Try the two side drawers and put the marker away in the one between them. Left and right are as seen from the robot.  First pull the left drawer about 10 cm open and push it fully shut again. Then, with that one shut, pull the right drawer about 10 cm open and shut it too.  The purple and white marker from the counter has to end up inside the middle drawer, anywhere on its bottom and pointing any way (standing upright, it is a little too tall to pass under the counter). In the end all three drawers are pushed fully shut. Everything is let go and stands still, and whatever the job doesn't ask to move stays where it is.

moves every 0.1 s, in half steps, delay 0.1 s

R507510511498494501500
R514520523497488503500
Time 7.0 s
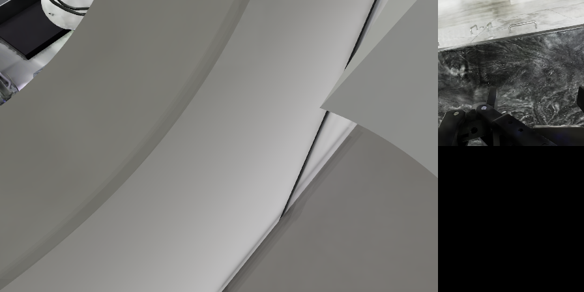C559 R488632372503599486578507562088e402562467

R529542546491476505494
R540556564485466506494
R550576586479454508490
R554588599475446509494
R554596608472440510489
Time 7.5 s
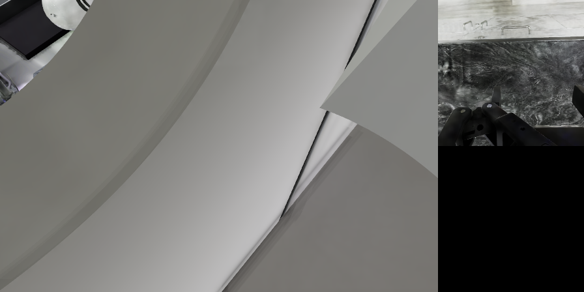C559 R496642383501598482567512573077e401562468

R554600610472438510494
R556600609472436510489
R558600607472436510494
R562600606472436512488
R566602607474438511494
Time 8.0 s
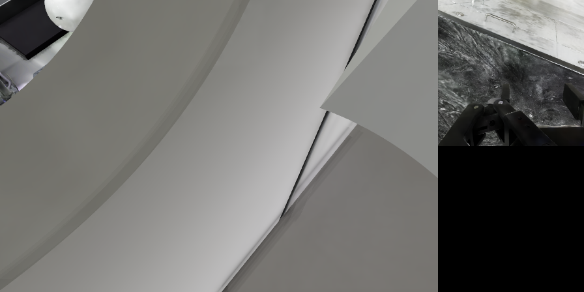C559 R508661405504595468534529589062e400562469

R570606607474438511489
R575608610476440511494
R578610614478442512489
R581612615480442512494
R584612614482442511490
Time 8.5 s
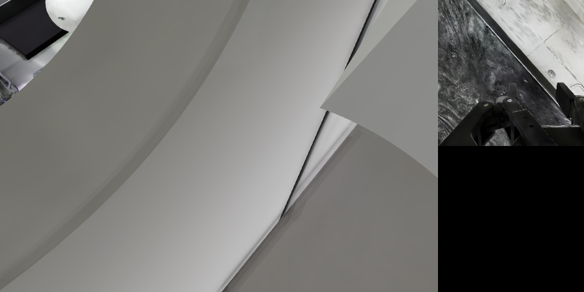C559 R519680426512588454494547588046e412560466

R591612616485444512494
R597612621487444512488
R600614626489446513493
R601622616491450513489
R603632605493456512495
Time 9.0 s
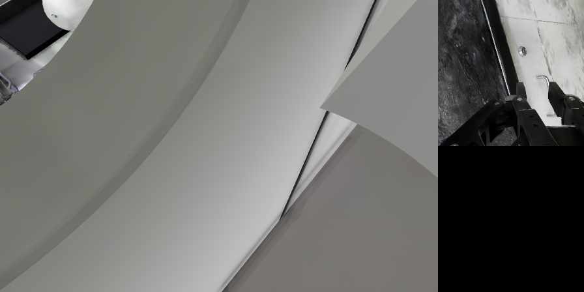C559 R530698447525580446457559568031e440560454

R594646574495466512494
R587656545494472510500
R573650511496482507500
R563638489497490505500
R551604482
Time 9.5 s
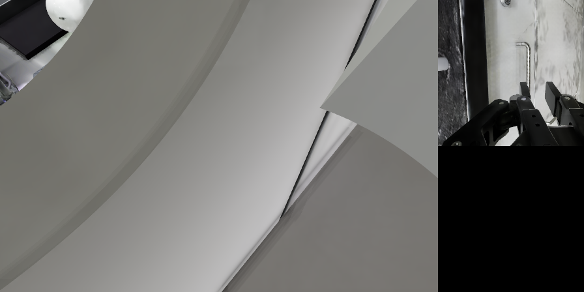C559 R543721457532580449439558554025e472576435

R543574482
R535538491
R528514497498500494500
R523500500496500493500
R518494499496500493500
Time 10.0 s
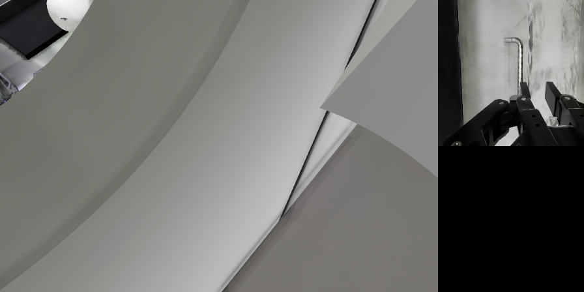C559 R547734455530581450437556554025e482587430

R516494498496500493500
R515496496497500495500
R511496495
R507498496
R503498497
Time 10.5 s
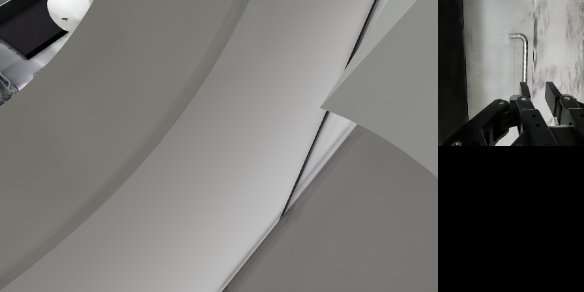C559 R549733455531580449438558553025e482587431

hold
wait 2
R505506495
R510514489
R514524484
R518532481
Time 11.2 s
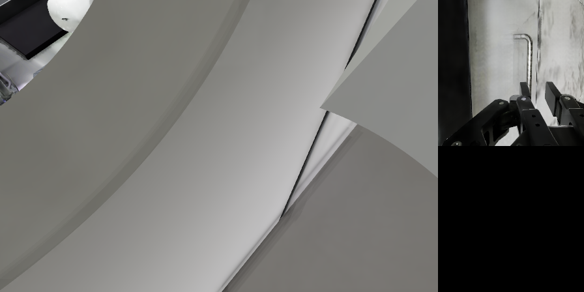C559 R550733453532579448439559553025e483588431

R519544478
R521554478
R520554480
R517552485
R514538496
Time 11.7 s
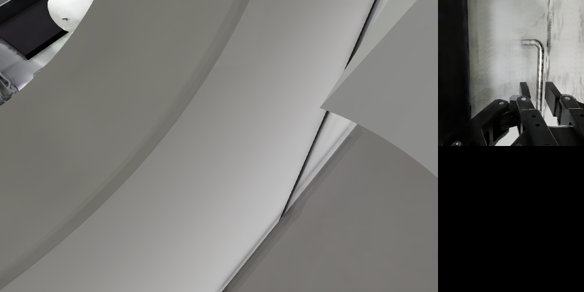C559 R553739447532578447439560552025e486592429

R507526504
R505514509
R503508512
R503506510504500501475
R502506508504500501475
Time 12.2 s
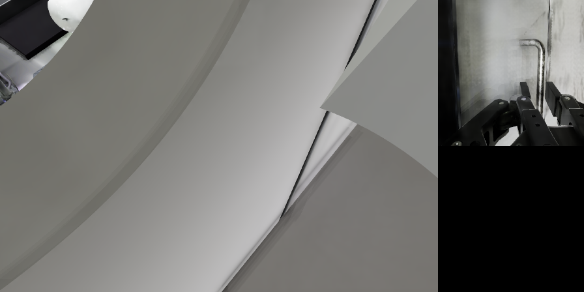C559 R554743446532579447439560552023e487595428

R500506506504500501478
R501506504504500501487
R502502501502500499492
R502502501502500499492
R502502501502500499492
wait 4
R491502513
R477502523
R452500546
R429500567
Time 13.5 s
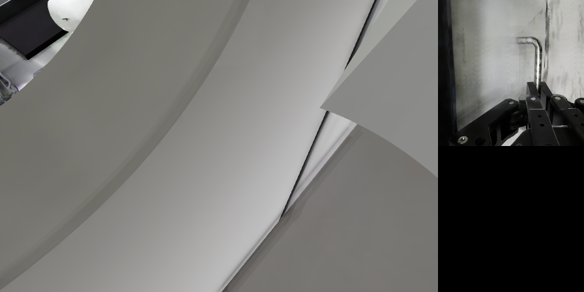C559 R554743447532579448439559553009e488595429

R404500588
R387498603
R389498602
R399498593
R419498576505500505491
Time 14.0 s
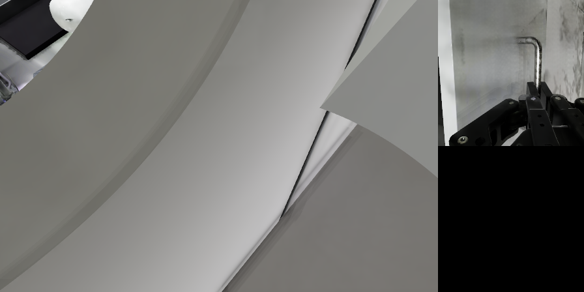C559 R542743457533578447440561552009e488593434

R436498561505500505491
R458498542503500505492
R471498531
R478498525
R479498522
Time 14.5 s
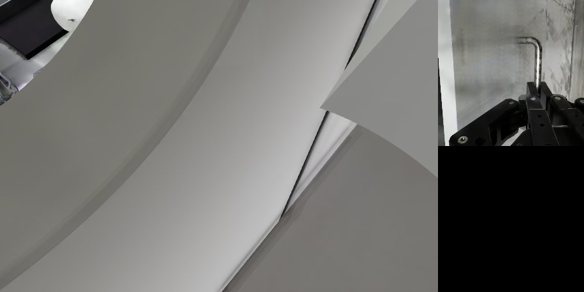C559 R535743463534578448440561552009e487592438

R479498522
R479498522
R481498522
R482498519
R484498519
R484498519
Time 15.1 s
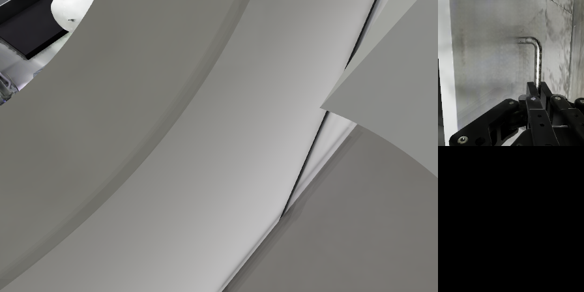C559 R535743464533579448440560553009e487592438

R498498507
R511498495
R534498474
R560498453
R578498436
R590498426
R581498433
R568498444
R556498456
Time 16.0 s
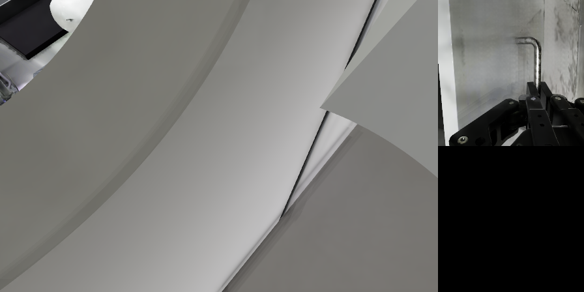C559 R544743456531580448440559554009e487593435

R548498462
R545498465
R545498465
R543498468
R543498468
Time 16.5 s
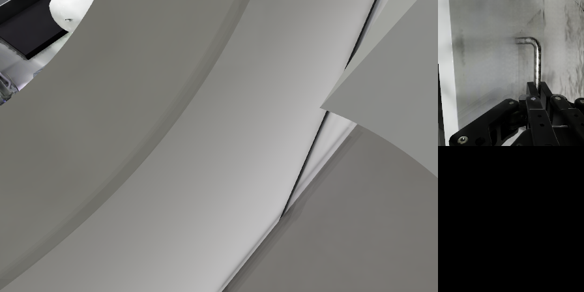C559 R549743452531580448440559554009e487594433

R541498468
R541498468
R540498471
R538498471
R536498474
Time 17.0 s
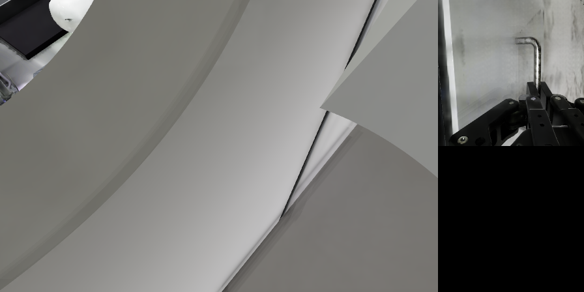C559 R552743449531580448440559554009e488594431

R536498474
R536498474
R536498474
R533498477
R530498480
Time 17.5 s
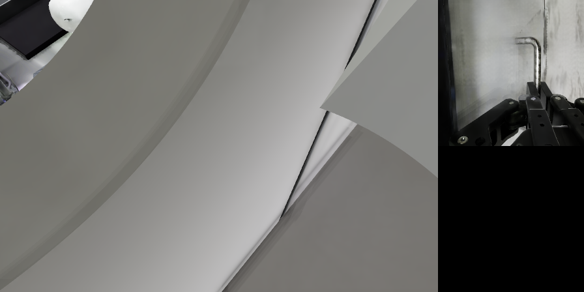C559 R554743447531580448440559554009e488595431

R528498480
R528498480
R528498480
R528498480
R528498480
R528498480
R516500490
R502500499
R502500499500496500515
R502500499500496500515
R502500499500496500515
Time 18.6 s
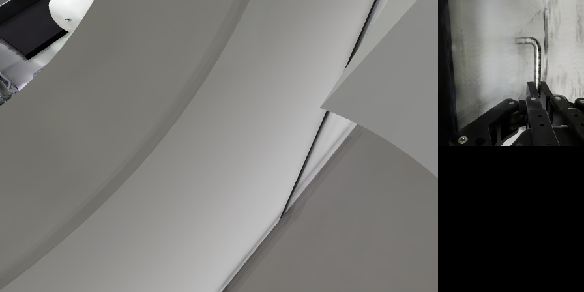C559 R554743447531580448440559554009e488595431

R503500497500496500507
R503500495
R500500494
R498500494
R498500494
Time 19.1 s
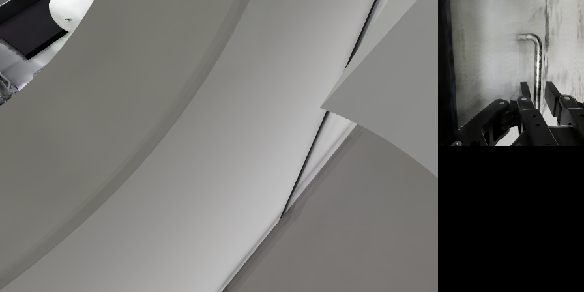C559 R555743447532579448439559553024e488595431

R497500495
R497500497
hold
R490484511
R485468523
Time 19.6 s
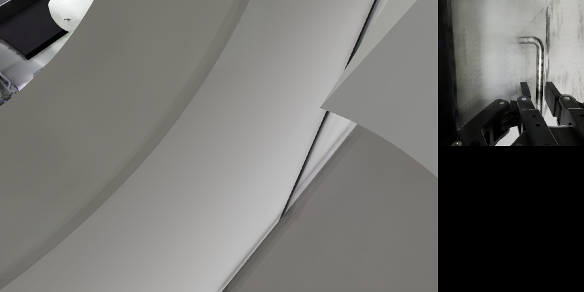C559 R555743447532580449439559554024e487594430

R472438536
R462408543498502501500
R436386515502518501500
R416374481507532502500
R399388426514548505500
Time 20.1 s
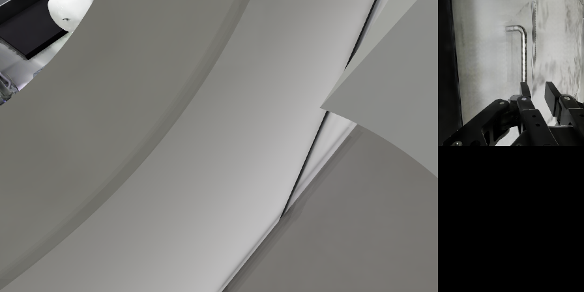C559 R550735455530582451440556558024e482588431

R388408385520558505500
R384428359522566506500
R382438354525570508500
R384444361527570507500
R388444369526570503500
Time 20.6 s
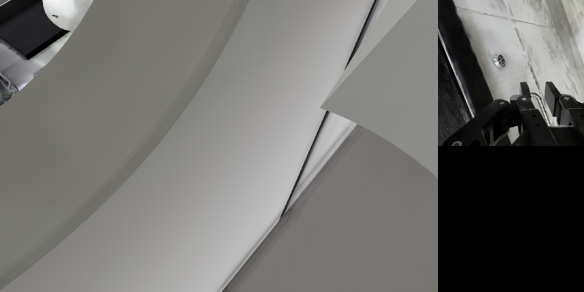C559 R535723438511589456462545581024e466573428

R389446370525570502500
R387448371524570498500
R387452371522570496500
R387456373521570492500
R386462375518572491500
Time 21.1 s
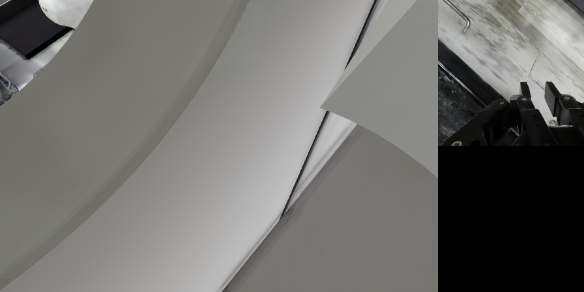C559 R514716410491597476506524597024e447564429

R386466377518572489500
R387470379517572485500
R390474383516570483500
R388478385513570480500
R391484388513570480500
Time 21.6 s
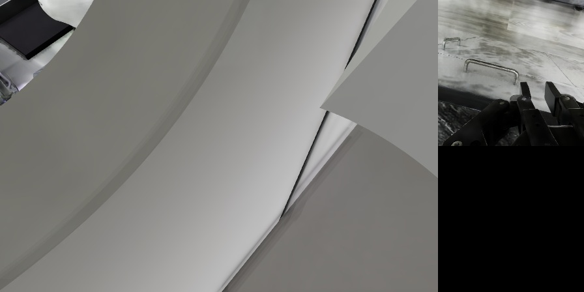C559 R493713386491599494550510586024e437560432

R392488390511572478500
R394492392510572477500
R397496393508572475500
R401500394505570474500
R405506393505570472500
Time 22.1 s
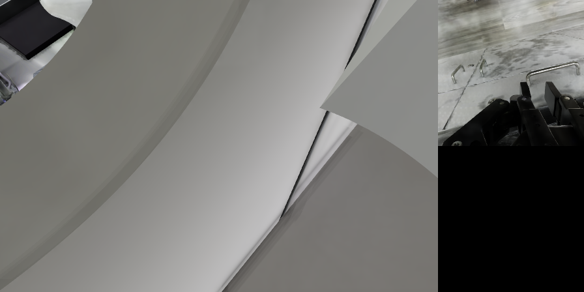C559 R471711364504600502584496554024e431560429

R409512392504570470500
R410518389502570468500
R412522387499570467500
R412528387497568468500
R412530387496568468500
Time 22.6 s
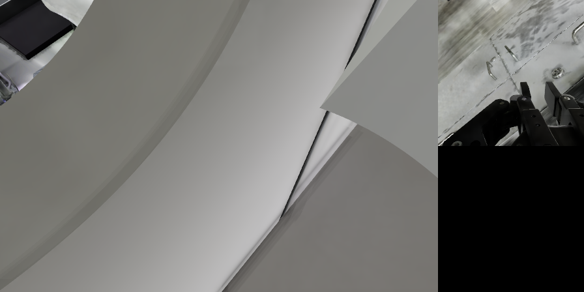C559 R450712346522597496597479512024e425562421

R412532387493568467500
R414534387491568465500
R414536387489568466500
R416536386487568466500
R421540384485566467500
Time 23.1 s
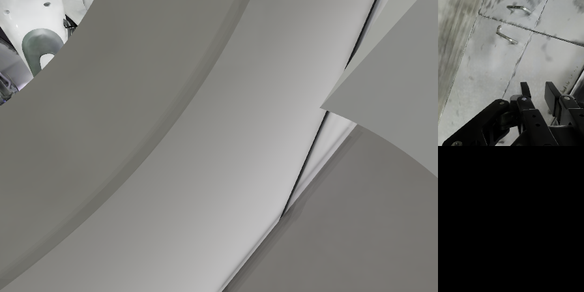C559 R429717328535591478587460472024e417568408

R427544381485564467500
R456562381486552471500
R483576382489542474500
R511576402491526482500
R528570420494514487500
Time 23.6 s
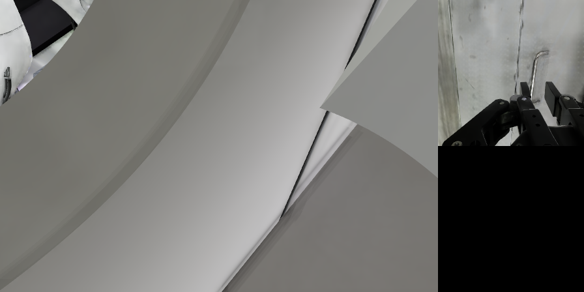C559 R415726312537584459566446448024e407578396

R530546442495508491500
R526522458495506495500
R520504468495504497500
R518494474495504497500
R517492479
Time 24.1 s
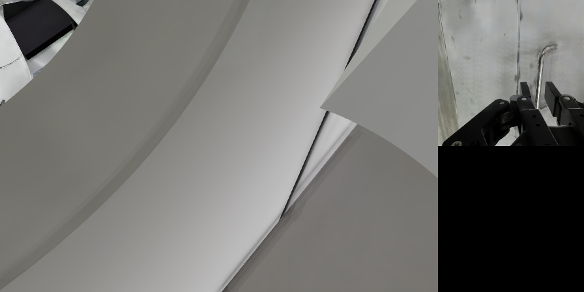C559 R417734306538582457562443446024e404586389

R516494481
R515496486
R510498491
R503502495
hold
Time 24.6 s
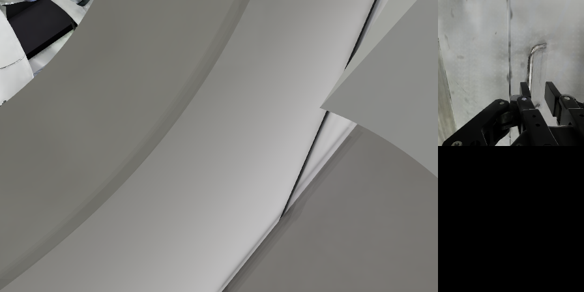C559 R419733304538581455561441446024e405586388

R496504499
R496502501
hold
hold
hold
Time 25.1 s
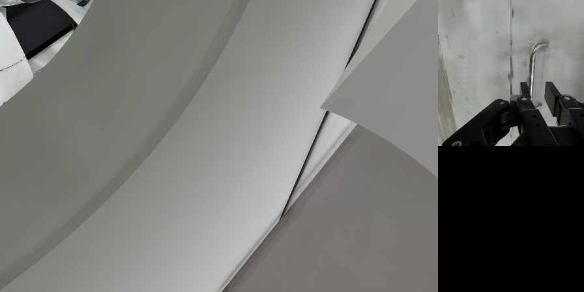C559 R419733304538581455561442446024e405586388

hold
R508512492
R514526484
R520544476
R525558470
R523560469
R517556471
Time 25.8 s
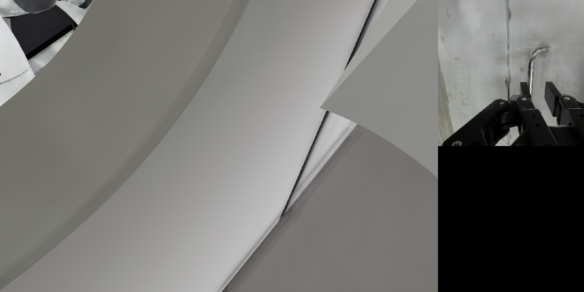C559 R422737301539580455560441446024e406589385

R509538479
R500522485
R495510491
R493502496
R493500498501502504476
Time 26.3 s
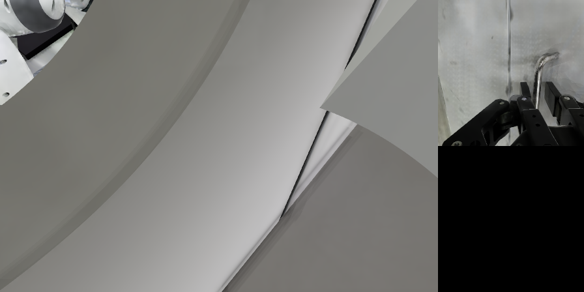C559 R425744298540580455560440447024e407596380

R494502500501500504476
R494502502501500504479
R496502501501500502488
R498500501501500502491
R498500501501500502491
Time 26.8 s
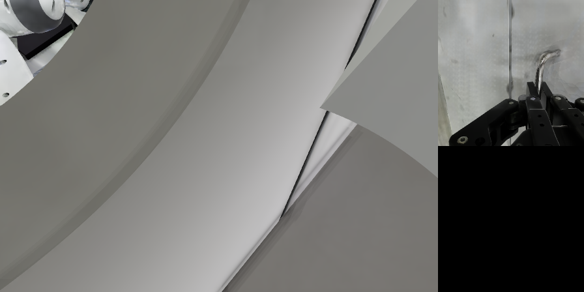C559 R424744298539580455560441447009e407596381

R498500501501500502491
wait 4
R487500512
R475500521
R450500545
R424498566
R400498589
R381496604
R383496604
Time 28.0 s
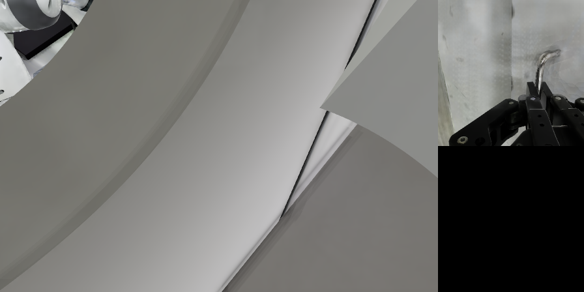C559 R419744302539580455561441447009e405594382

R393496595
R414496575
R435496559
R457496539
R472496526
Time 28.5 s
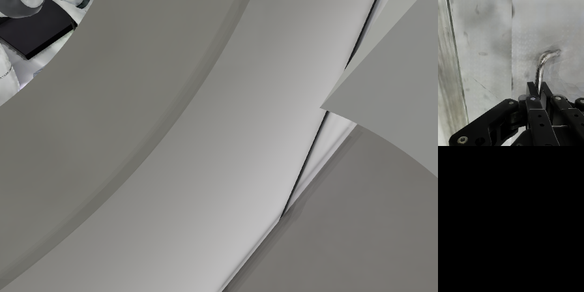C559 R405744314538581454561441446009e400590387

R480496520
R482496517
R482496517
R482496517
R483496515
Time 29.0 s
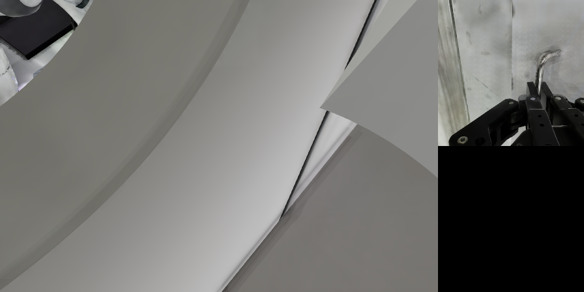C559 R404744315538581455561441447009e400590387

R485496514
R485496514
R485496514
R501496502
R513496488
R542496464
R569496440
R584496428
R594496419
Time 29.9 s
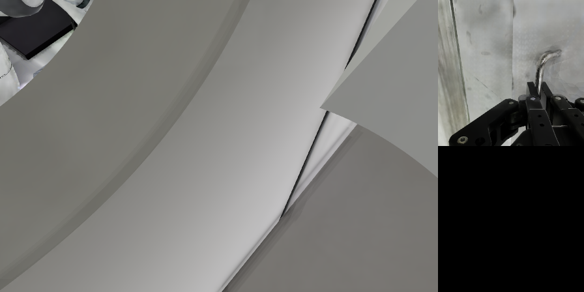C559 R406744314537581455562443447009e401590386

R587496423
R576496434498502494491
R562496446498502494491
R554496452500504494491
R547496458500504494491
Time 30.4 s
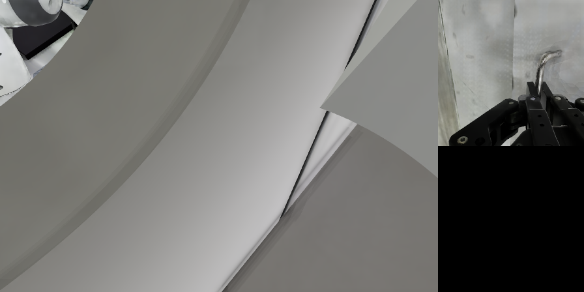C559 R416744304537582456563443447009e406593383

R543496461501504496491
R542496464501504496491
R542496464501504496491
R540496464501504496491
R538496465501504496491
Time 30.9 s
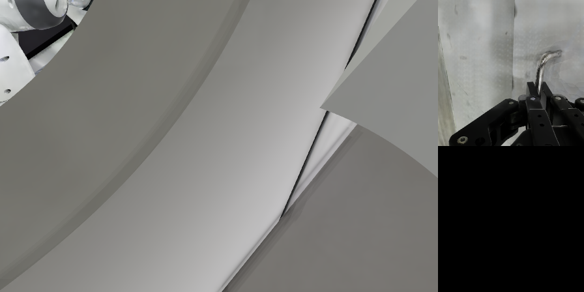C559 R420744301537582456563443447009e408594381

R539496467501504496491
R537496467501504496491
R535496470501504496491
R535496470501504496491
R535496470501504496491
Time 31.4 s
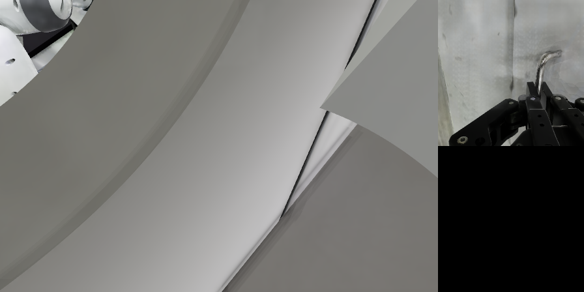C559 R423744298537582456563443447009e410595380

R535496470501504496491
R532496473501504496491
R530496473500504494491
R530496473500504494491
R530496473500504494491
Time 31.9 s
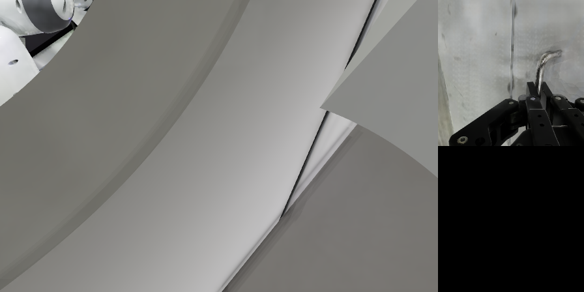C559 R424744298537582456563443447009e411595380

R530496473500504494491
R530496473500504494491
R530496473500504494491
R530496473500504494491
R517498485500504494491
R504500499500504494491
R504500499500504494515
R504500499500504494515
R504500499500504494514
R508500498500502494506
R510500497500502494500
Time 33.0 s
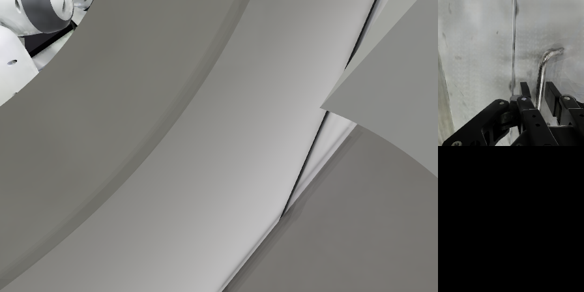C559 R423744298537582456563443447024e410595380

R510500499
R508500500
R506500500
R504500501
hold
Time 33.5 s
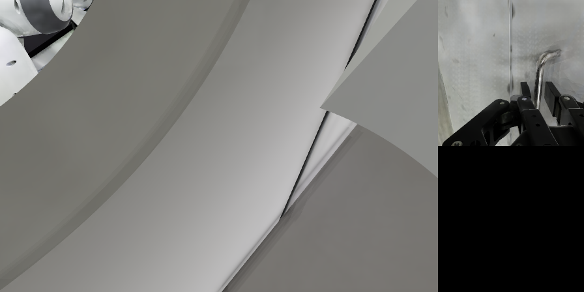C559 R424744297538581456561442446024e410596380

hold
R492484508
R484468517
R472438536
R463408555
R483392592501494498500
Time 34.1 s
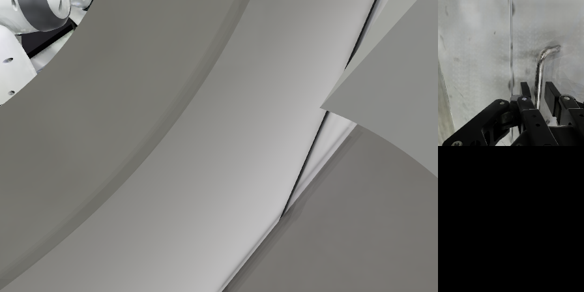C559 R422742298538581455560442445024e409593382

R508386622503492497500
R553410651507490494500
R591434668511486493500
R615454674512486493500
R621466673512488493500
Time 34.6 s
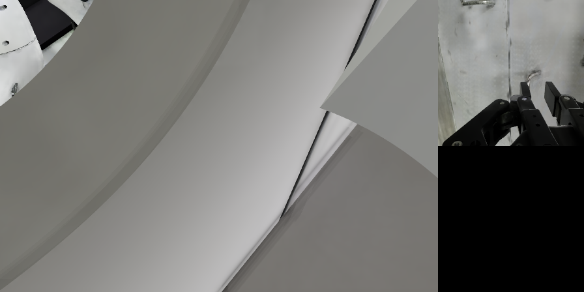C559 R427729317542581459560441446024e411579394

R620470669511488495500
R616470663509486495500
R611470661507486496500
R609470657505486495500
R608470655505486495500
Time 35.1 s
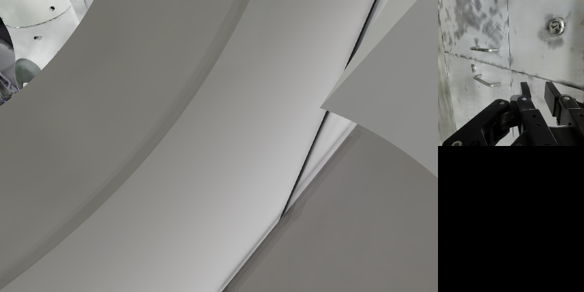C559 R451727345550581470559443443024e420571404

R606472654505486495500
R606476650503486495500
R605480646503486495500
R599506612501488498500
R592530579499488498500
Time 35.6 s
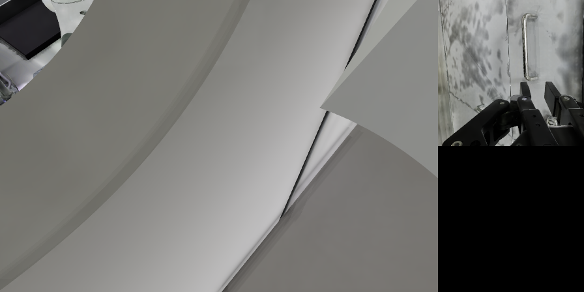C559 R474726372556580479559444443024e429566411

R566544538496492501500
R547554512497494503500
R522546498
R506536492
R498524492
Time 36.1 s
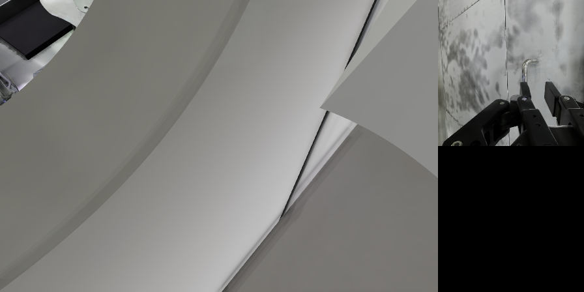C559 R486730380558579481560443444024e435569407

R495514495
R495508497
R495506497
R496506499
R498504501
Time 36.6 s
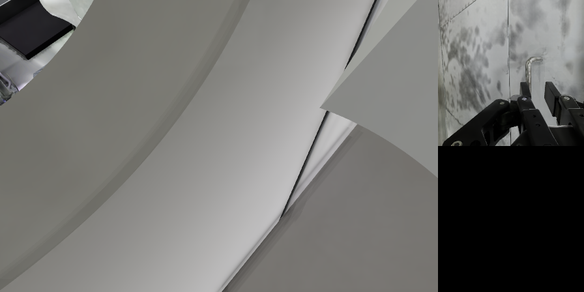C559 R485732379557580480561443445024e435571405

hold
hold
hold
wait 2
R509514495
R519530493
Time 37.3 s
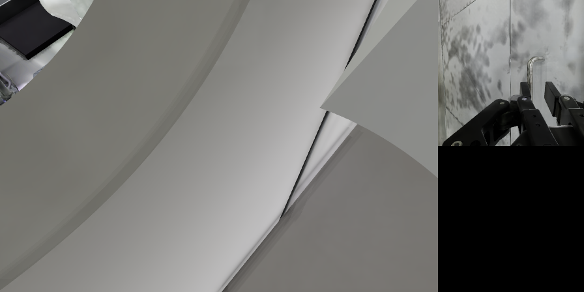C559 R485733379557580480562443446024e436572404

R530546490
R541560489
R539560490
R535558491
R523540492
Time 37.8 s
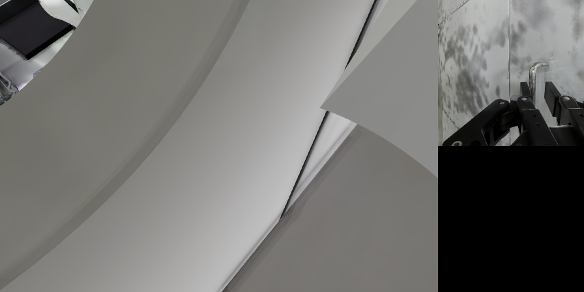C559 R490740377556580480562443446024e440577398

R513524494
R507510496
R505500495
R503496497499500498476
R504496499499500498476
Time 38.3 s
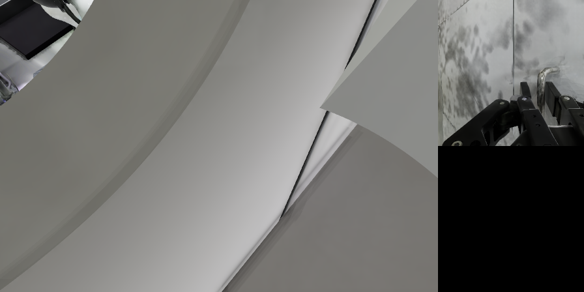C559 R492744376556581481562444446024e442582394

R502496499499500498480
R501498502501500498489
R499498502502500499490
R499498502502500499490
R499498502502500499490
R499498502
R499498502
R499498502
R499498502
R485498514
R470496527505500503490
R446496548508500506490e498478523
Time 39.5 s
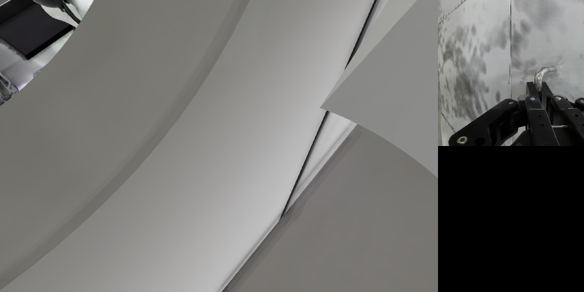C559 R493744376557580480562443446010e442581394

R423496568511500510490e496472530
R412494580511500511490
R406494583509500512490
R420494571507500511490
R435494559504500507490
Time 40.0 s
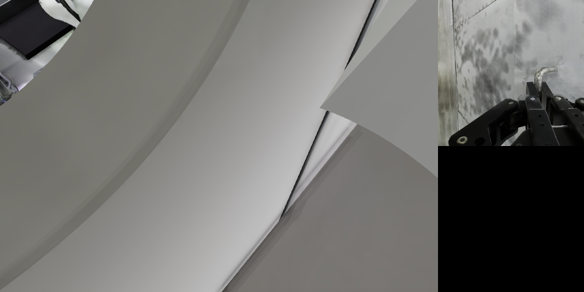C559 R483744384553583484564448443010e441579396

R457494539
R473494524
R485494514
R490494509
R492494508
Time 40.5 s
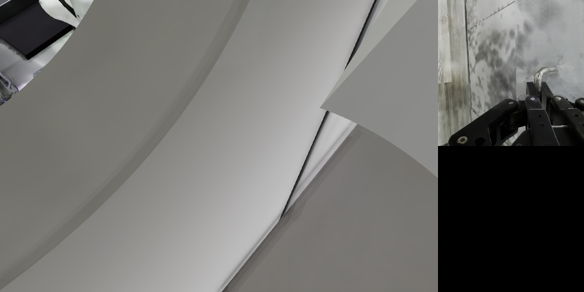C559 R477744390551585485565451442010e440578398

R492494508
R493494506
R497494505
R501494502
R504494499
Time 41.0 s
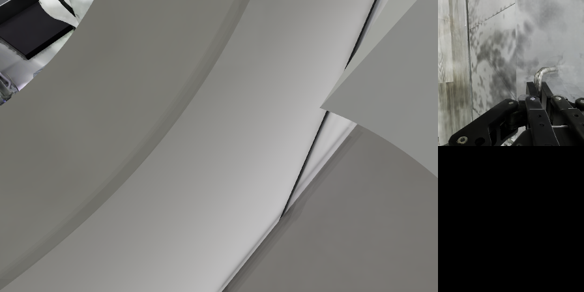C559 R476744391551585486565451442010e440577398

R505494497
R505494497
R505494497
R503496497499500498514
R504500499499500498514
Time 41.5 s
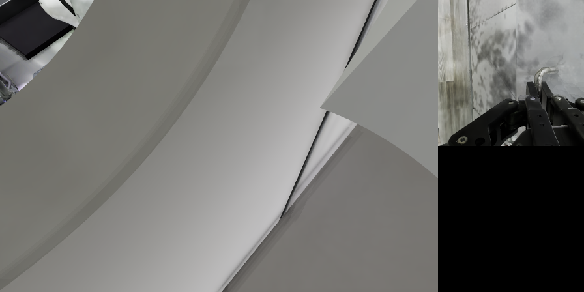C559 R476744391551585486565451442010e440577399

R500480500499500498514
R500464500499502498506
R494430502
R490400503
R470386479505504497500
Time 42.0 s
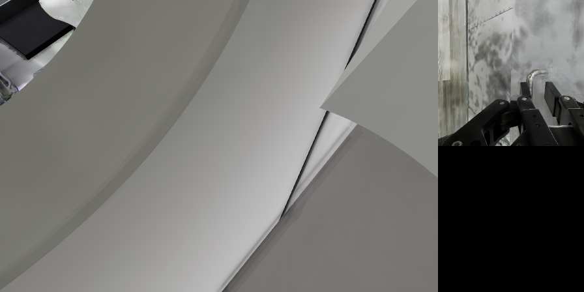C559 R476740392552584485567449445024e439573403

R450382451504504493500
R425406414505502488500
R409434394507504486500
R408460382507504481536
R414478380511502478536
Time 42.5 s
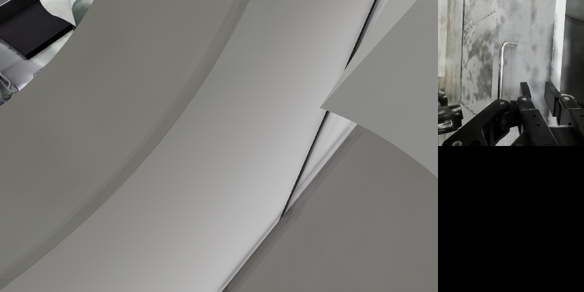C559 R466720383557581490568446449025e429560426

R458510397511504480533
R501536413513506486525
R531558440512506491516
R543572459513504494508
R543576468512504497500
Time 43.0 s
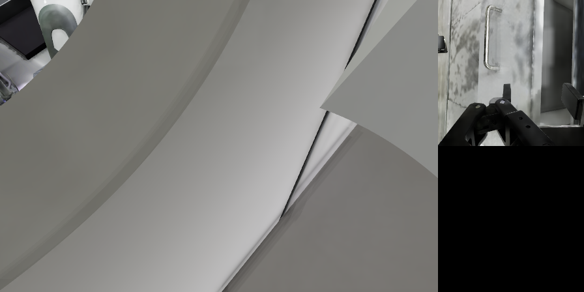C559 R459716371564577491564441450060e423561423

R541576468508506498500
R535574468506508498500
R527572468504508501500
R515562469504508501500
R506552469505508503500
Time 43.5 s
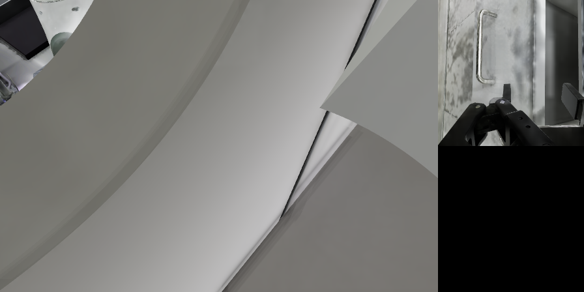C559 R467723370566575495563441449060e425566412

R492544477505508505500
R482538486506508507500
R476534494506508507500
R469532500508508508500
R458530511511508511500
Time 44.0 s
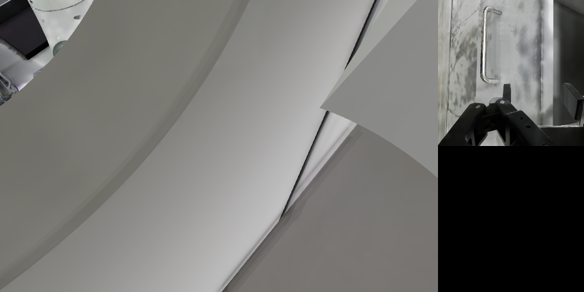C559 R467726370564576495564443448060e426567410

R446528521516508514500
R432524533522508519500
R414524548526508526500
R414524548524508527500
R418526543521510525500
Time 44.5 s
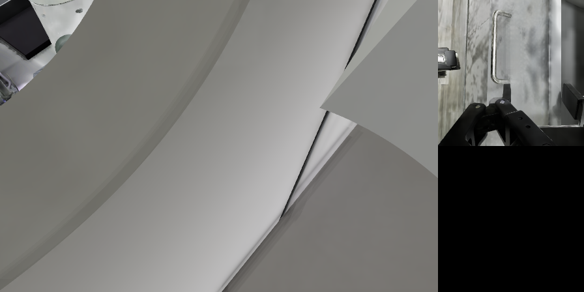C559 R461726375559581501568451445060e425566412

R437526527516510521500
R452528515512510515500
R466528505511508510500
R473526499508508508500
R474526497508508508500
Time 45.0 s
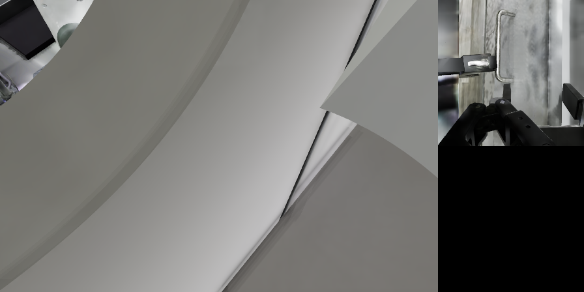C559 R455726380553584505571458443060e425564416

R476526496508508508500
R476526496508508508500
R476526496508508506500
R478526496506506507500
R478526496506506507500
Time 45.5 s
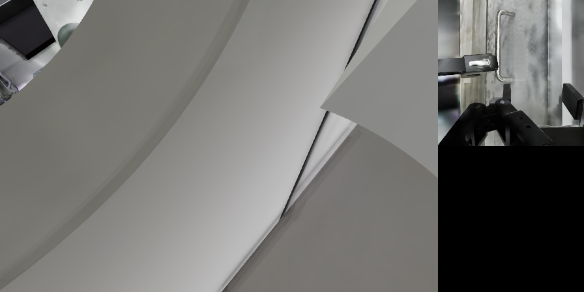C559 R454726380553585505570460441060e425564416

R481524497505504505500
R485524498505504505500
R487522497505504503500
R489522497505504503500
R489520497505504503500
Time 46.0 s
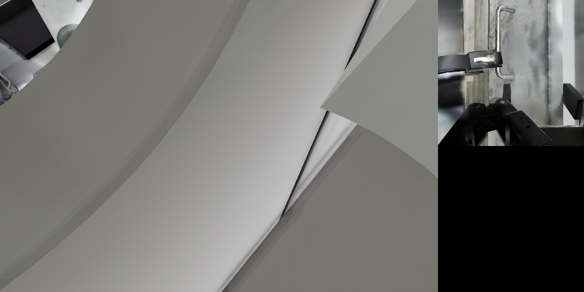C559 R453727380552586505570461440060e425564415

R493518498
R498514499
R499510498
R502504499
hold
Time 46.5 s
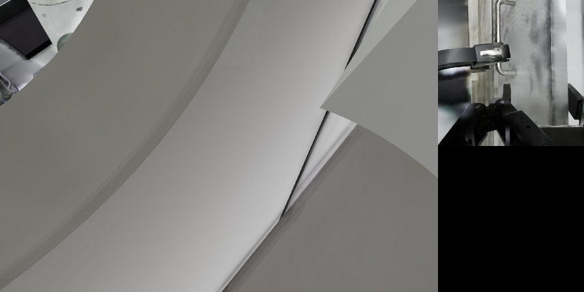C559 R451730380550586506570464438060e425566412

R504496499
R504496499
R504496499
R515464502
R526434505
R528396505
R530362502
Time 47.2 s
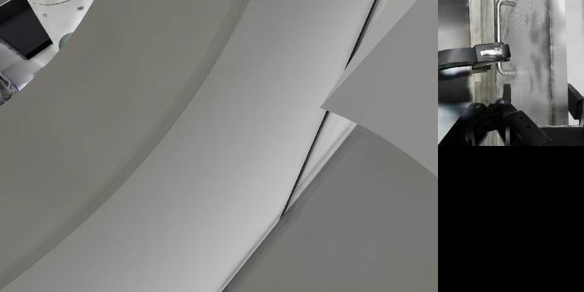C559 R451729380549587508570466438060e425565415

R555342512504498491500
R578334527511496489500
R616358547524494483506
R643388561535492482506
R662416570544490480508
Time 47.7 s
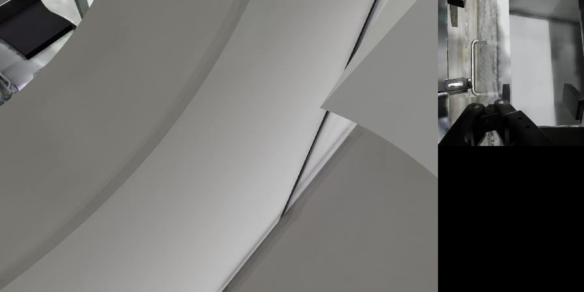C559 R460709380553583515570467436062e424558437

R670434568549488481500
R674440561552488478507
R678442554554488477500
R683444550555490475507
R689444549557492474500
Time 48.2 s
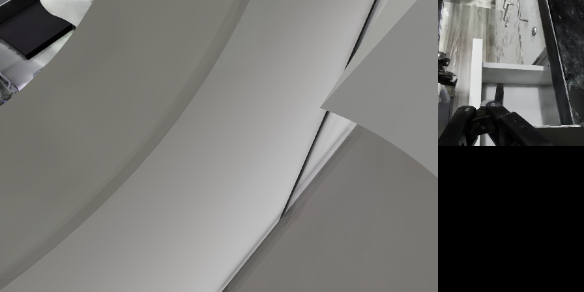C559 R489696394559568543571480433075e428558437

R693444548557492472508
R695442549559492472500
R692446552555492473506
R691450554553492473500
R678468562546494477500
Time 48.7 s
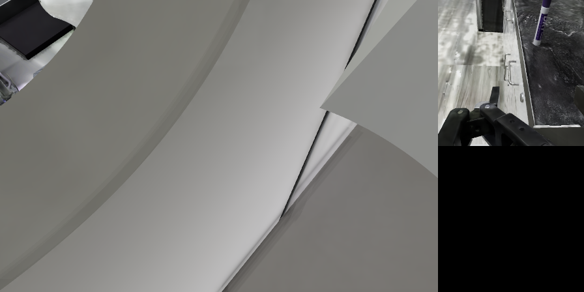C559 R519689405563542565574494433084e435564419

R668482569538496479500
R643498571529498484500
R625508572521500486500
R597508555512502491500
R579504539506502490500e545526490
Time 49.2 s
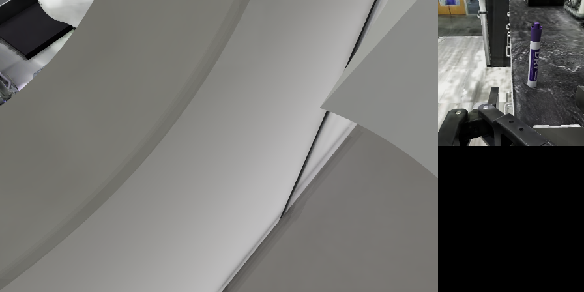C559 R540691417563525574576502435085e445574405

R557492520501504489500
R543484507497504490500
R533478499497504490500
R528476497495504491500
R529474499495504491500
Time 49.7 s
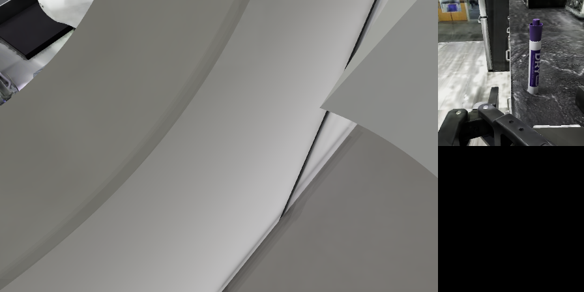C559 R546695422562522575576504435085e450578402

R527474501497504490500
R524478504498502492500
R514482505
R505486503
R498488499
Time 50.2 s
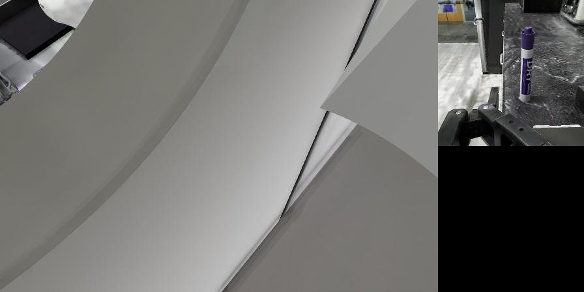C559 R550693421564520574575501434085e451578403

R495492497
R494494500
R495498503
R495500505
R495500505
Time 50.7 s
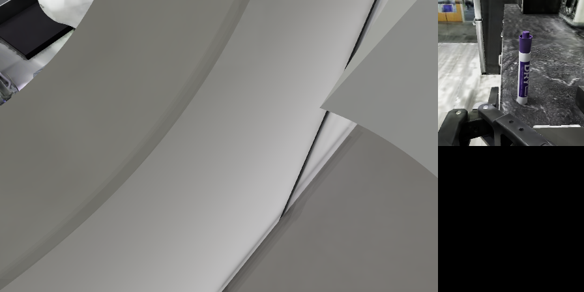C559 R550692421565520574575500434085e451577404

R495500503
R497500503
hold
hold
hold
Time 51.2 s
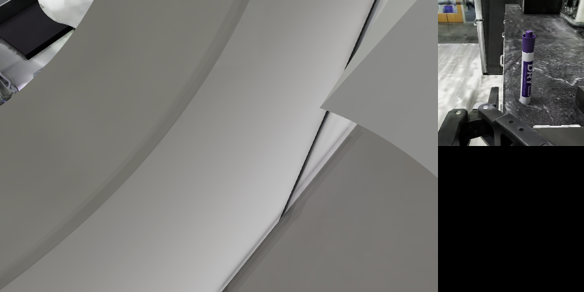C559 R550692422565520574575501434085e451577404

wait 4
R509502512
R521506523
R534510541
R544518555
R550526561
R554532564
R548534554
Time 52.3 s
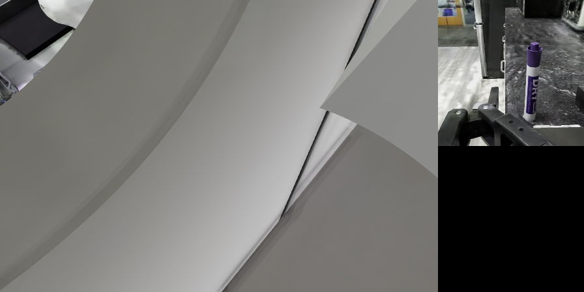C559 R554691428565518574575501434085e453577405

R542532541
R532528520
R526524503
R522522496496500501460
R521520494496500501460
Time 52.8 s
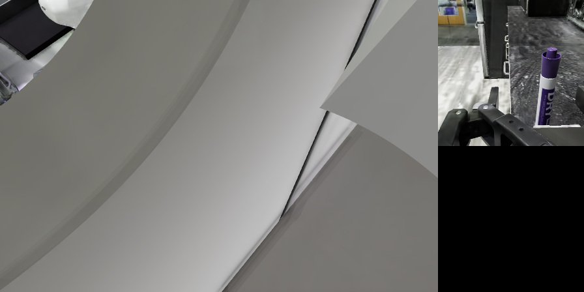C559 R558693436564519574576501434085e456578406

R519520495498500501460
R518520497498500501460
R516518500498500501460
R511514501498500501460
R507508502499500498460
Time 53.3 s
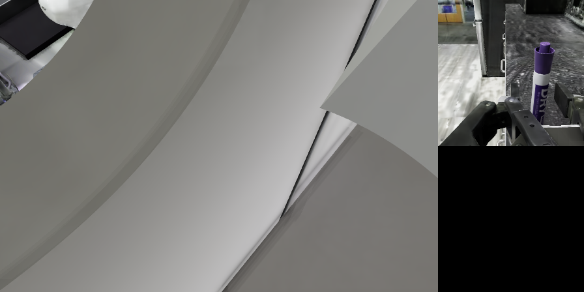C559 R560694435565520574575501434041e457579405

R502502501499500498464
R500500500500500500473
R498498499500500500482
R498498499500500500483
R498498499500500500483
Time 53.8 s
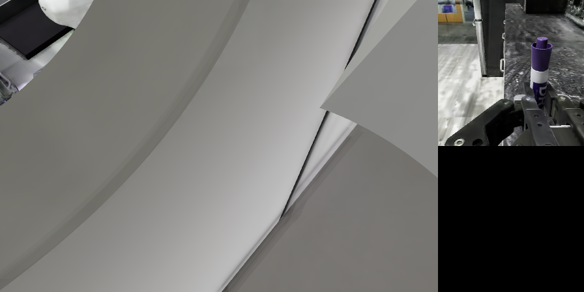C559 R561695436564520574575501434017e457580405

R498498499500500500483
R498498499
R498498499
R498498499
R498498499
R496478499
R495456497
R470436479489492499490
R443418464481486499490
R395434439467474499490
R356456421456466499490
R332480408450462499490
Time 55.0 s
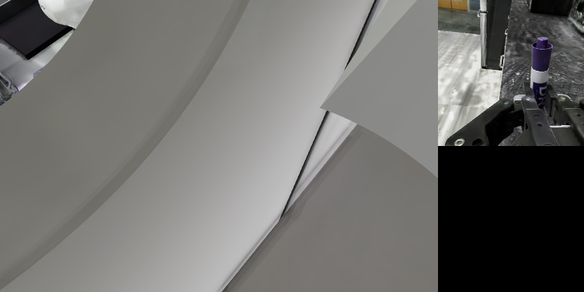C559 R556688428560527575580489440017e452574409

R324492407449460497490
R323500411447458496490
R325502412447456494490
R328504414447454494490
R330502415447454494490
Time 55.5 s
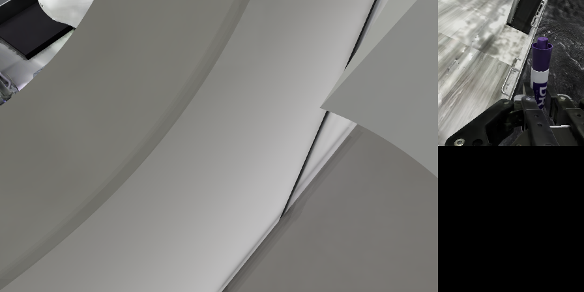C559 R527689407543552573590470468017e441566417

R330502413445454494490
R330502413445454494490
R331504411445456494490
R332506408443456495490
R335512410443456495490
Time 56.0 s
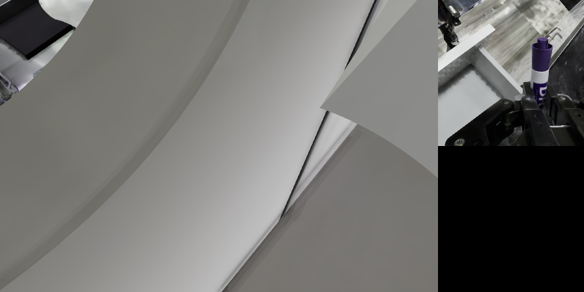C559 R498691387528574561592461506017e433562424

R337514411443456495490
R363536429451464496490
R388556447462470498490
R427564476477480500490
R455562494486486502490
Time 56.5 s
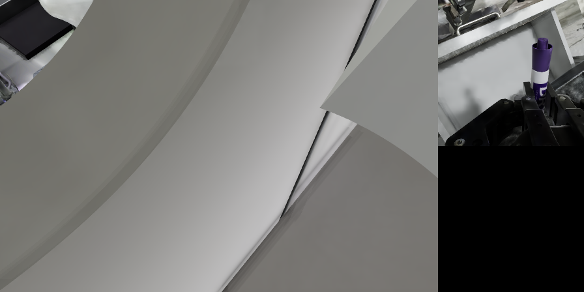C559 R475696371521589540586464536017e428559430

R475544500494490502490
R484528502497492503490
R488516501499494502490
R488510501499494502490
R488508501
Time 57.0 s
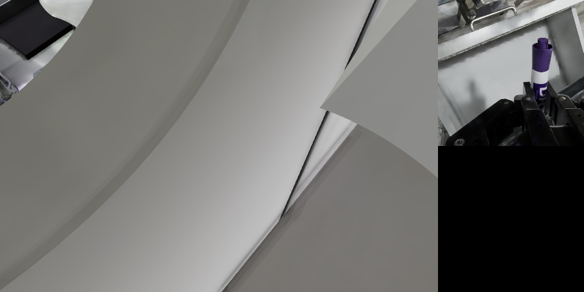C559 R472701370520591537584465540017e428560428

R488508501
R490508501
R492506502
R494504502
R496502501
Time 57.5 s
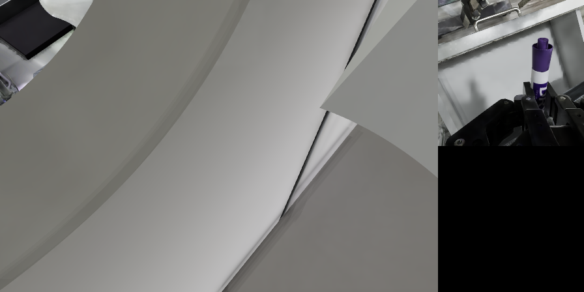C559 R471702370519591537584466542017e428560427

hold
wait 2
R498516499
R500532500
R500564500
R501592502
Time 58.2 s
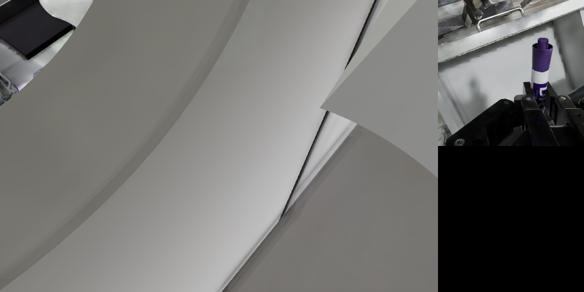C559 R470705370518591536584466543017e429561425

R503612503
R507622504
R513622503499504496490
R520616499496506493490
R525602493491510488490
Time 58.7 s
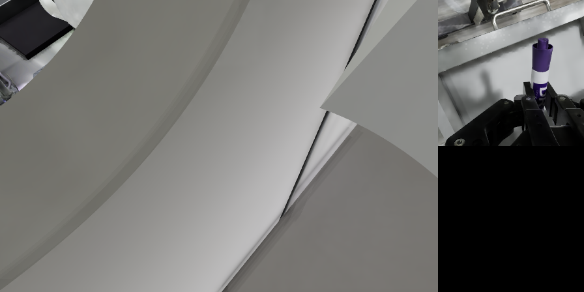C559 R467724371517592535584468544017e432567411

R528592490486512487490
R526580489481512484490
R524572489479514483490
R519566493477514483490
R517564495477514485490
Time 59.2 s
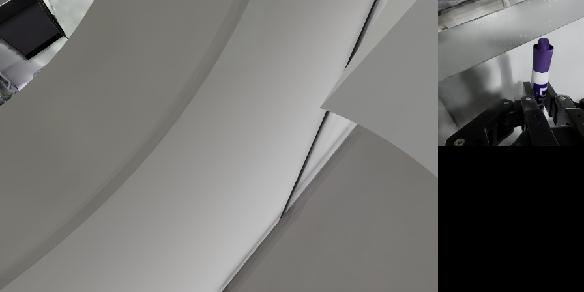C559 R470740369525594523584467544017e432577397

R514552496482512488490
R514542498489510489490
R516526498495508491490
R517514493498506492490
R518506491498506494490
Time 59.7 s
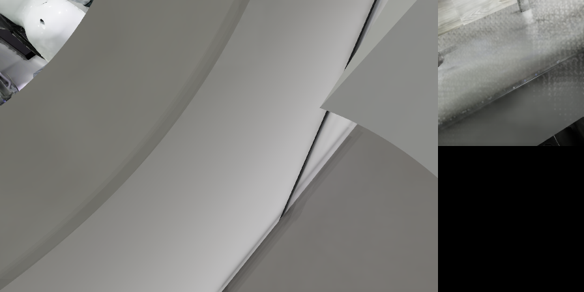C559 R470748370531594512584467544017e422586386

R519500493499506496490
R519496495499506498519e503504497
R515496496501504498519
R513498494499504498519
R507500496500502500511
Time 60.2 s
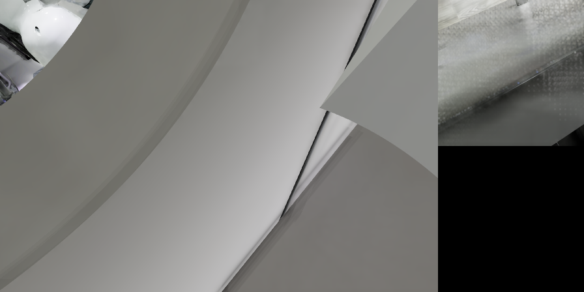C559 R471749369532594511584466543024e420588384

R506502500
hold
hold
hold
hold
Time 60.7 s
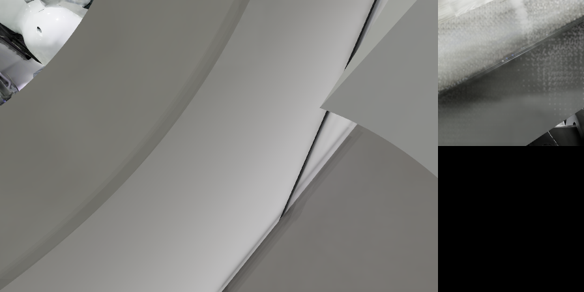C559 R473748369533594511584466542036e420588384

R496500499
R495500497
R496500499
hold
hold
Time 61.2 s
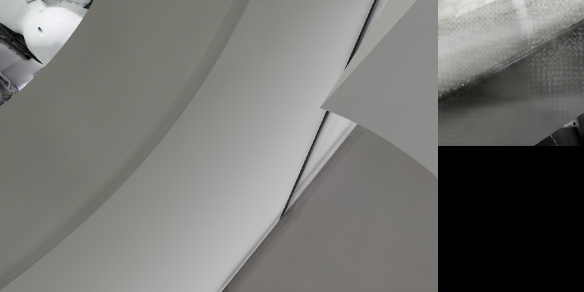C559 R472749369532594511584466542036e421588384

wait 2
R496480499
R494460500
R490422501
R489386507
R481352513504498501500
R473330522507496504500
R456320530513488511500
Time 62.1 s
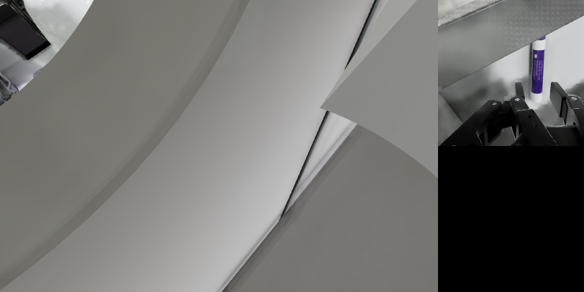C559 R472737365534593511583465543036e424577396

R442320540517484516500
R410356557512478515493
R380394570505474509493
R359448583496472501486
R346486591492468494491
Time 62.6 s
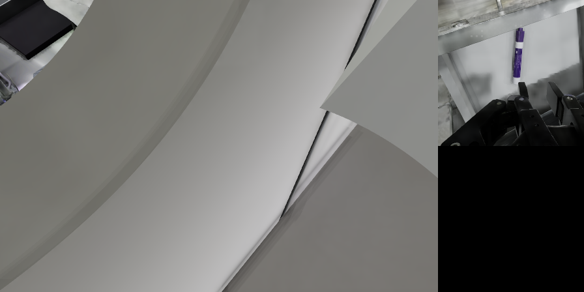C559 R463711367530594518578465553027e427560427

R359528585491470490488
R384554577493474488495
R430580554495482491500
R461600533497488497500
R492602517499494498500
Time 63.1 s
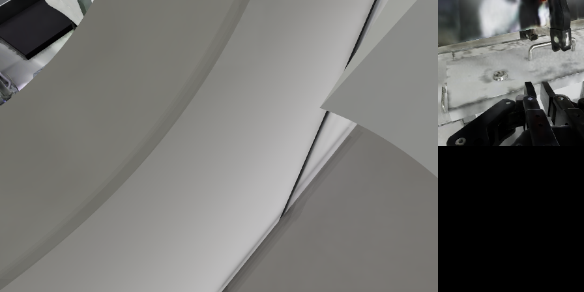C559 R442715378532593515566466567014e424559433

R510596506
R525570493503496495500
R535546482500498494500
R538528473495498491500
R542516470493498489500
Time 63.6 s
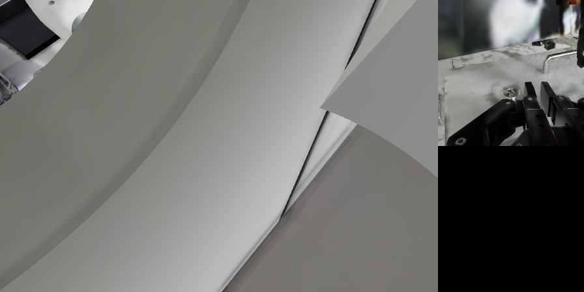C559 R444728377534593515565466568014e422564416

R559510457487498481500
R579508439481500474500
R600506424475500467500e495530443
R613506412473500462500e493536434
R616506409473498462500
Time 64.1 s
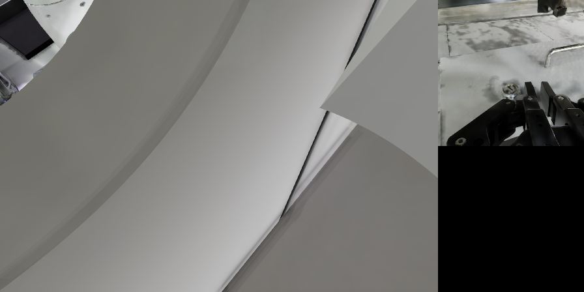C559 R453729370544590504561467572014e422567410

R616506409476496463500
R600504424482496470500
R585504438490498478500
R568504453494498485500
R556504462497498490500
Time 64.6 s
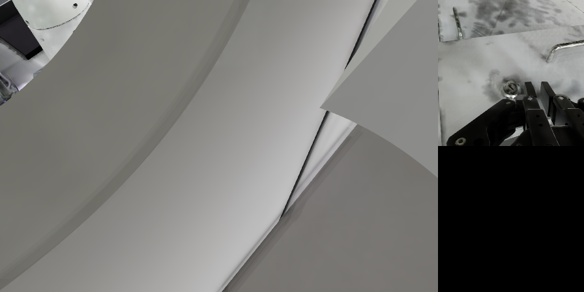C559 R468729357557582493556468577014e422572402

R548502471500498492500
R543502474500500494500
R539504477
R538504479
R536504480
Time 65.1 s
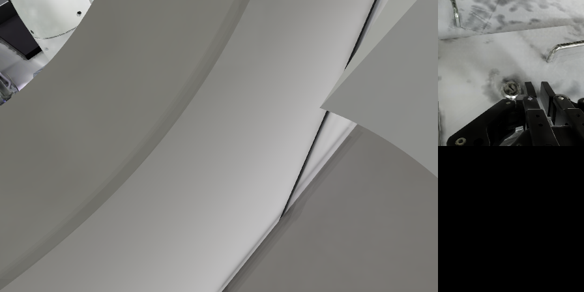C559 R473730353559581493554468578014e422574399

R534502480
R534502480
R534500480
R534498479
R534498479
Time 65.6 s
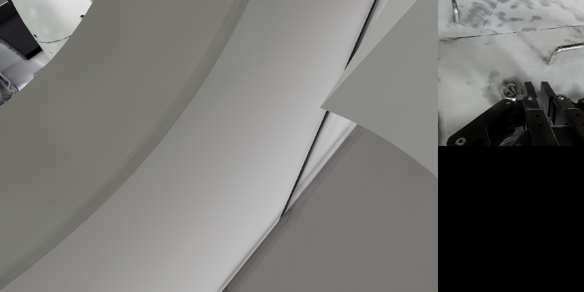C559 R474731352558581493554468578014e423575398

R534496479
R534496479503502495500
R534496479503502495500
R534494479503502495500
R534494479503502495500
R534494479502502493500
R524488487503502495500
R514482496
R492468515
R472454534505502497500
R451434550507502502506
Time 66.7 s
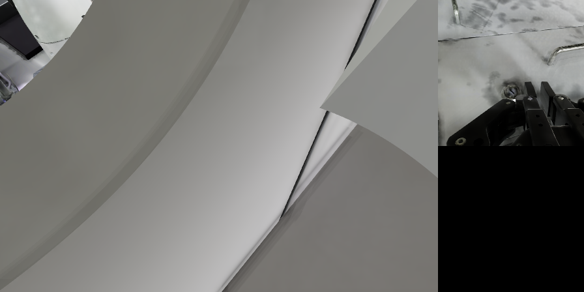C559 R474730352558581493554468578014e423574399

R435418567510502506506
R438394562514502515526
R447376556519502524522
R458372544520504528536
R467378540520504530528
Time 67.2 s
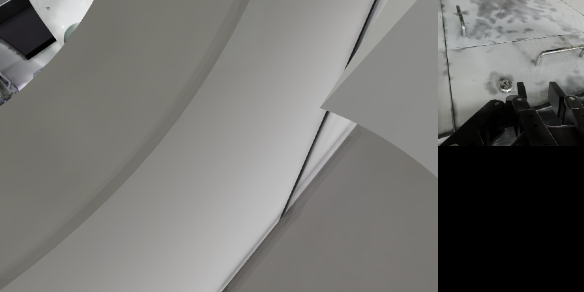C559 R466720356553585496557468576032e423566412

R476416542514504523519
R480452541512504515511
R482484540511504510500
R483502538510502508500
R485506531510500506500
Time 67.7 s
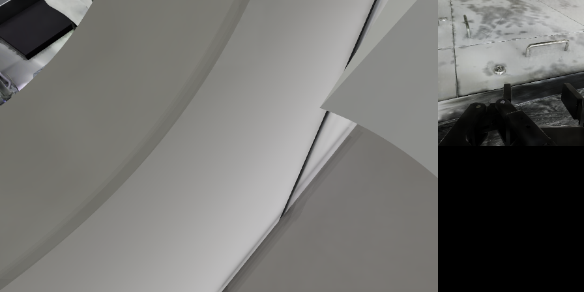C559 R463704357543590499562471573060e427559433

R489506528509500504500
R491502521507500502500
R493498512
R495496505
R498496501
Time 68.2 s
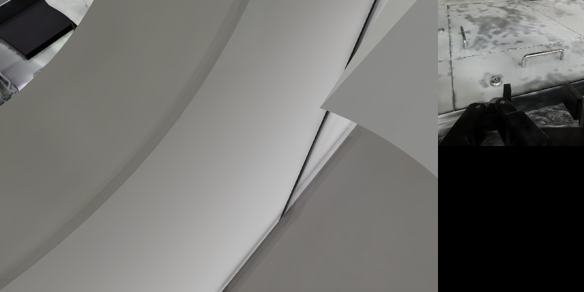C559 R462705361542591503562469572060e427558434

hold
hold
hold
hold
hold
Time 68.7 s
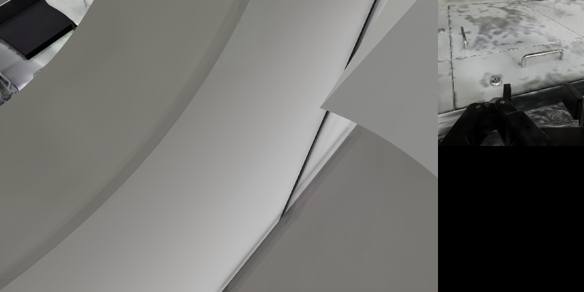C559 R462705361541591503562469572060e427558435

hold
hold
hold
hold
hold
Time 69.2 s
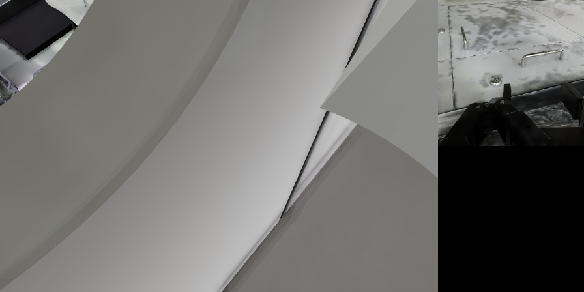C559 R462705361541591503562469572060e427558435

hold
hold
hold
hold
hold
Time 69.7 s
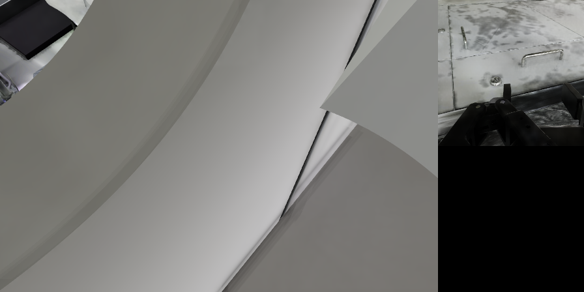C559 R462705361541591503562469572060e427558435

done
